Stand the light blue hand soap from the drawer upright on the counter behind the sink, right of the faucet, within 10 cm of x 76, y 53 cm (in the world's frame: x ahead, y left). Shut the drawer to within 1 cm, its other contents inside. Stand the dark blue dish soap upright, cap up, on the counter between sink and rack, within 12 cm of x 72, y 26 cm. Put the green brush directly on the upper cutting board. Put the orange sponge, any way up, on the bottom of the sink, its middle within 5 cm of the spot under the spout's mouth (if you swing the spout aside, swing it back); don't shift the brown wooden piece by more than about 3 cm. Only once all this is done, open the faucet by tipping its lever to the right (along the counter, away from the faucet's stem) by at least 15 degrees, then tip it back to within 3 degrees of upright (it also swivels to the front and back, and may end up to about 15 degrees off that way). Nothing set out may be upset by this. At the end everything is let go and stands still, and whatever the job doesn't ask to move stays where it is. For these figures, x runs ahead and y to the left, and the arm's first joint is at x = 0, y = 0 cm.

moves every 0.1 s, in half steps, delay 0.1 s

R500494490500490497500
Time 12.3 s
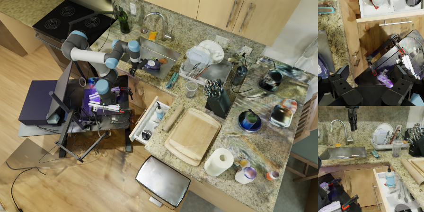C561 R444826507498600499440498420085

R499486480502482493500
R497476466504466489500
R499468454506456485500
R498462444506446482500
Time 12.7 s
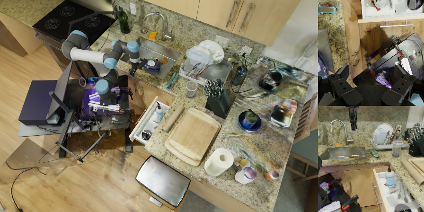C561 R444825504501600500447500415085

R497458440506442482500
R497456437507438481500
R496454436507438481500
R496454436506438479500
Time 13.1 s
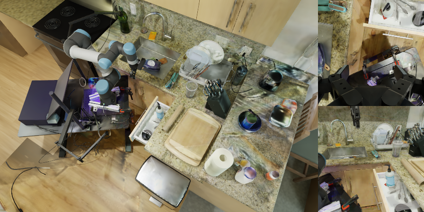C561 R444820497508600504470506405085

R496454436506438479500
R496454436506436479500
R496454436506436479500
R496452436506436479500
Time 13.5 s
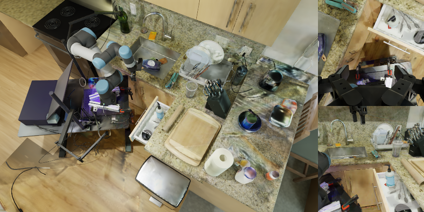C561 R444814489515598510497510401085

R494452437506436479500
R495458441507442481500
R495462444506446482500
R497472459505462488500
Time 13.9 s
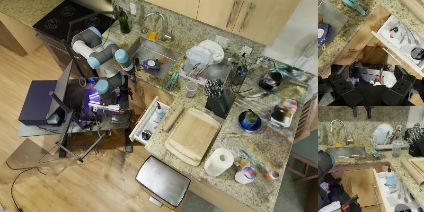C561 R444808482519597517523512404085

R498482473504474492500
R500490484502486496500
R499496493502494499500
hold
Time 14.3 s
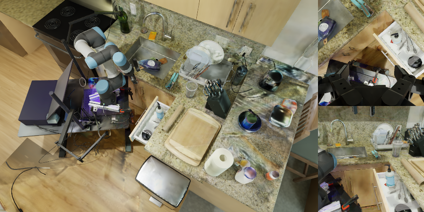C561 R444806479521596520534512407085

hold
hold
hold
hold
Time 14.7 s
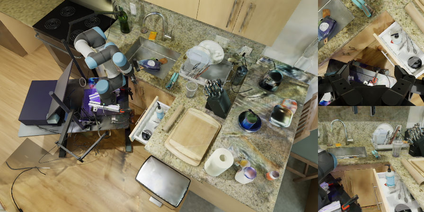C561 R443806479520596521534513407085

R508508494502496499500
R528526474502486496500
R559558449503472495500
R593598421505454491500
R623644401507438486500
R645688393509424482500
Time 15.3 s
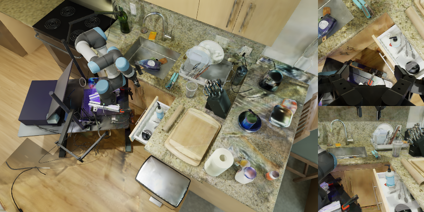C561 R451813471520595525546513412085

R617658419507438484500
R620688426507432481500
R621712439509428477500
R594674456507442481500
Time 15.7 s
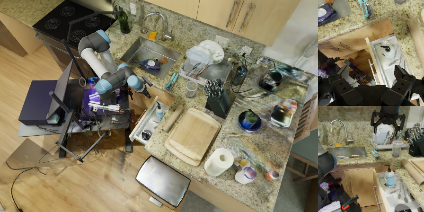C561 R467834460519592533570511429085

R594696466509438480500
R584706479509438477500
R579712489509438477500
R567700499508444478500
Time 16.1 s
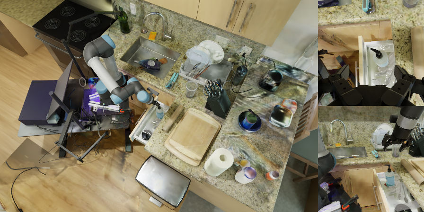C561 R478858455518589541587506450085

R549660506506456482500
R530610511505470488500
R517566512504482492500
R508536509503490497500
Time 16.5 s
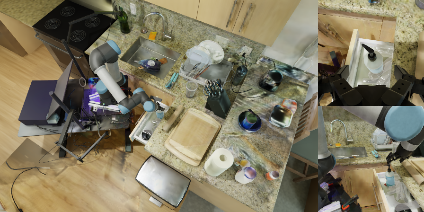C561 R484875455517587547594500466085

R504518507502494499500
R501510507
R501506507
R501504507
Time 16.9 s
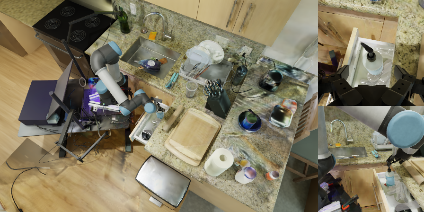C561 R484877455516587547595500468085

R499502506
hold
hold
hold
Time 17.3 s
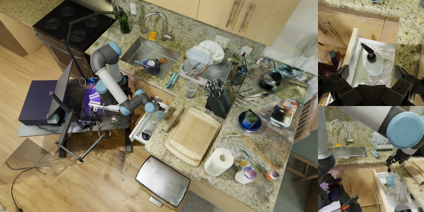C561 R484878456516586548595500468085

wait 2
R503508503
R503520510
R506526513
R507534518
R508538522
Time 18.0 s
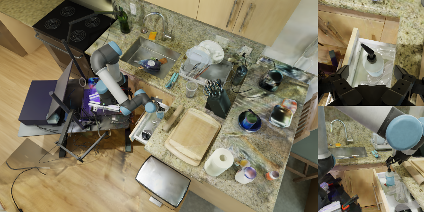C561 R484880457516587547595500468085

R508540522
R508540522
R507538520
R507534518
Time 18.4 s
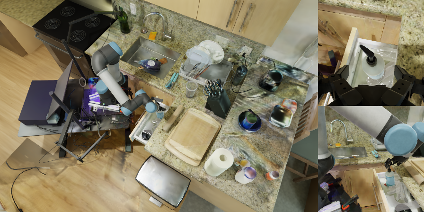C561 R485884460516587547595500468085

R507532518
R506524513
R505522512
R505520512
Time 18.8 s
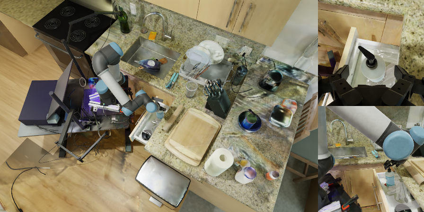C561 R486888462516587547595500468085

R505520512
R503520510
R503520510
R505518509
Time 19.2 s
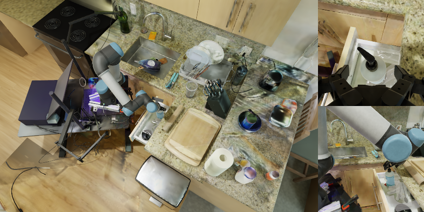C561 R486890463516587547595500468085

R505516509
R504514507
R502512506
R502512506
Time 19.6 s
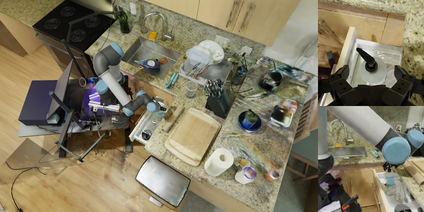C561 R487891464516587547595500468085

R502512506
R502510506
R502510506
R502510506
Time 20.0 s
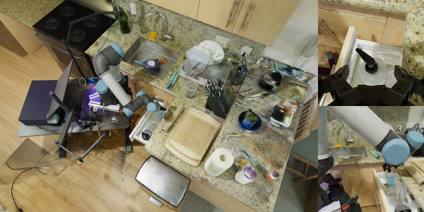C561 R487892464516587547595500468085

R502510506
R501510504
R501510504
R501510504
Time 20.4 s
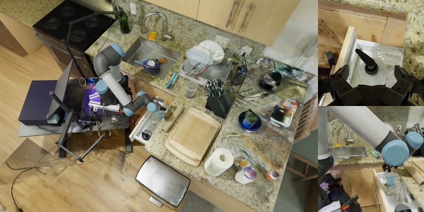C561 R487893465516587547595500468085

R502510506
R502510506
R502508506
R503508503
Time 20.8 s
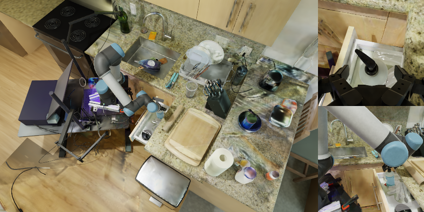C561 R487894465516587547595500468085

R503506503
R501504502
hold
hold
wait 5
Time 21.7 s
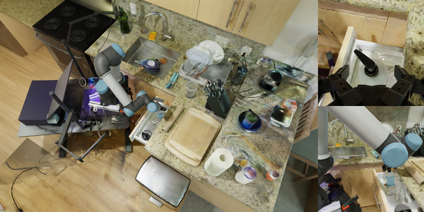C561 R487895466516586548595500468085

hold
R500500500500500500460
R500500500500500500460
R500500500500500500460
hold
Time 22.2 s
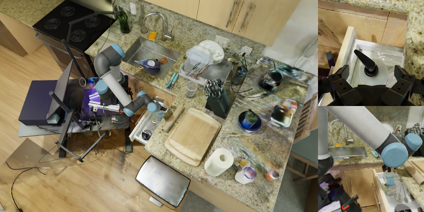C561 R487895466516586548595500468072

R500500500500500500460
R500500500500500500460
R500500500500500500460
R500500500500500500460
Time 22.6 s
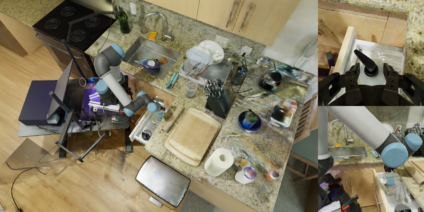C561 R487895466516586548595500468035

R500500500500500500465
R497494500498500501474
R497492500498500501474
R499494498498500501474
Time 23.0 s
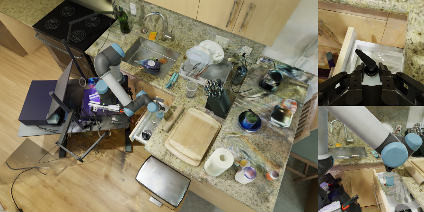C561 R487895466516586548595500468026

R499494498
R499494498
R500494497
R500494497
R500466497
R502436499
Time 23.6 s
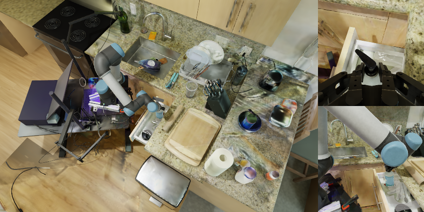C561 R487894466515587547595501468026

R502392499
R502356499
R500332510
R498316520502502499490
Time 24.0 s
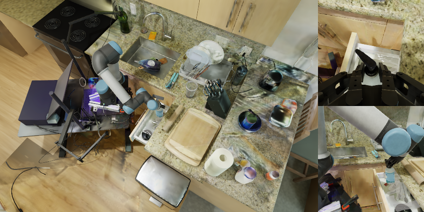C561 R487881466515587547595501468026

R498356520
R491366549
R486374577503504497490
R480380610505506496490
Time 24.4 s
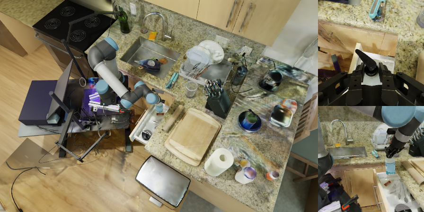C561 R486863469516587548595501467026

R475382635506508498490
R480412610506506498490
R478418620506506498490
R475418627506506498490
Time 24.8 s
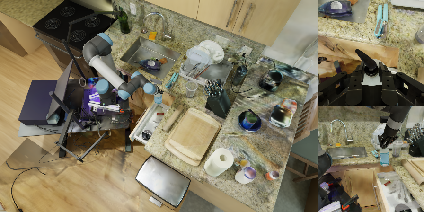C561 R484849484518585549594500465026

R471412641507508496490
R469406653507508496490
R474426623506506498490
R474424625506506498490
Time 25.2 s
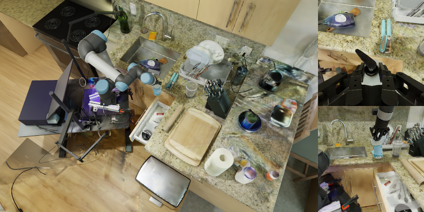C561 R481838500521584550593500462026

R472422630506506498490
R471414644509508498490
R470406655509508498490
R476424621506506498490
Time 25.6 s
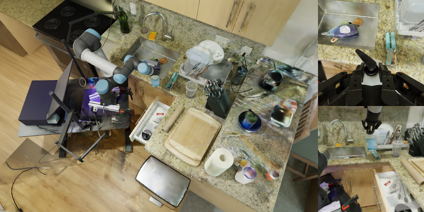C561 R477829516522583551591500459026

R477428613506506498490
R480432605506506498490
R486448580503504497490
R491464555
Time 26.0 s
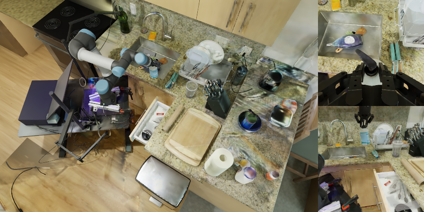C561 R474821529524582553590501457026

R496478532
R500488516
R501494507
R503496503
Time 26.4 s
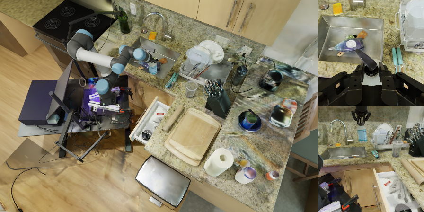C561 R474818533525581553590501457026

R504498502
hold
hold
hold
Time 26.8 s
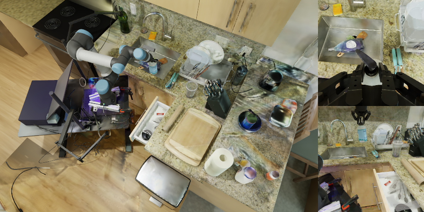C561 R474818533525581553590500457026

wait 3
R506500501
R526496507
R558490517500500503490
R598486533498500504490
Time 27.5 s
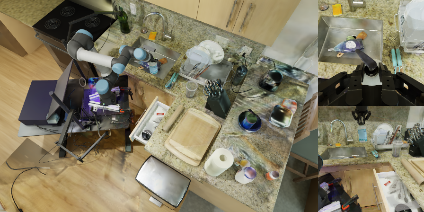C561 R476817534525581553590500457026

R641486557497500505490
R679494588497502505490
R713506625497502505490
R673510608
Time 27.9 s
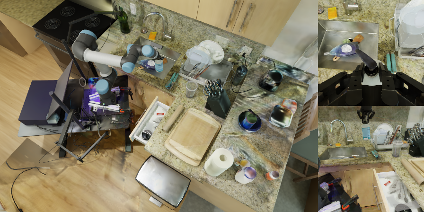C561 R493816541523582552590502456026

R687528644
R695548684498504504490
R655544655
R665566701
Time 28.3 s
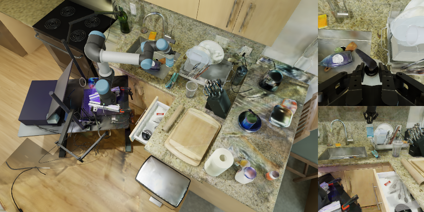C561 R516819558523583551590503456026

R616554656
R626576702503502500490
R625600747506504501490
R597586708
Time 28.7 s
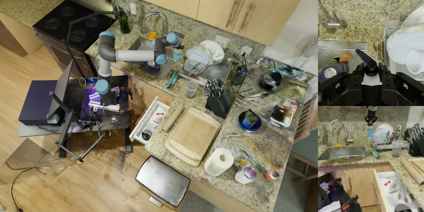C561 R532827580523583551589504455026

R588608744506504501490
R558584683
R549600712506502501490
R536612728506504501490
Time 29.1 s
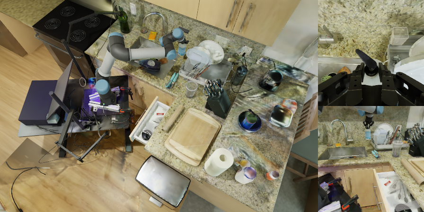C561 R543838606523582553588505453026

R524592683
R514596686506502501490
R505588665506502501490
R500572635
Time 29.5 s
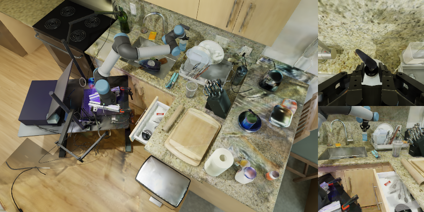C561 R546850630524580554588506453026

R497552596
R497534559
R497518531
R499510514
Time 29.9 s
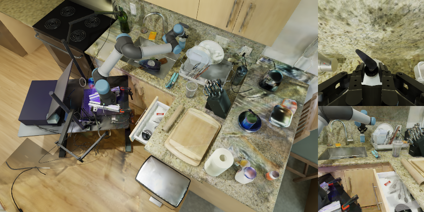C561 R545855641524580555588507452026

R499506506
R500504503
hold
hold
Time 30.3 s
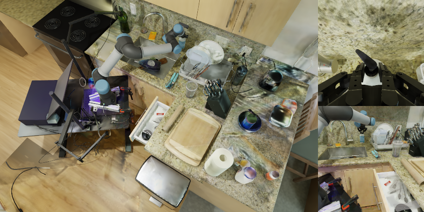C561 R545856642524580555588507452026

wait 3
R504510505
R507520512
R507518512
R507526512
R507532512501500502490
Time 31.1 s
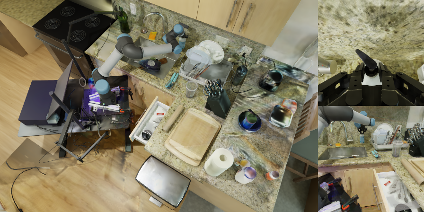C561 R546858643524580555588507452026

R506530511
R505528509
R504524507
R501518504
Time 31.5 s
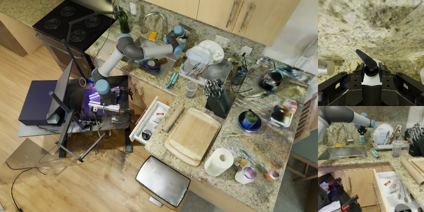C561 R547862644524580556588507452026

R501514504
R501510502
R500508500
R500506500
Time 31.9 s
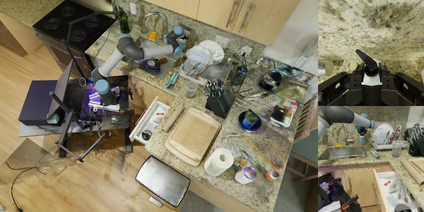C561 R547863644524580556588507452026

R498506501
R497504500500500503540
R497504500500500503540
R497504500498500501540
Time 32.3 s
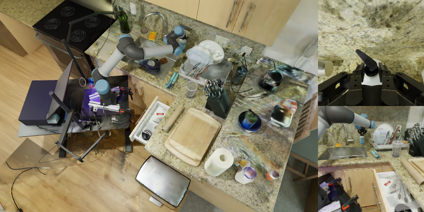C561 R547864644523580556588508452026

R500502500500500500540
R500500500500500500540
R500500500500500500528
R500500500500500500514
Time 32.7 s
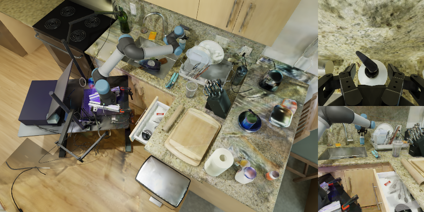C561 R547864644523580556588508452066

R500500500500500500508
hold
hold
hold
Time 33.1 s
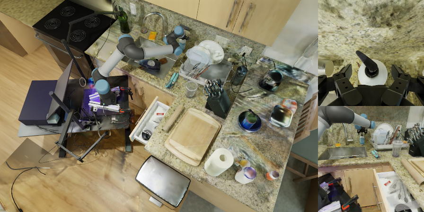C561 R547864644523580556588508452074

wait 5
R493476482
R488452466
R473414439
R462382417499496498500
R441366398497482497494
R450392414497484497494
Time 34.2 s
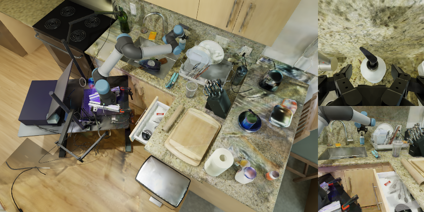C561 R543854638522580555588508453074

R435392409496472495494
R421394405495460494487
R406388393494450492493
R423410413495458494487
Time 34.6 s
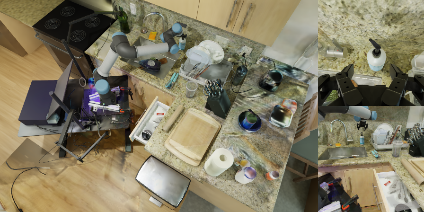C561 R535842627516581556594506466068

R415408407494454492487
R410404404494450492493
R398394393492444491487
R417414413494454492492
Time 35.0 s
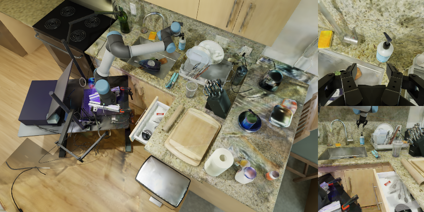C561 R525832616507582556599502485055

R411408408494452492494
R416414411494454492489
R415412410492454494494
R434428430495464494500
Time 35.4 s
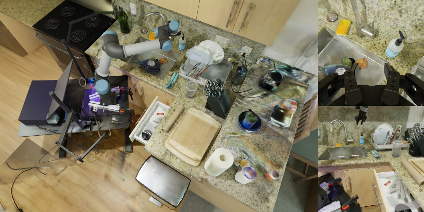C561 R514822606497584554600500506049

R455446449496476495495
R474464469497486497500
R487476482500494497500
R494482489
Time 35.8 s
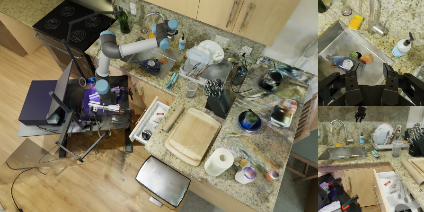C561 R509817601493585552599499516044

R498486491
R498488494
R499492496
hold
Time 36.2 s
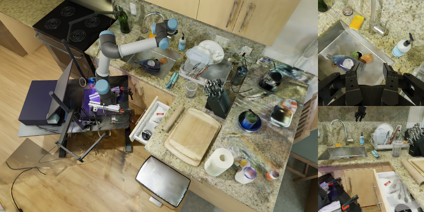C561 R509815600493585553599498516044

hold
R501504502
R501506502
R501506502
R501506502
R501506502
R501504502
R501504502
R500504503
hold
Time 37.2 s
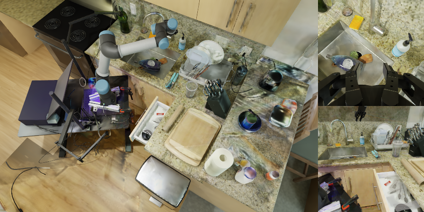C561 R509815599494585553599497516044

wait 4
R494516508497494500500
R474564532495480497500
R443634566488458492500
R398714600484432487500
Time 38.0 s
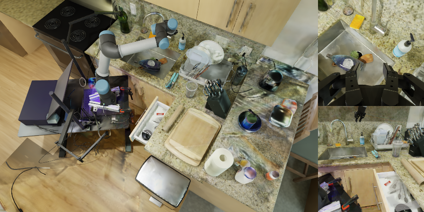C561 R507819602492585551598497520044

R407690588485440489500
R363744601483422486500
R390686574487440490500
R339738582485420489500
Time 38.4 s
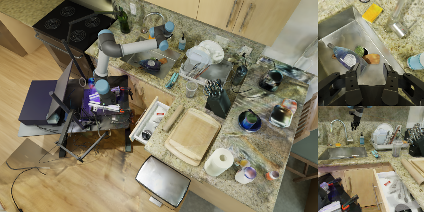C561 R494845614483589542588495547044

R371682558488438492500
R316732560485418489500
R353678542488436492500
R302720534487418490500
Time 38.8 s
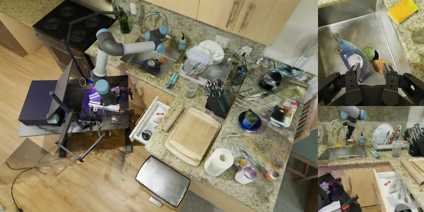C561 R476870622476592530570495571044

R346666521489436493500
R306694508489422493500
R351644502492440496500
R326658488491432495500
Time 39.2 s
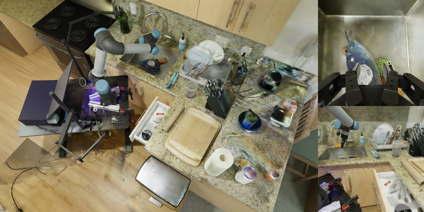C561 R455893624471594518546497589044

R326650478492434496500
R349628475492442496500
R388592478493458498500
R432556484496474498500
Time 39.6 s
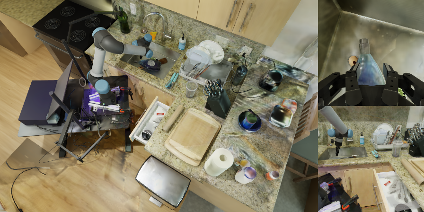C561 R436909622470595507522499598044

R464528491497486500500
R483514496500492500500
R493506498
hold
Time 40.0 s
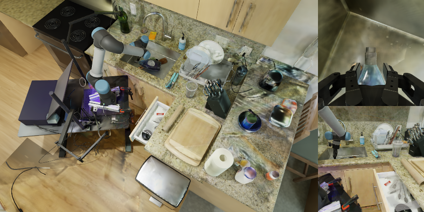C561 R432913621469595505516500599044

hold
hold
hold
hold
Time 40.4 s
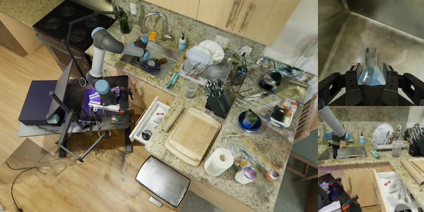C561 R431913621469595505515500599044

R497510500
R494522499
R490532500
R491528502
R490530500
R490532500
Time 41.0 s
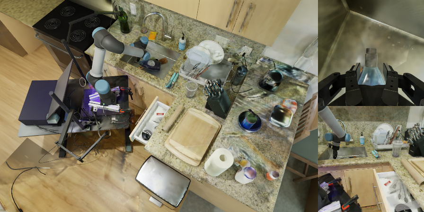C561 R430916621469595505515500599044

R488532502
R488532502
R491526502
R491524502
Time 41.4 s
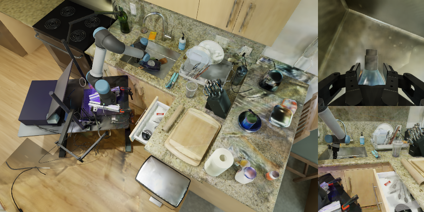C561 R429920621469595505515500599044

R493522501
R493522501
R493522501
R493520501
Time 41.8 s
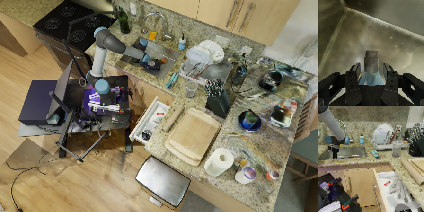C561 R428923621469595505515500599044

R493520501
R493518501
R496514501
R496512501
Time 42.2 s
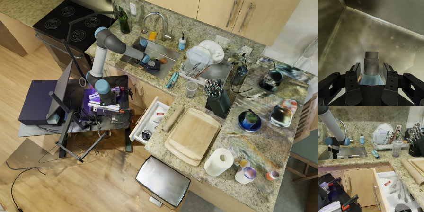C561 R428925621469595505515500599044

R496512501
R496510501
R496510501
R496510501
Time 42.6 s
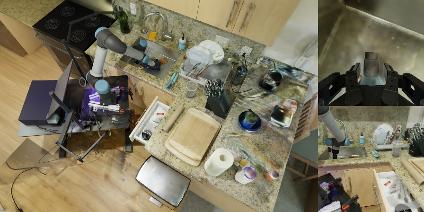C561 R427926621469595505515500599044

R496508501
R497508500
R497508500
R497508500498502501500
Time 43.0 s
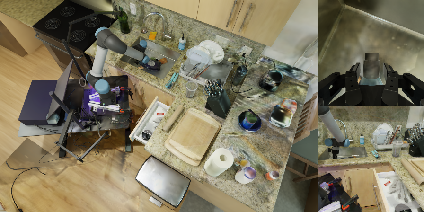C561 R427927621469595505515500599044

R497508500
R496508501
R497508503
R497508503
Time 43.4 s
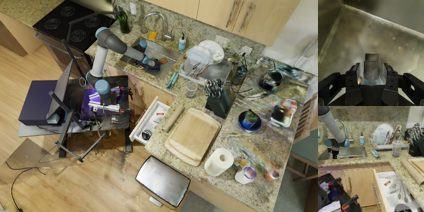C561 R427928621469595505516500599044

R497508503
R498506501
R498504501
hold
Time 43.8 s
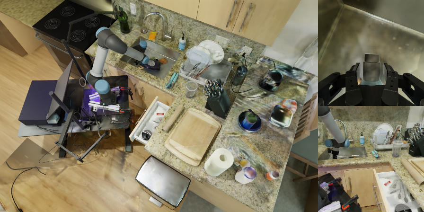C561 R426929621469595505516500599044

hold
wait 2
R500500500500500500460
R500500500500500500460
R500500500500500500460
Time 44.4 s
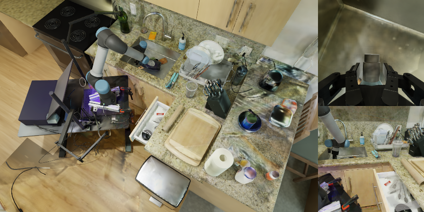C561 R426929622469595505516500599044

hold
R500500500500500500469
R500500500500500500475
R500500500500500500476
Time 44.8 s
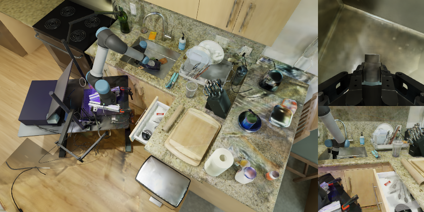C561 R426929622469595505516500599024

R500500500500500500476
R500500500500500500476
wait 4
R509476498
R516450497
R525424495
R534402497
R543390495
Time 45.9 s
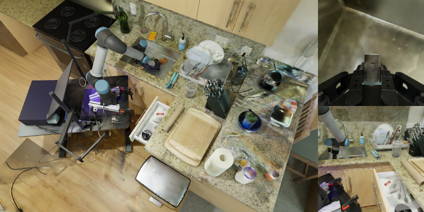C561 R427924621468595504516501599024

R550384495
R557384494
R562384493
R570382491504500505490
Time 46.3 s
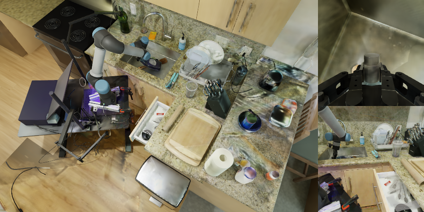C561 R432912620468595504516501599024

R576382491505500512490
R589376488506500526490
R598370486509502539490
R606364487512504549490
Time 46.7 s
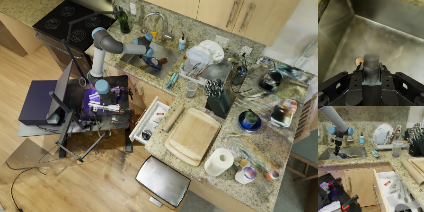C561 R441899619461592505515501599024

R612360488515508555490
R588390490512508542490
R581394498516522531490
R572398505518534519490
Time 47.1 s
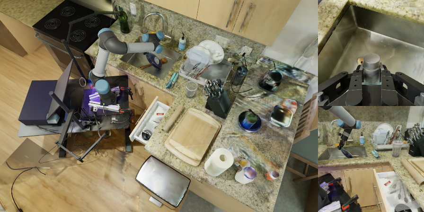C561 R452884618443582511518500598024

R570396512519546510490
R569394518522554505490
R568390519524560501490
R569388521524562498490
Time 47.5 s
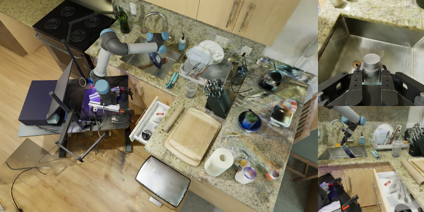C561 R459873620443577528536494593024

R566388520524564498490
R566386520524564498490
R565386519524564498490
R565386519524564498490
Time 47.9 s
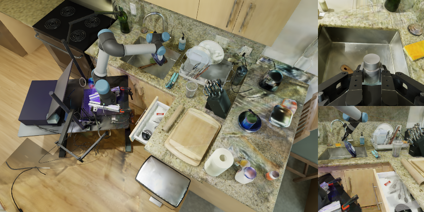C561 R467861623453574549559485579024

R564386517523564496490
R564386517523564496490
R564386517523564496490
R562386519524564498490
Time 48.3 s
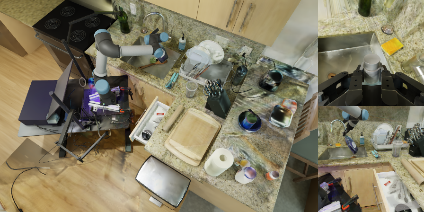C561 R474849626469569566578478559024

R562386519524562498490
R561386517524562498490
R562386516524562498490
R562384516524564498490
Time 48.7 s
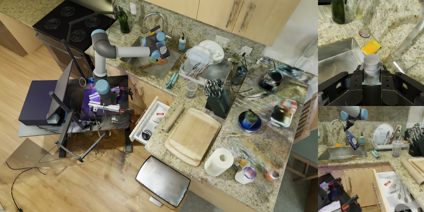C561 R482837628488562577590474535024

R562384516524564498490
R561384514524564498490
R554394512523558496490
R549404512520550496490
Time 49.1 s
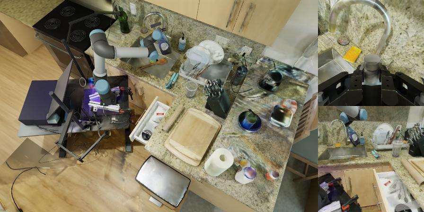C561 R490825630510555583596472507024

R533428509516536497490
R519448505510524497490
R510466502506514498490
R506476501503506497490
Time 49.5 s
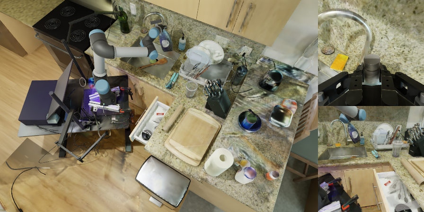C561 R494818632522550583595471492024

R503480500
R500482500
R500484500
R500488500
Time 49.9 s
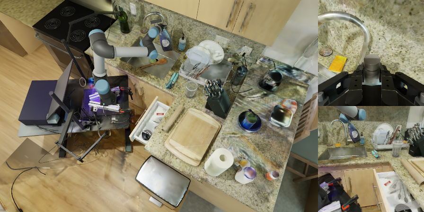C561 R494817632523550583595471490024

R500492500
R500496500
hold
hold
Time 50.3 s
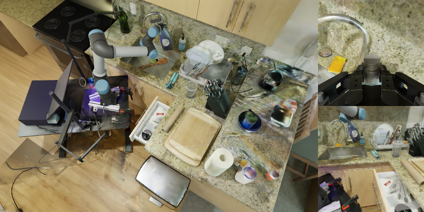C561 R494816632524549584595470490024

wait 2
R505506496498504501490
R519514492498512504490
R542526481495528507490
R568538467494544508490
R597550451493564511490
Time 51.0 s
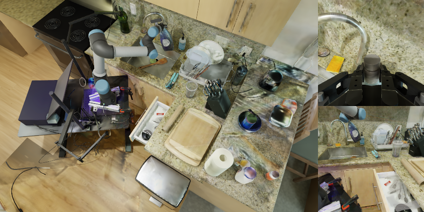C561 R497816630529551581594471484024

R618556433496580511490
R634554414502596512490
R642548395510608509490
R641538378519616505490
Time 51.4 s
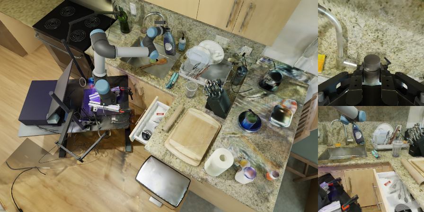C561 R511822622552553567585474454024

R632526365528618500490
R617514356536618496490
R597504354542612491490
R578498360544604487490
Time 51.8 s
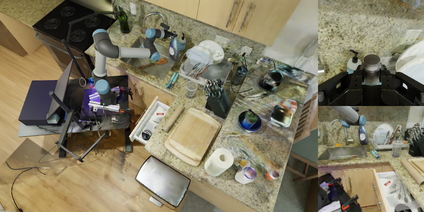C561 R527823606579547540552482417024

R557496372543590485490
R540496391538574486490
R523500418529554489490
R513504447519536492490
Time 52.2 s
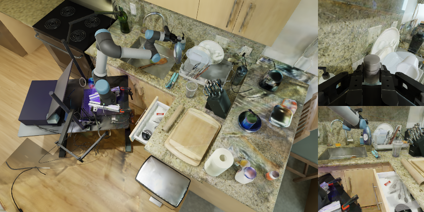C561 R534821591592537516519495402024

R506508469512520495490
R503512485506512498490
R502514493503506500490
R500514497
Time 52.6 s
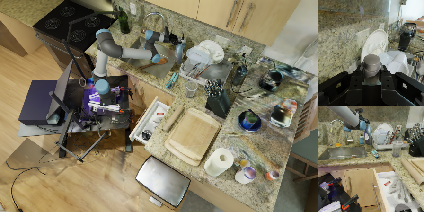C561 R535820588594533509510500401024

R502514499
R500512500
R500510500
R500506500
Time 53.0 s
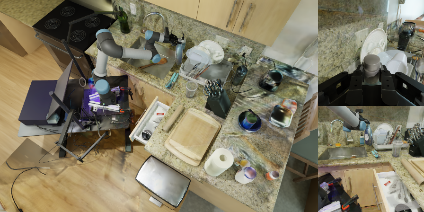C561 R535822588594534509509500400024

hold
hold
hold
hold
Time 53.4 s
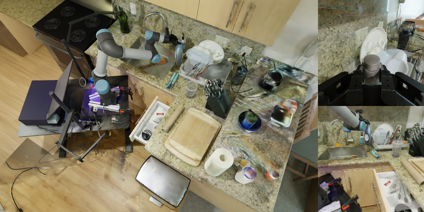C561 R535822588594534509509500400024

R507506496
R514516491
R514518491
R518524487
R521530485
R521534485
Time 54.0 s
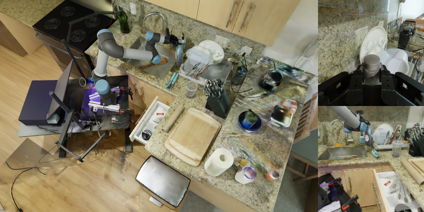C561 R536825587594534509510500400024

R523538484
R521540485
R518542485
R515540487
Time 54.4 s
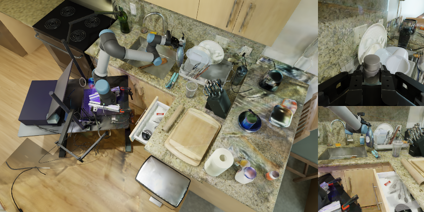C561 R539829586594534509510500400024

R512536490
R509530492
R506526492
R505520493
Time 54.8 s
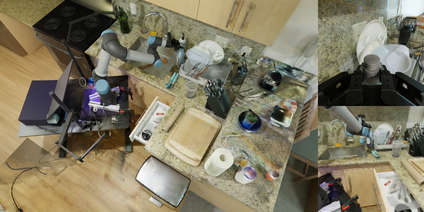C561 R540833585594534509510500400024

R505516493
R503512495
R503508495
R503506495
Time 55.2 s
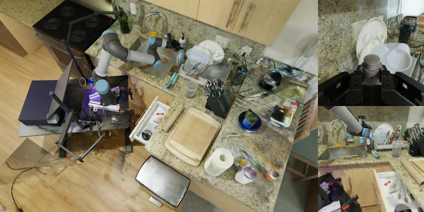C561 R540835585594534509510500400024

R503504495
R503502495500500500536
R503500495500500500536
R502500496500500500536
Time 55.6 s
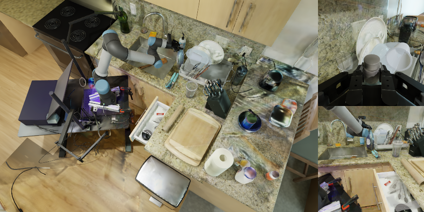C561 R540836585594534509510500400024

R502500496500500500536
R500500497500500500530
R500500500500500500516
hold
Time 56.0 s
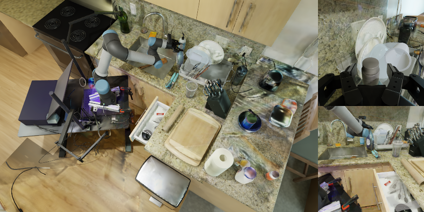C561 R540835584594534509509500400059

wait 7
R476480499
R452462496
R416432499501502502500
R389406504504504505500
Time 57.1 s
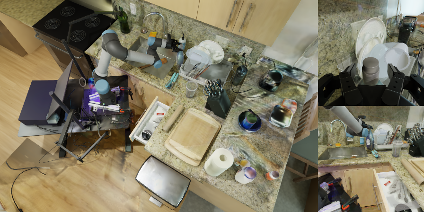C561 R537833584593534509509500400060

R374392529507514515510
R369384555513524525510
R399410550514522523519
R399408566516528528519
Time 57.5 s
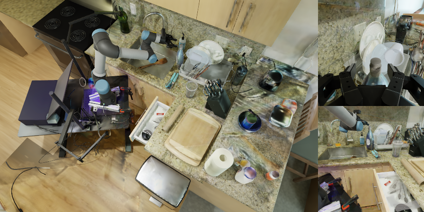C561 R523822588591541504503504400068

R396404576518530532511
R397402580520532533515
R397402583521532535507
R422422562515526524506
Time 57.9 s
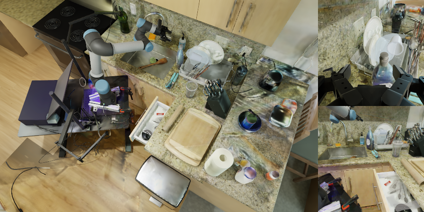C561 R512812597585553497490511401079

R447444539510518515506
R468464521506510508500
R485476510503504503500
R493484504
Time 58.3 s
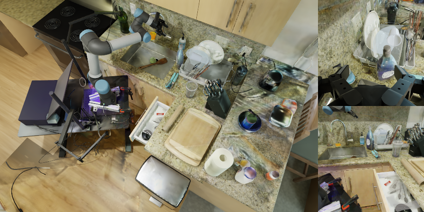C561 R505807602580559493482513403085

R496486501
R497488500
R500492500
R500496500
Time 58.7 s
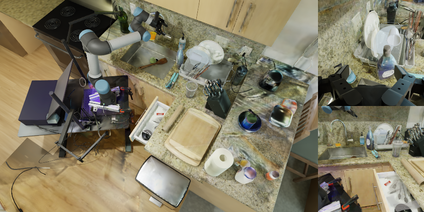C561 R505805602580559493482514403085

hold
hold
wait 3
R501512504503502503500
R502538514506502508500
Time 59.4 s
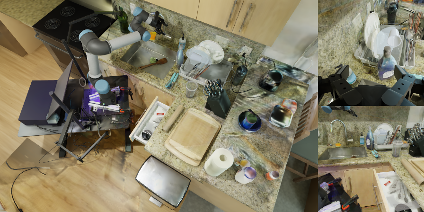C561 R505804602581559494482514403085

R504578533513506515500
R502626553520508525500
R497678575528512534500
R489726590534518544500
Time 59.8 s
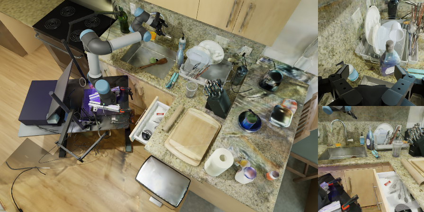C561 R505813607577564496479519404085

R486690574526516538500
R474718579529522544500
R460744580531528553500
R464702563525524542500
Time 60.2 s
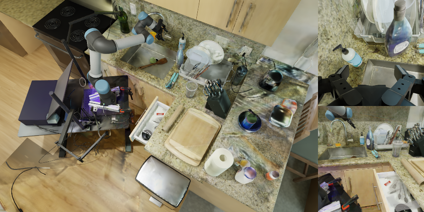C561 R503838617565576500468527409085

R447732568527532551500
R428754567526540556500
R438708551520532546500
R421730552521540553500
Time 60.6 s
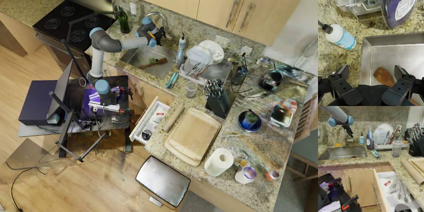C561 R497865625548588502450529418085

R406738547516546557500
R420692535513538547500
R406702531511544551500
R397700526507548552500
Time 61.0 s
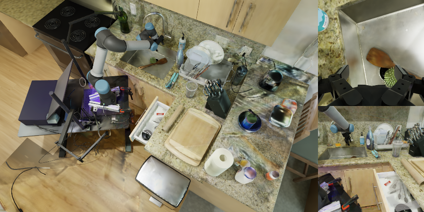C561 R488889630529596503432523430085

R389702522505550553500
R389690517502550550500
R401662512500544544500
R421622505498534533500
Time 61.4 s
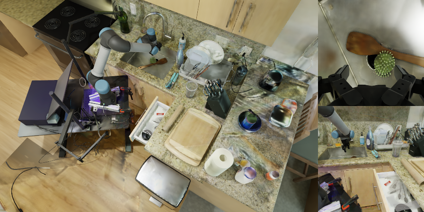C561 R476911633510600502416509446085

R446582501498522523500
R466552500496512514500
R480532498496506508500
R487520497497502505500
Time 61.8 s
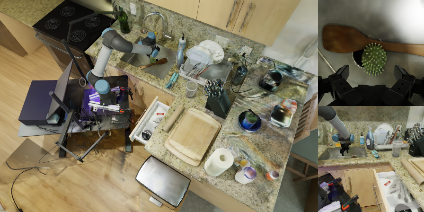C561 R470919634501600501412501453085

R493514498
R494510499
R496508498
R497506500
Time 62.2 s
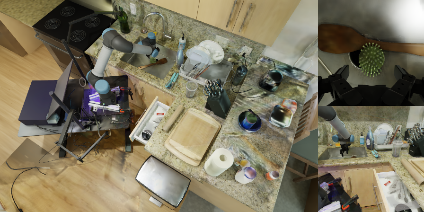C561 R469921633500600500411500454085

hold
hold
hold
hold
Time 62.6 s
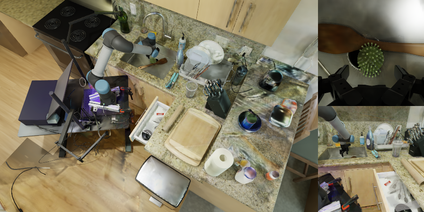C561 R469921634500600500411500454085

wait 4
R503500500
R503502500
R503504500
R500506500
R500508500
R500510500
R499510498
R499512498
R499512498
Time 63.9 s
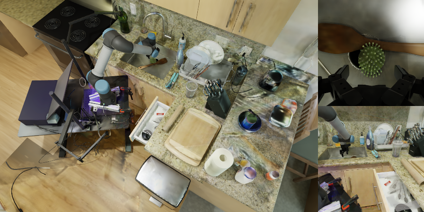C561 R469922634500600500411500454085

R499512498
R499514498
R499514498
R499514498
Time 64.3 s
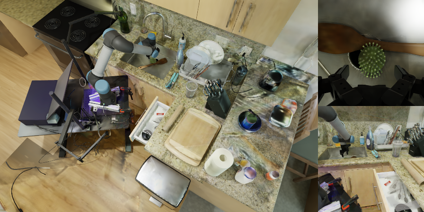C561 R469923634500600500411500454085

R499514498
R500512497
R500512497
R500512497
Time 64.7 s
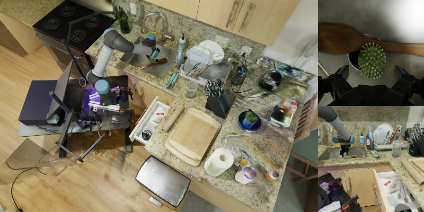C561 R470924634500600500411500454085

R500512497
R500512497
R500514497
R500514497
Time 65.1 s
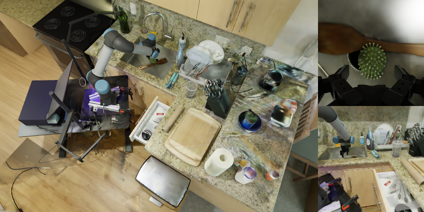C561 R470925634500600500411500454085

R500514497
R499514496
R499512496
R499512496
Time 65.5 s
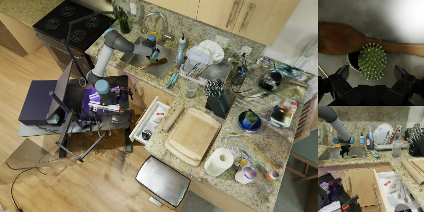C561 R470926634500600500411500454085

R499514496
R497514497
R497516497500502500500
R499516496
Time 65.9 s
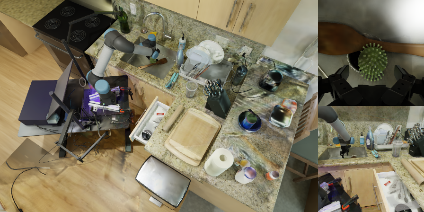C561 R470927634500600500411500454085

R499514496
R498514494
R496514495
R496516495
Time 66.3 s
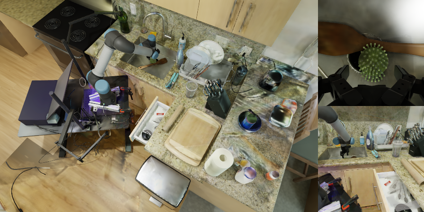C561 R470928634501600501411501454085

R496516495
R498516494
R498516494
R498516494
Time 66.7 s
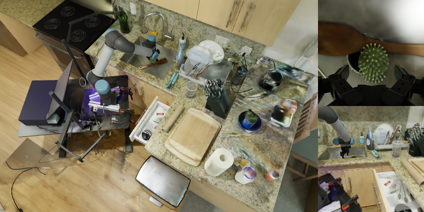C561 R470929634501600501411501454085

R496516495
R496516495
R496516495
R498516494
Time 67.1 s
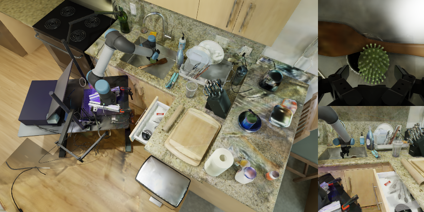C561 R470930634501600501411501454085

R498516494
R498516494
R498516494
R496514495
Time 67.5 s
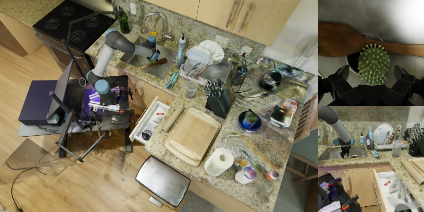C561 R470931634501600501411501454085

R496514495
R496514495
R498516494
R498516494
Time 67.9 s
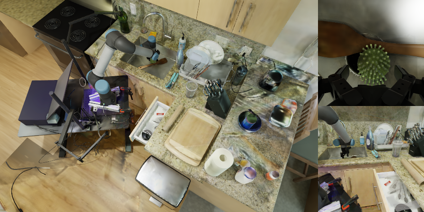C561 R470932634501600501411501454085

R498516494
R498516494
R496516495
R496516495
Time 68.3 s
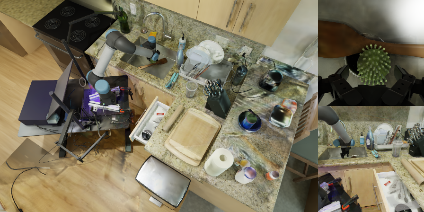C561 R470933634501600501411501454085

R496514495
R498514494
R498514494
R498516494
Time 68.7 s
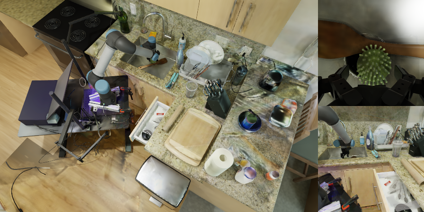C561 R470934634501600501411501454085

R498516494
R496516495
R496514495
R496514495
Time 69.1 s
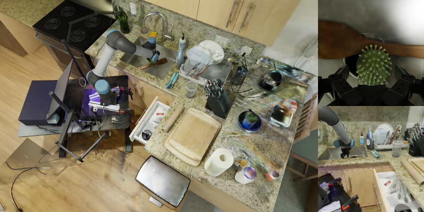C561 R470935635501600501411501454085

R498514494
R498516494
R498516494
R498516494
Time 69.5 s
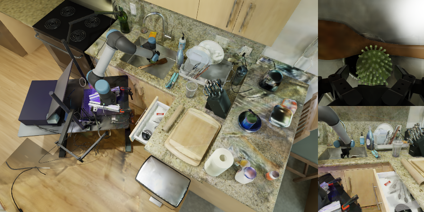C561 R470936635501600501411501454085

R496516495
R496514495
R496514495
R498514494
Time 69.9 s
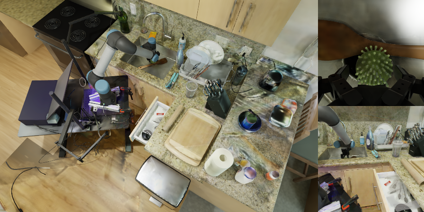C561 R470937634501600501411501454085

R498514494
R498514494
R498512494
R496512495
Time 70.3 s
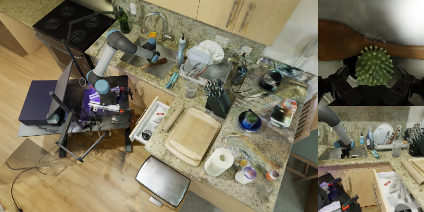C561 R470937634501600501411501454085

R496510495
R496508495
R498508494
R498506494
R498506494
R498506494
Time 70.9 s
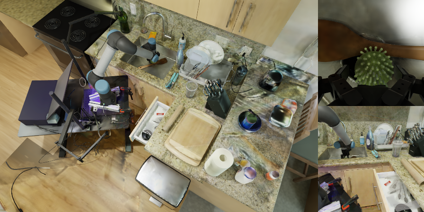C561 R470938634501600500411501454085

R499504496
hold
hold
hold
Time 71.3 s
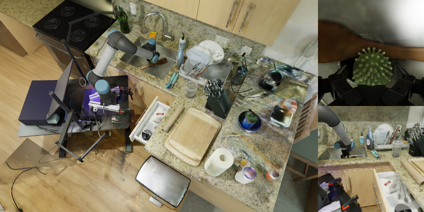C561 R470939634500600500411500454085

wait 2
R501498502500500500460
R501498502500500500460
R501498502500500500460
hold
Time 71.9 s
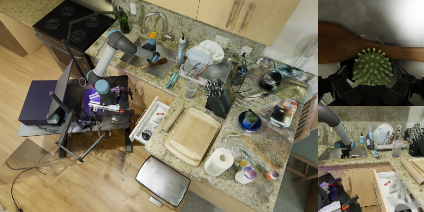C561 R470939634500600500411500454072

R501498502500500500460
R500494500500500500460
R497490500500500500460
R497488497500500500460
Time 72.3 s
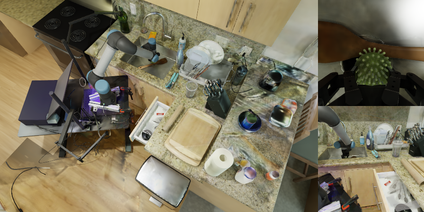C561 R470938634501600500411501454043

R497488497500500500460
R497490497500500500460
R499490498500500500460
R499492498
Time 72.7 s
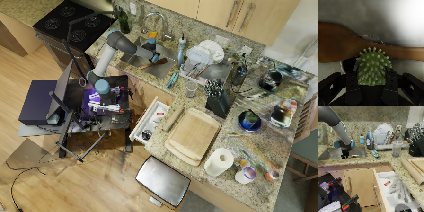C561 R470937634500600500411500454042

R500492500
R500492500
R500494500
R500468500
R500442500
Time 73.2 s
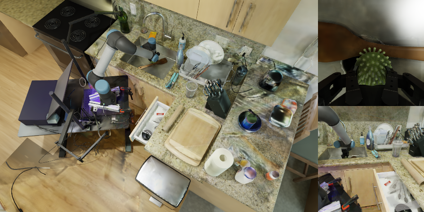C561 R470936634500600500411500454042

R500398500
R500364500
R500336500
R501320502
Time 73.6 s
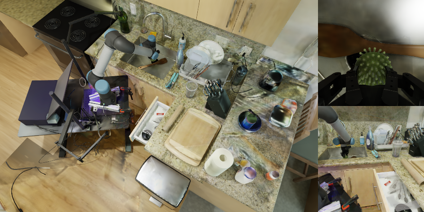C561 R470924633500600500411500454042

R501358502
R505354493500498500490
R507350484
R517348455500492500490
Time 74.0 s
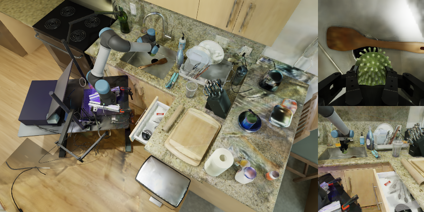C561 R470905633500600500411500454042

R524344428500486500490
R532356401502482499490
R538366377502478499490
R531404399502482499490
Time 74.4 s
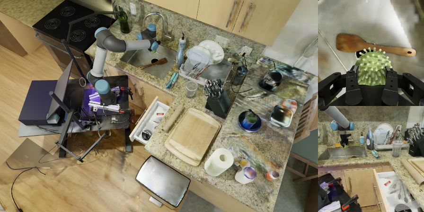C561 R473887623500600500414500449042

R531412391500480500490
R533414384500478500490
R536408371500476500490
R539400359500474500490
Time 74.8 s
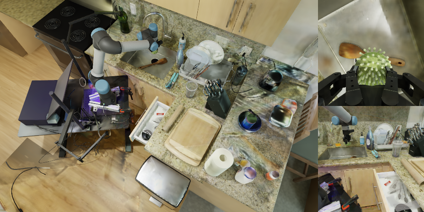C561 R477875610500600500419500442042

R541396352500474500490
R532420385500480500490
R531420384500480500490
R531418381500480500490
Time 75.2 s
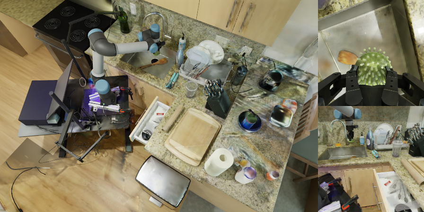C561 R481864594501600500425501434042

R536410368498476501490
R540400357498474501490
R532422388500480500490
R533418387500480500490
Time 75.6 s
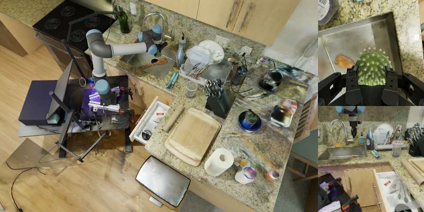C561 R485853578500600500432500427042

R535414383500480500490
R539404369500476500490
R543396358500474500490
R535418388500480500490
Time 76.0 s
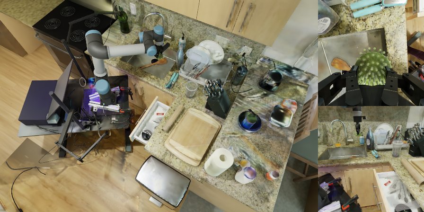C561 R489843563500600500438500421042

R535414385500480500490
R533420392502482499490
R534420391502482499490
R528438417502486499490
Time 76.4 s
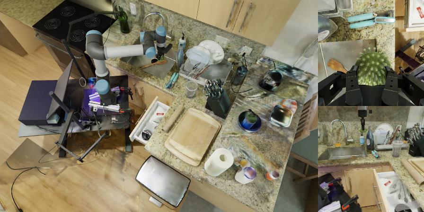C561 R493833550499600500445500416042

R519456445500490500490
R513474469500494500490
R508486485
R506492492
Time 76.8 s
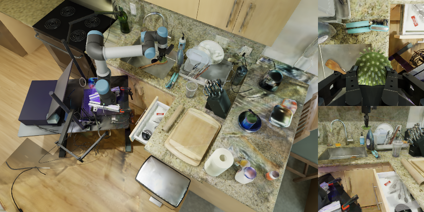C561 R495828543499600500448500414042

R506496498
R504498499
hold
hold
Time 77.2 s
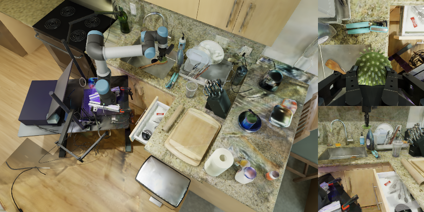C561 R495827542500600500449500414042

R501504502
R501504502
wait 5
R516504484
R561518442
R623542367
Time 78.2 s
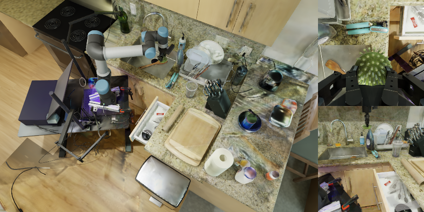C561 R496828542499600500449500414042

R687572272
R666564292
R623550335
R638574268
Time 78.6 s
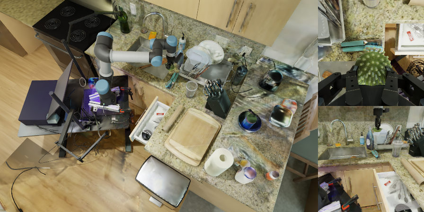C561 R515835520499600500449500414042

R602558316
R634596204
R602580257
R573562309
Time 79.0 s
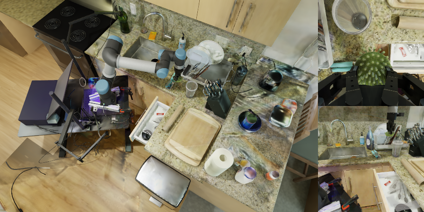C561 R530844494499600500449500414042

R575594224
R553576279
R554620167
R535596232
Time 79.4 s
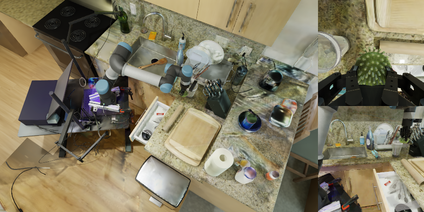C561 R538854466499600500449500414042

R521574293
R503600235
R498578294
R480608228
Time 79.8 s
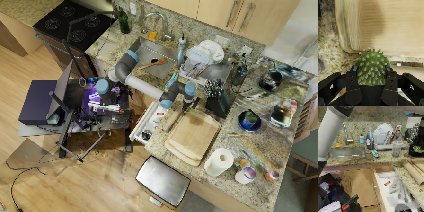C561 R541865436499600500449500414042

R479586286
R465594269
R463582305
R471560355
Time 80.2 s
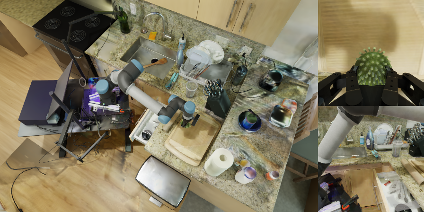C561 R538876409500600500449500414042

R478540404
R487522446
R493510472
R496504485
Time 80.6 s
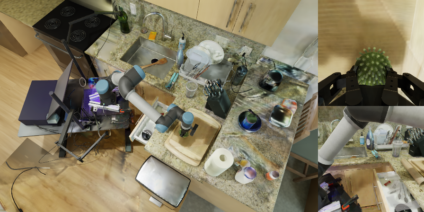C561 R536881398500600500449500414042

R498502491
R498500494
hold
hold
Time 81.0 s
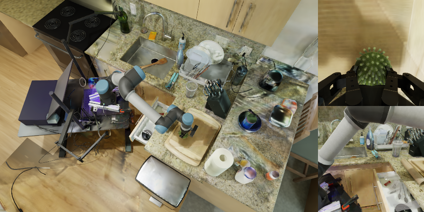C561 R536881397500600500449500414042

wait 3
R500512503
R500522503
R500534503499498498490
R500542503
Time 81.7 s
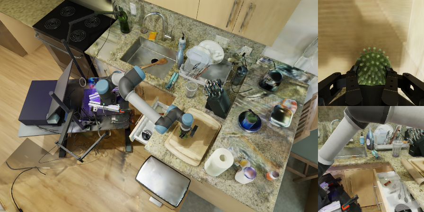C561 R536882397500600500449500414042

R498542504
R498536504
R498530504
R500524503
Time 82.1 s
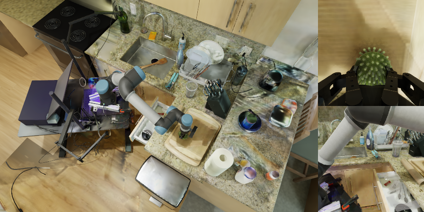C561 R536886397501600500449500414042

R500518503
R500514503
R498512504
R498510504
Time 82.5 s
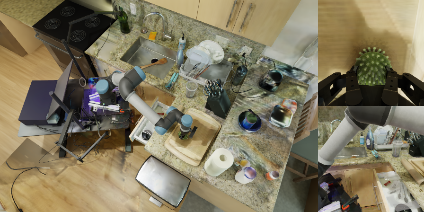C561 R536887397501600500449500414042

R498508504501500502536
R500504503501500502536
R500502503500500500536
R501500502500500500536
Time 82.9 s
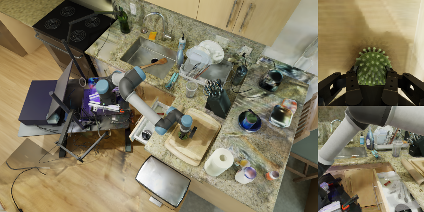C561 R535889397500600500449500414046

R501496502500500500532
R501496502500500500517
R501496502
R503496500
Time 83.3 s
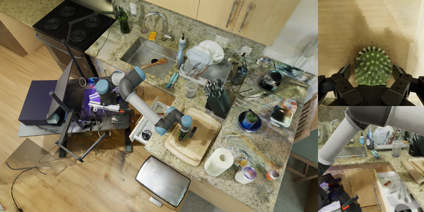C561 R535889397500600500449500414078

R503496500
R502496499
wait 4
R500470500
R498440501
R474406516497500497460
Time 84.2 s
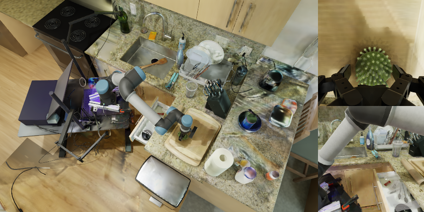C561 R536887397500600500449500414078

R449378529494500492460
R426376543493500488460
R410386551491500486490
R427418540494500489460
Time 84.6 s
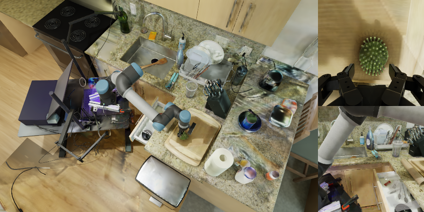C561 R530874401503600498450500414051

R446446529496500493460
R467470517499500496462
R482484507499500498462
R488490502499500498473
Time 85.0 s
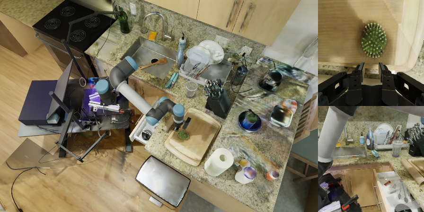C561 R524868405506600497450500414014

R492494499499500498486
R493496498
R496498498
hold
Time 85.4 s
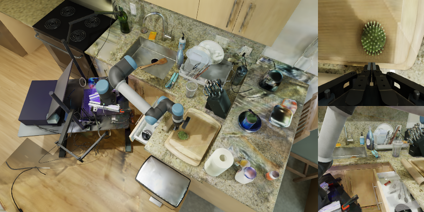C561 R523867405506600496450500414001

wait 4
R500502503
R491506510
R477514522
R457522539
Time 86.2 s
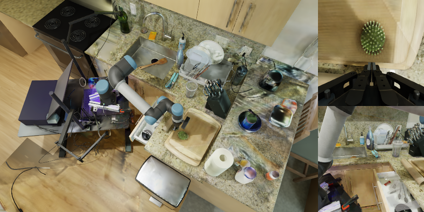C561 R522867405506600496450500414001

R437530555
R415540573
R395550590
R378560607
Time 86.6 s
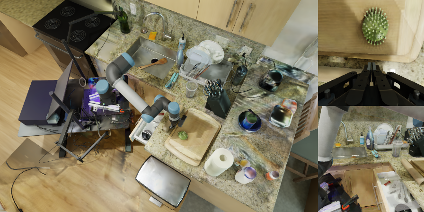C561 R515871412506600496450500414001

R359568622
R344576635
R332584648
R321590657
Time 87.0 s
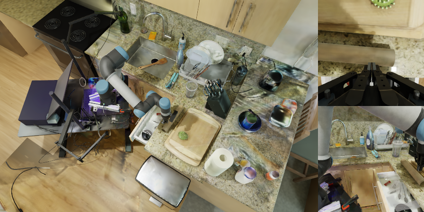C561 R498880427506600496450500414001

R313594663
R355574626
R356576627
R356576627
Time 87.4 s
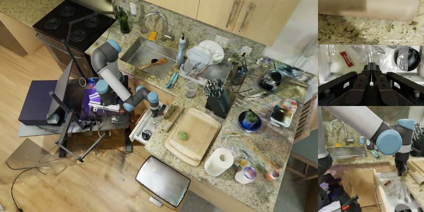C561 R478890444506600496450500414001

R348580634501502502499
R345582636
R352578631
R368570617
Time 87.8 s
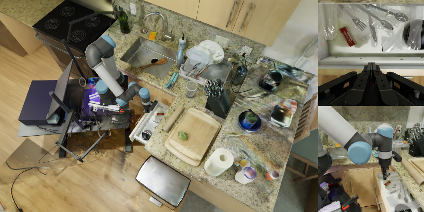C561 R460899460506600496449500414001

R392558598
R419544572
R447528546
R469516526
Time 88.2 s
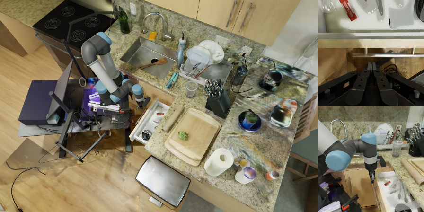C561 R448905471506600497449500414001

R485508513
R492504506
R495504504
R497502503
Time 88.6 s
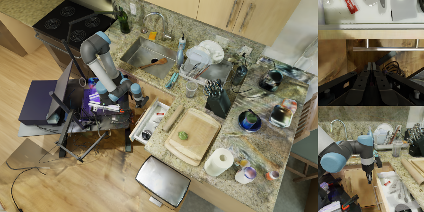C561 R446906472506600497449500414001

hold
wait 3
R502512499
R502524499
R502534499
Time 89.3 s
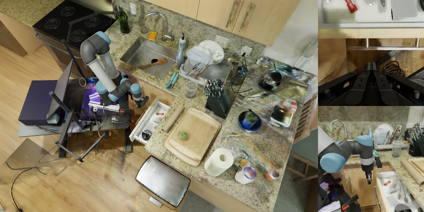C561 R446907472506600496449500414001

R502542499
R502548499
R500550500499500498499
R500550500
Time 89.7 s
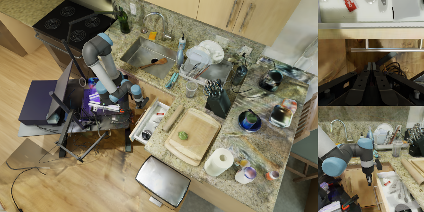C561 R446912472506600496449500414001

R501552502
R501550502
R501550502
R501552502
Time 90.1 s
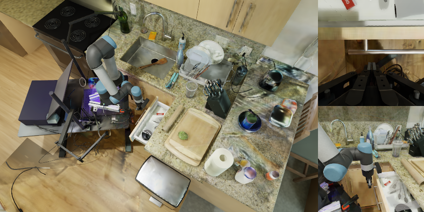C561 R446918472507600495449500414001

R501550502
R503552500502498499499
R504550499
R504550499500498497499
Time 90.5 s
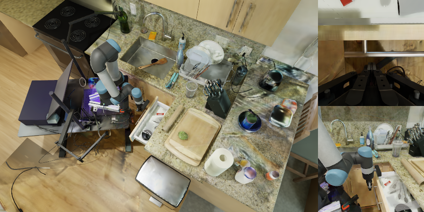C561 R447924472507600496449500414001

R515542493498498494499
R524534488496500493499
R528526484495500491499
R536518481495500491499
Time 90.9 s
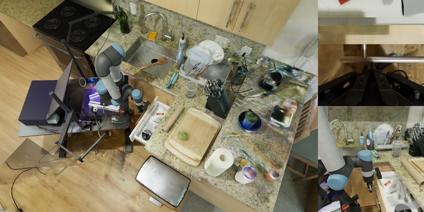C561 R448928471509599494449500414001

R539512478494500489499
R543508477494500489499
R545504476494500489499
R546504474494500489499
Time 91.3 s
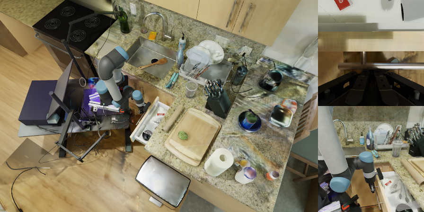C561 R452929468513599492449500414001

R546502474494498489499
R548502473493498488499
R548502473493498488499
R548502473493500488499
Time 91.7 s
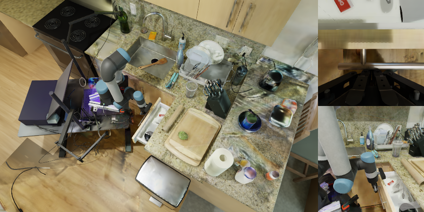C561 R458930465518598489449500414001

R549502475493500488499
R549502475493500488499
R548504476493500488499
R548504476494498487499
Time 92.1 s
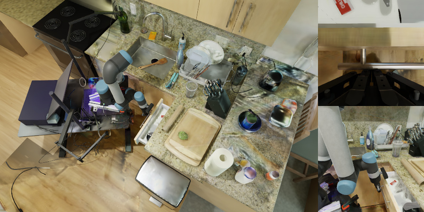C561 R463930462523596486449499414001

R548504476494498487499
R548502476495498488499
R548502473494498489499
R548502473494500489499
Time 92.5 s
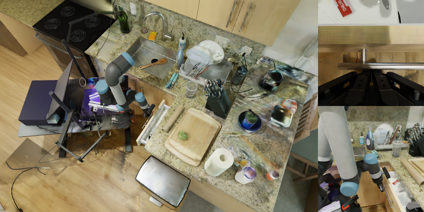C561 R468930459527595484449500414001

R548502473493500488499
R548504473493500488499
R549504475493500488499
R548504476493500488499
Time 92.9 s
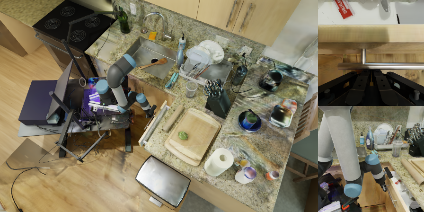C561 R473930456532593481449500414001

R548502476493498488499
R548502476493498488499
R548502476494498487499
R548502476494498487499
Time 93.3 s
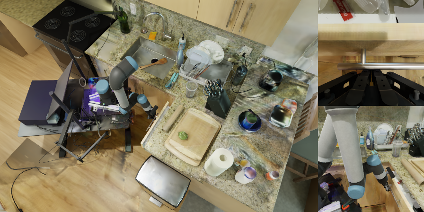C561 R478930453536591478449499414001

R548504476495500488499
R545504476494500489499
R537504482495500491499
R534504482495500491499
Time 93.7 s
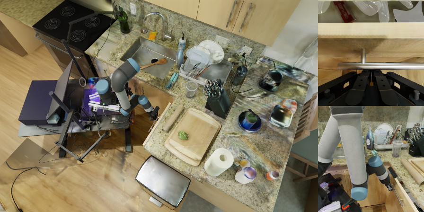C561 R483930450540588476449500414001

R533502483496500493499
R533502483496498493499
R531502484496498493499
R528502487496498495499
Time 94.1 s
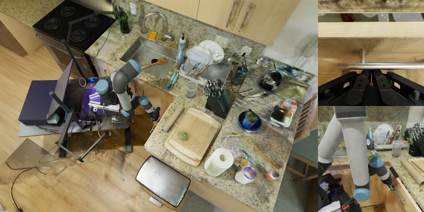C561 R486930448543587475449500414001

R527502488
R525502490
R524504491497500497499
R524504491
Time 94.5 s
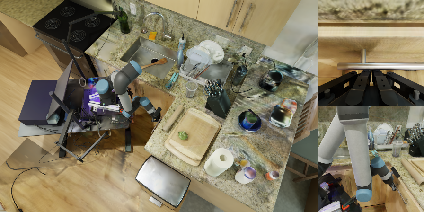C561 R489930446544586473449500414001

R521504491
R519502492
R518502493
R516502494
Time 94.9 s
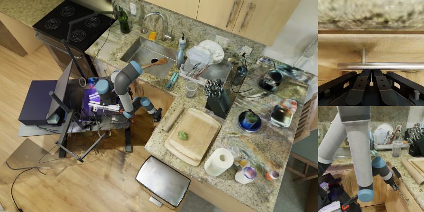C561 R491930445545585473449500414001

R516502494
R512502495
R512502495
R510502497
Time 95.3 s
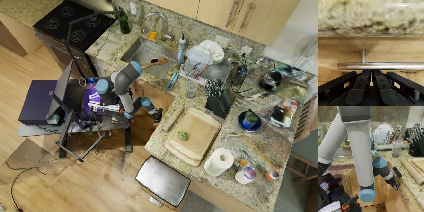C561 R492930445545585473449500414001

R512504495
R513504497
R513504497
R512504498
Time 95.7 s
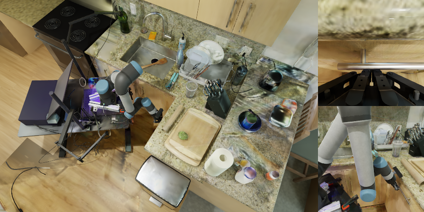C561 R493930444545585473449500414001

R510504497
R510504497
R510504497
R510504497
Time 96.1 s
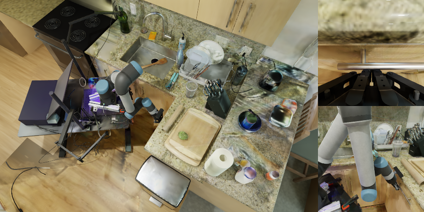C561 R494930444545585473449500414001

R512504498
R509504498
R507504499
R506502501
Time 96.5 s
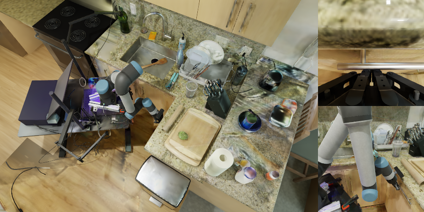C561 R495930443545585473449500414001

R506504501
R506504501
R504502502
R504502502
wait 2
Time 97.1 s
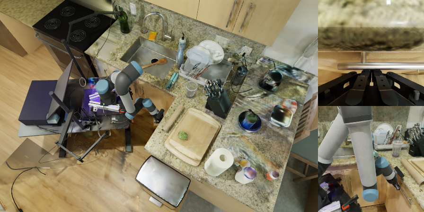C561 R495931443545585473449500414001

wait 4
R481482511
R461466522
R439434543499500498514
R424406558
R433378576499500498521
R446362589500500500521
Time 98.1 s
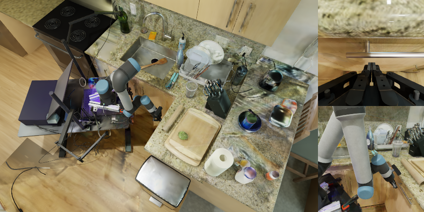C561 R489923449545585473449500414011

R462350599500500500528
R474384579500500500524
R480382582500500500518
R482378585500500500534
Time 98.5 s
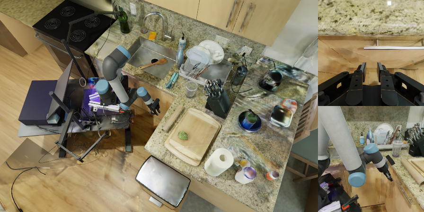C561 R485907459546585473449500414034

R483366595500500500523
R483354602500500500534
R484384581500500500534
R485380582499500498522
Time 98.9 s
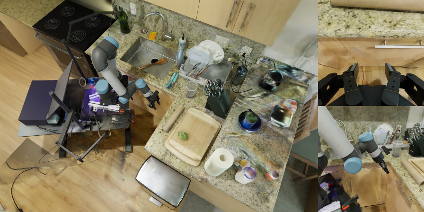C561 R483891470545585473449500414056

R487386576499500498528
R489386577499500498517
R492412559499500498512
R494438539500500500512
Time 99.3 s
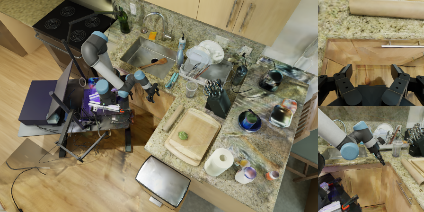C561 R482878479546585473450500414082

R495462522
R498478510
R498488504
R498492501
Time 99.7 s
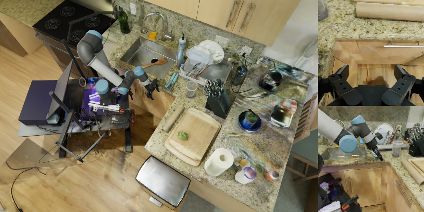C561 R482874482545585474450500414085

R500494500
hold
hold
hold
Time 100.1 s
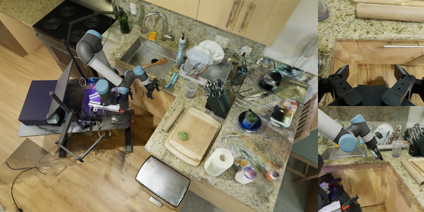C561 R482874482545585473450500414085

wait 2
R509502511500496497500
R536500546502482496500
R574500602502460493500
R616498677504436489500
R646500763506410485500
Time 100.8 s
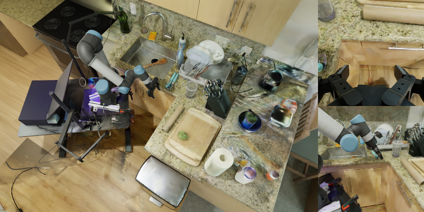C561 R487873489550584478458501409085

R619502728505422488500
R620506798507404484500
R582508731505428488500
R575514809507408484500
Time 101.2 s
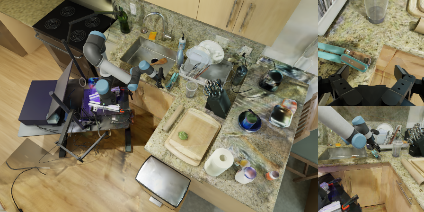C561 R503873520559581500493505400085

R551512743505430488500
R533520834507406484500
R517518761507428486500
R487528851509404482500
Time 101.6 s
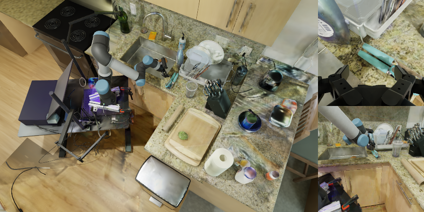C561 R509874554560577523527507404085

R479526775507426486500
R478522705505446491500
R439530771508428485500
R446526711507444489500
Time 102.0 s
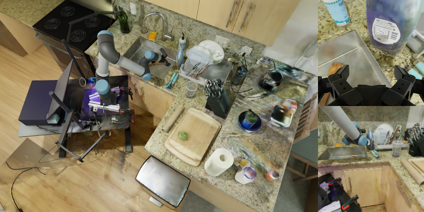C561 R507876586555572542555507417085

R397538801512418483500
R411534737510436487500
R359544794512418483500
R384536724510438487500
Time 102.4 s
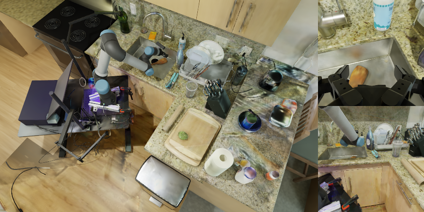C561 R497880617544567560577506436085

R342546754513426484500
R373536689509444490500
R345542702511438488500
R341542687511442488500
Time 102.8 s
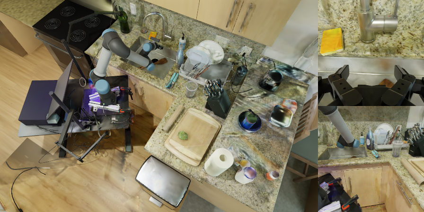C561 R481884645530562573592503460085

R356538656509450490500
R392530611506464492500
R431522567503478495500
R461516535502488499500
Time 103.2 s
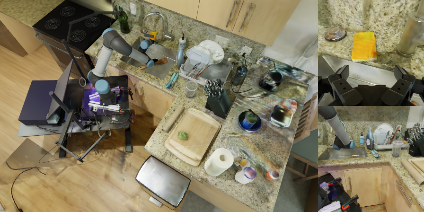C561 R466887662518558580598500478085

R483510517500494500500
R491508508
R495508504
R497508503
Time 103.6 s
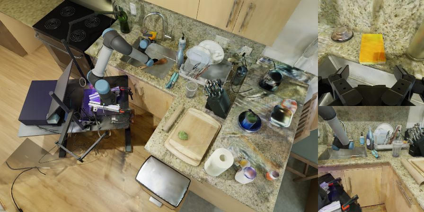C561 R463888664516557580598500481085

R498506501
hold
hold
hold
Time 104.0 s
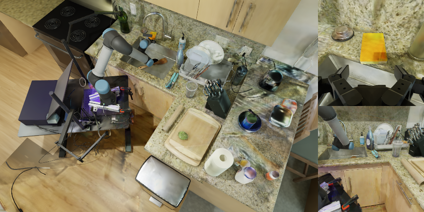C561 R463889664515558580598500481085

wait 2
R505498509
R509498521
R513498531
R515500540
R515502543502498499500
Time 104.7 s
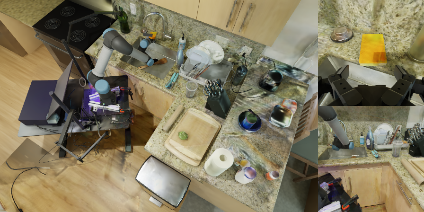C561 R464889667516558580598500481085

R514504545
R511504535
R510508534
R508510532
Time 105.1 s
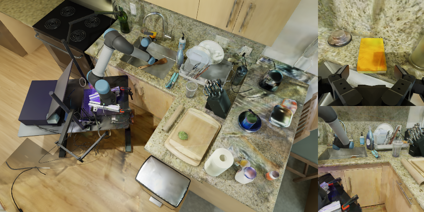C561 R466889672515557581598500482085

R507512530
R507514530
R506512523
R505512522
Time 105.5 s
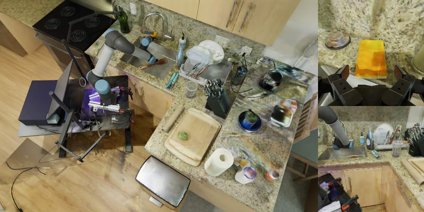C561 R467890675515557581598500482085

R504512520
R503512519
R503512519
R504512517
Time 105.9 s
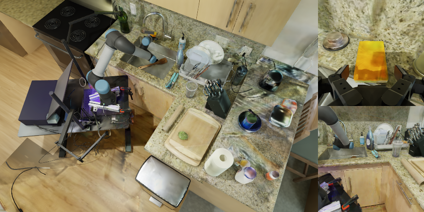C561 R467892678515557581598500482085

R503512516
R503510516
R502508512
R502508512
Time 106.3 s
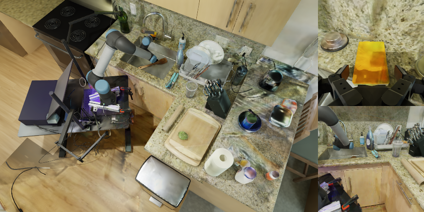C561 R468893680515557581598500482085

R500508510
R502508509
R502508509
R502506509
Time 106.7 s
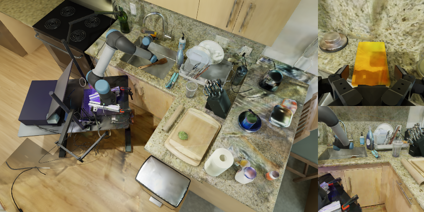C561 R468894681515557581598500482085

R502506509
R501506507
R501506507
R501506507
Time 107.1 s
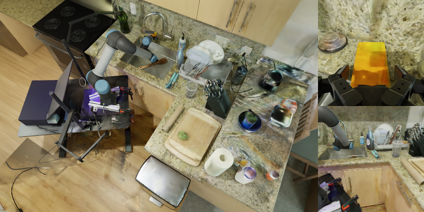C561 R468894682515557581598500482085

R501506507
R501506507
R501506507
R501506507
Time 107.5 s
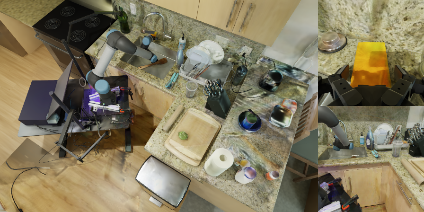C561 R468895682515557581598500482085

R501506507
R501504504
R501502504
hold
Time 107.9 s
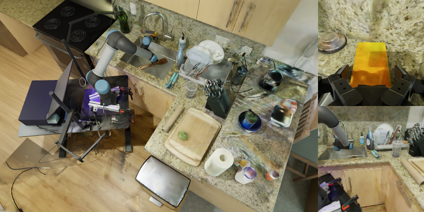C561 R468895683515557581598500482085

hold
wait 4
R500500500500500500460
R500500500500500500460
R500500500500500500460
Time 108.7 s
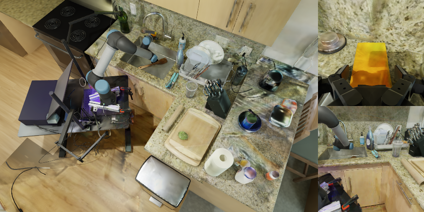C561 R468895683515557581598500482085

hold
R500500500500500500460
R499502498500500500460
R499502498500500500460
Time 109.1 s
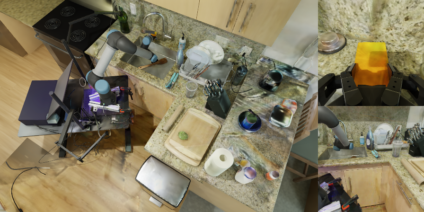C561 R468895683515557581598500482057

R499502498500500500460
R499502498500500500460
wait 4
R495486488500494500490
R492468478500490500490
R486470467500478500490
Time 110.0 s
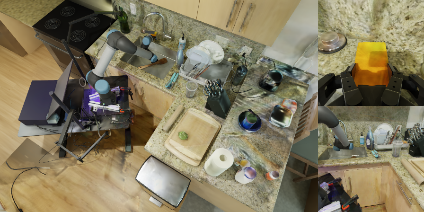C561 R468895683514557581599500483057

R484472462500468500490
R484478462500464500490
R482484460500458500490
R481486458502456499490
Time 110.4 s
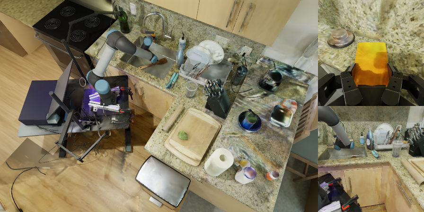C561 R465894679503558581600500496057

R481488458502458499490
R480488457502456499490
R480490457502456499490
R481490458502456499490
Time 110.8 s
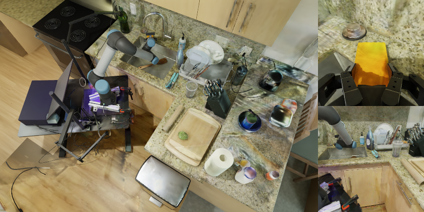C561 R462894674488558580599501514057

R481490458502456499490
R480490457503454500490
R481488458503456500490
R483488457503456500490
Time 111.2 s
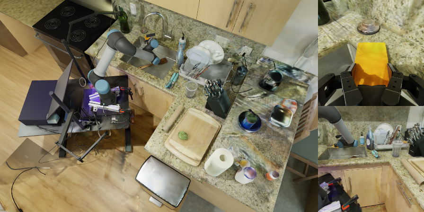C561 R459895669473558577594501533057

R483486457502456499490
R485486460502458499490
R485496463502460499490
R488504466502462499490
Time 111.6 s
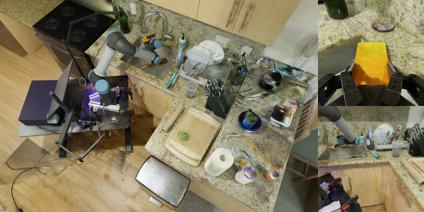C561 R456895664459558570587501550057

R490506472502468499490
R493514480502476499490
R497522484502484499490
R500530490502488499490
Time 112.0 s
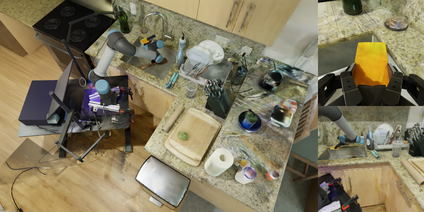C561 R453897661450558565580501560056

R502538493502492499490
R503540497
R504542499
R506542501
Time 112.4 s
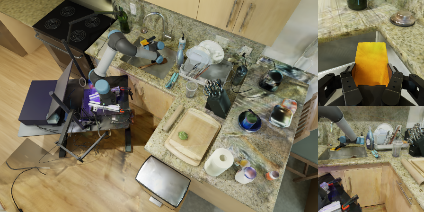C561 R453902660448558563578501563057

R507544502
R505544503
R504544502
R503546503
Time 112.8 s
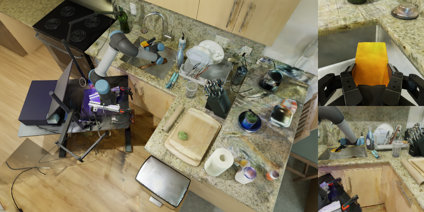C561 R453908660448558563577501563057

R503544503
R500546503
R498546504
R498546504
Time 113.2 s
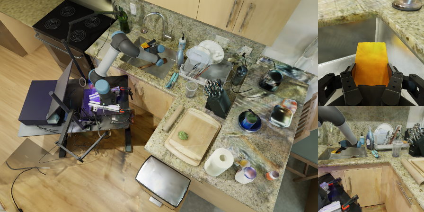C561 R453913660448558563578501563057

R498546504
R498546504
R498546504
R500534503
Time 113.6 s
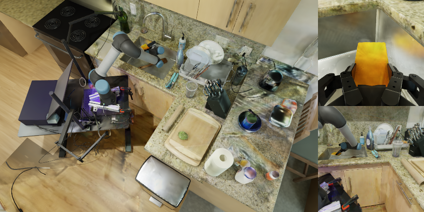C561 R453919661448558563578501563057

R501532504
R501528504
R502528506
R501528507
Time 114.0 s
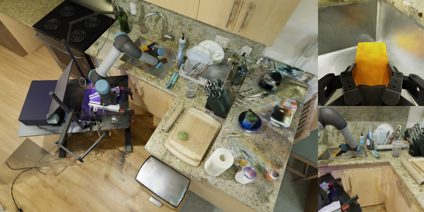C561 R452924661448558563578501563057

R502522506
R502520506
R502518506
R502516506
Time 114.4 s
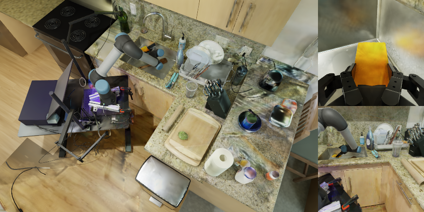C561 R452927661448558563578501563057

R502516506
R502514506
R502512506
R502512506
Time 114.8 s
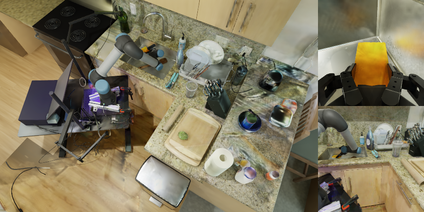C561 R452929661448558563578501563057

R502510506
R502508506
R502506506
R504506505
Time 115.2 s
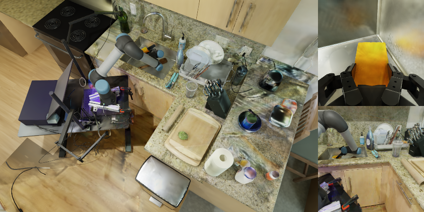C561 R451931661448558563578501563057

R504504505
R504504505
R504504505
R504504505
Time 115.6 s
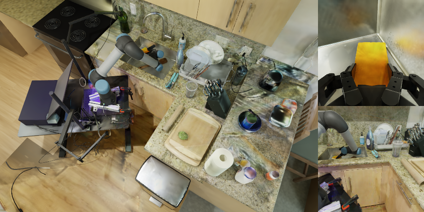C561 R451932661448558563578501563057

R504504505
R502504506
R502504506
R502504506
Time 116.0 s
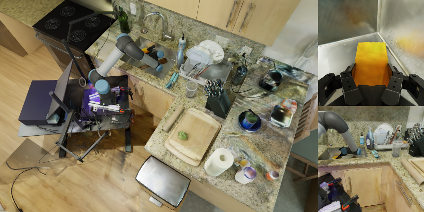C561 R451933661448558563578501563057

R504504505
R504502505
R504500505
R504498505
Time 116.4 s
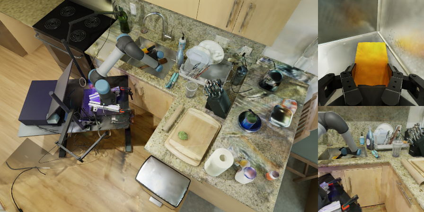C561 R451934662448558563578501563057

R504498505
R504496505
R503496503
R503498503
hold
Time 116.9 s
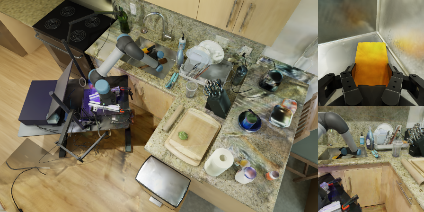C561 R452934662448558563578500563057

hold
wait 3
R499500498500500500528
R499500498500500500528
R499500498500500500528
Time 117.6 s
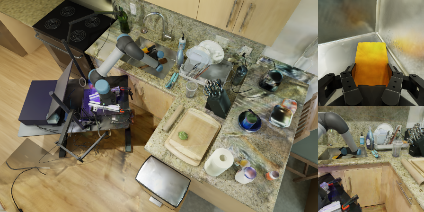C561 R452934662448558563578500563057

R499500498500500500528
R499500498500500500524
R499500498500500500510
hold
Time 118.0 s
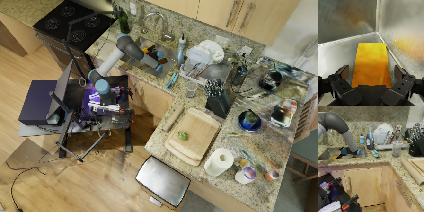C561 R452934662448558563578500563085

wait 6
R512476490
R519454479
R529418460500506500500
R536390444497510500500
R525386440494524499492
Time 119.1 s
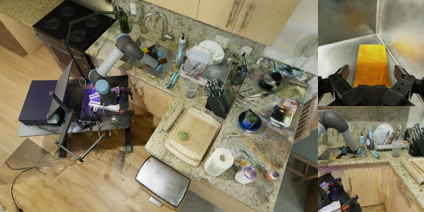C561 R454928659449558564578500562085

R513390440492538499492
R498402442489548499486
R488410445487556497486
R482416447487560497486
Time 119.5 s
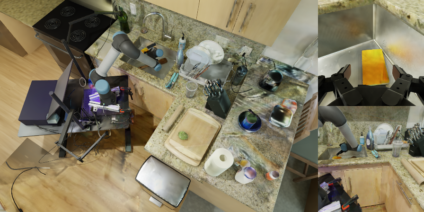C561 R455915652459560569587502550077

R479420450487562497487
R478420451487562497487
R478422451487564497487
R478422451487562497487
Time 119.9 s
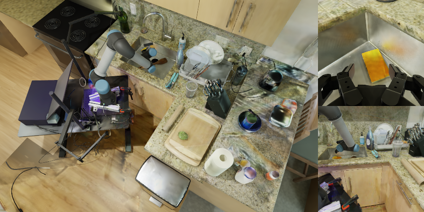C561 R452906646478565573596503526064

R476422452487562497488
R475422451487562497486
R473422452487562497488
R473422452487562497487
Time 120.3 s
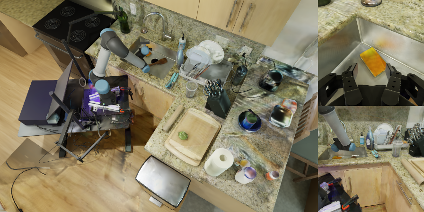C561 R449897641498569572600503500052

R473422452487562497488
R476428455487558497489
R478434458489554499490
R483452470492538499495
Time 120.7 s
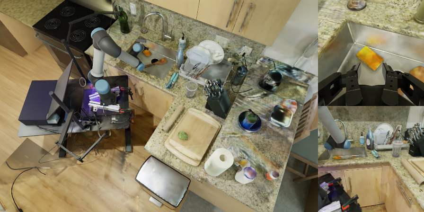C561 R447888635516573566597501476040

R489468481494526499500
R493482488497514500500
R495492494499508498500
R497496497
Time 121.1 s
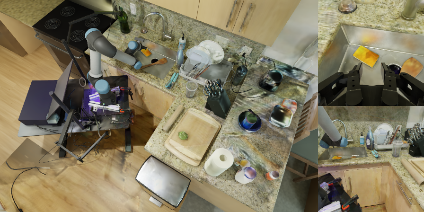C561 R445884633523574563594500465036

hold
hold
hold
hold
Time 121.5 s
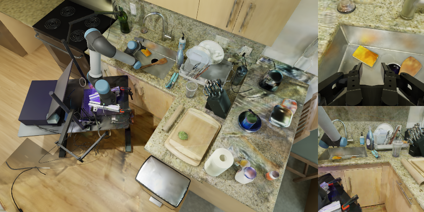C561 R445884632524574562593500464036

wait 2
R516494510503500500500
R560478531510504497500
R622454562520508493500
R693428589529514489500
R753408607538518484500
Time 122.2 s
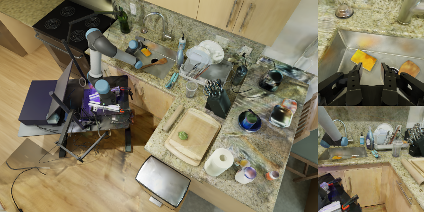C561 R453880637526571566593500463036

R715424587533514486500
R736418584537516482500
R744418575539514481500
R695436554530512486500
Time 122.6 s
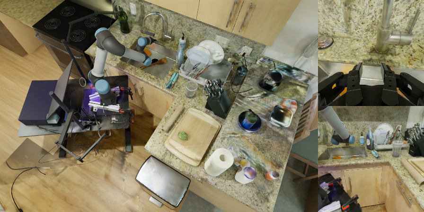C561 R481869649535558574590500457036

R697436547531512484500
R679444534528510487500
R648456525524508488500
R608470514516506492500
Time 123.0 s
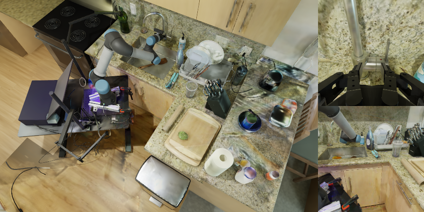C561 R503861655542545579588500453036

R568484506511504494500
R540496501506502498500
R523502499
R514504498
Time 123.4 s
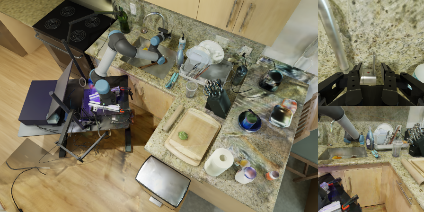C561 R511859656544541580588500452036

R510504497
R509504498
R506504498
R503502497
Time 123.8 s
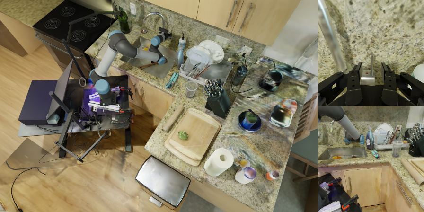C561 R512859656544541580588500452036

hold
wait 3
R500504510
R505510519
R510514528500500500496
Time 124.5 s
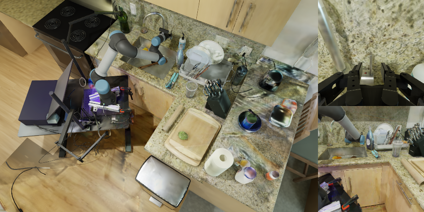C561 R513860656544541580587500451036

R514516535
R515518540500500500493
R516518541
R515518543498500501495
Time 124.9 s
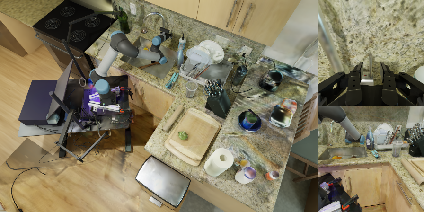C561 R515862660544541580587500451032

R515518543498498501495
R510516534
R510514531
R509514529
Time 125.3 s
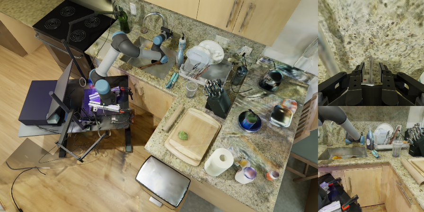C561 R517863664544541580587501452027

R509512526
R508512525
R505510522
R503508519
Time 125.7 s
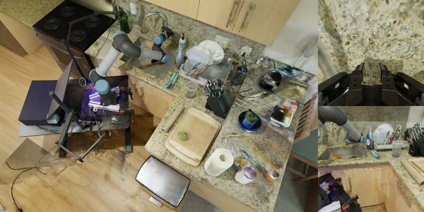C561 R518865666544541580588500452027

R502506514
R499504511
R498502510500500500473
R498502507500500500473
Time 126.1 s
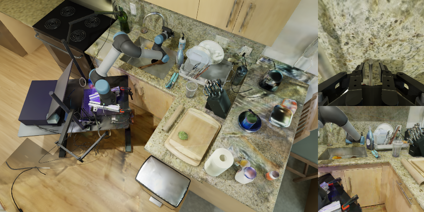C561 R519865667544541580588500452027

R498502507500500500473
R497502505
R498500504500500500485
R497500503500500500492
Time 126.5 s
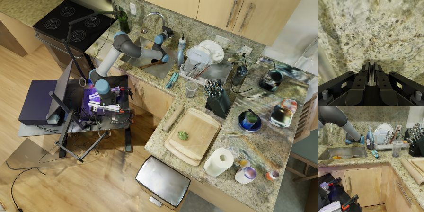C561 R519866668544541580588500452008

R497500503500500500492
R498500501500500500492
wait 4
R502502499505500506492
R506506495509500514492
R508506494510500518492
R511508491512500521492
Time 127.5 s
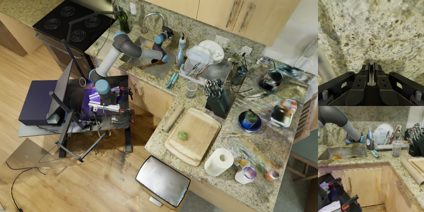C561 R519866668543541580587504451008

R512510490511500522492
R514510491512502521492
R512510493511502519492
R511510491510502518492
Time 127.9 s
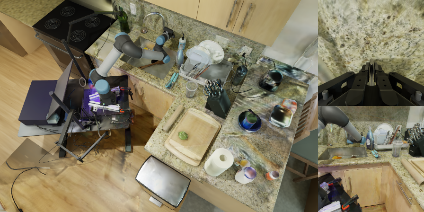C561 R520867667540541582586513451008

R509508492510500518492
R508508494508500516492
R508508494507500515492
R508508494506500513492
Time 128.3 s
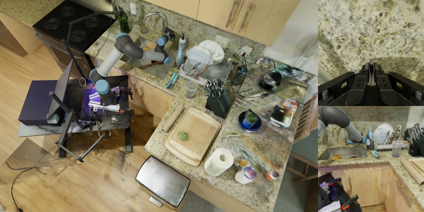C561 R521867666538540583585521451008

R506508495506500513492
R506506495507500512492
R506506495506500511492
R506506495506500511492
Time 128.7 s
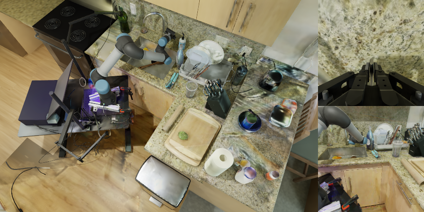C561 R522868666536540584583526452008

R506506495505500509492
R506506495506500511492
R505506493506500511492
R505506493506500511492
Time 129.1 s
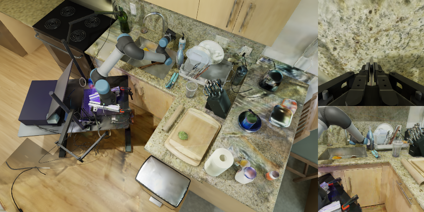C561 R523869665535539585582531452008

R505506493506500511492
R503506495505500509492
R505504496504500507492
R502504496
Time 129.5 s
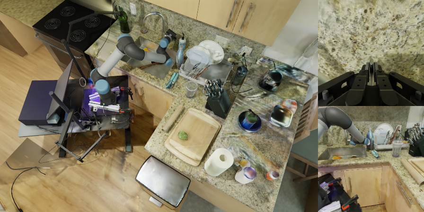C561 R523869665534539586581535453008

R502502496
hold
hold
hold
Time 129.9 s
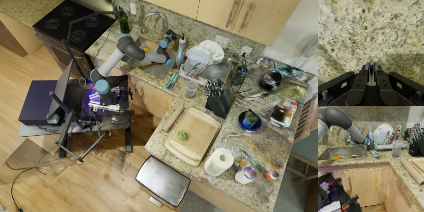C561 R523869665533539586581536453008

R496496501495500491492
R491492505490498482492
R484486508482498468492
R476480512477496460492
R476482512479496463492
R479486509482496468492
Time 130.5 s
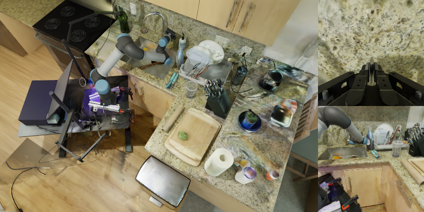C561 R522868666538540583585521451008

R482490507486498477492
R485492504490498482492
R487494503491498486492
R488494502493498488492
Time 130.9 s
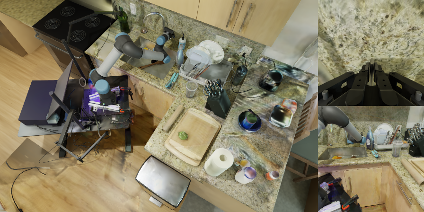C561 R520867667541541582587510451008

R488496502494500489492
R488496502494500489492
R490496500495500491492
R490496500494498492492
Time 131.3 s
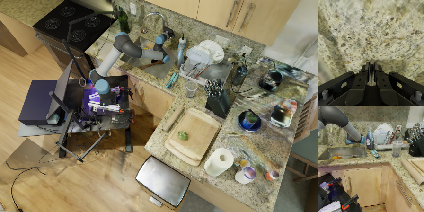C561 R520866668543541581587505451008

R491496502494498492492
R491496502494498492492
R490496503495498491492
R490498500495500491492
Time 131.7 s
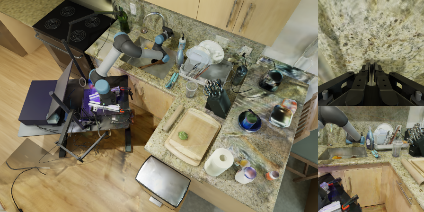C561 R519866668544541580588501452008

R490498500498500494492
R492498499
R494500499
R494500499
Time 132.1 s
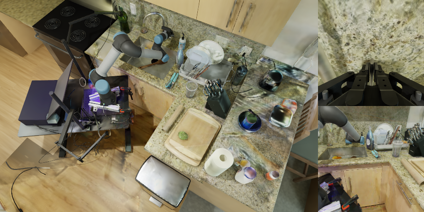C561 R518865668545541580587498451008

R496500498
R496500498
R496500498
R496500498
R496500498498498501532
R496500498498498501532
R496500498498498501532
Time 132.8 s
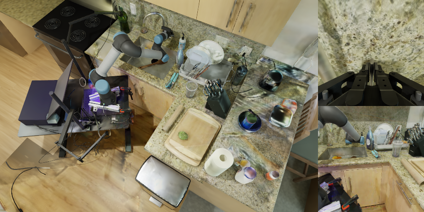C561 R518865668545541580587498452008

R496500498498500501532
R496498498500500500523
R497498497500500500509
R500494497
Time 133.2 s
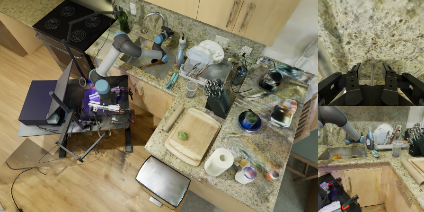C561 R518866668544542579588498452040

R500494497
R502494499
R503496497
R504496499
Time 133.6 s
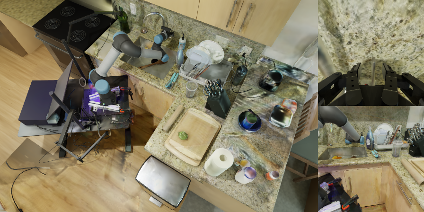C561 R517866668544541580588498452040

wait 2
R493482482
R483466464
R466442434498500501508
R453424412497500503508
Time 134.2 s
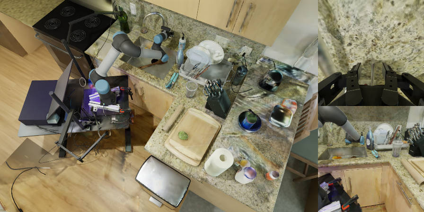C561 R516863666544541580588498452040

R440412394494500505530
R434404383491500508530
R435410387491500508538
R437416393489500509537
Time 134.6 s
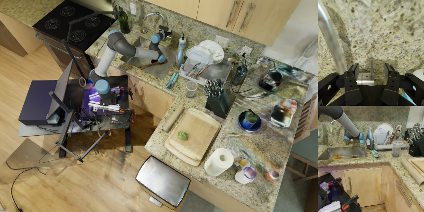C561 R510852653544544579588499452060

R453440422494500508525
R468464449495500507515
R481482471
R490494485
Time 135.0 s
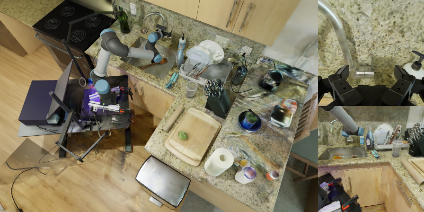C561 R505844644542547577588500452085

R495500494
R497502497
R499504498
hold
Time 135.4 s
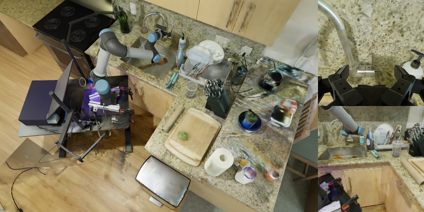C561 R504844644542548577588500452085

hold
hold
hold
hold
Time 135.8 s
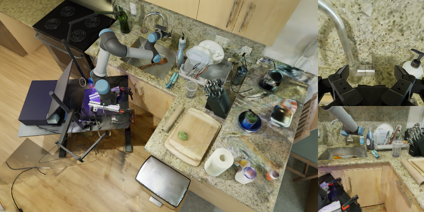C561 R504844643542548577588500452085

hold
hold
hold
hold
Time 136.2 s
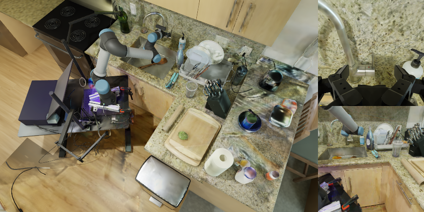C561 R504844643542548577588500452085

hold
hold
hold
hold
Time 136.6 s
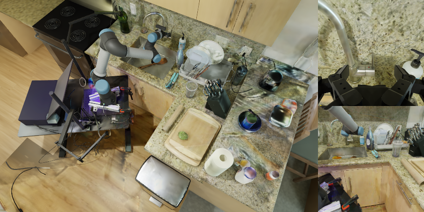C561 R504844643542548577588500452085

done
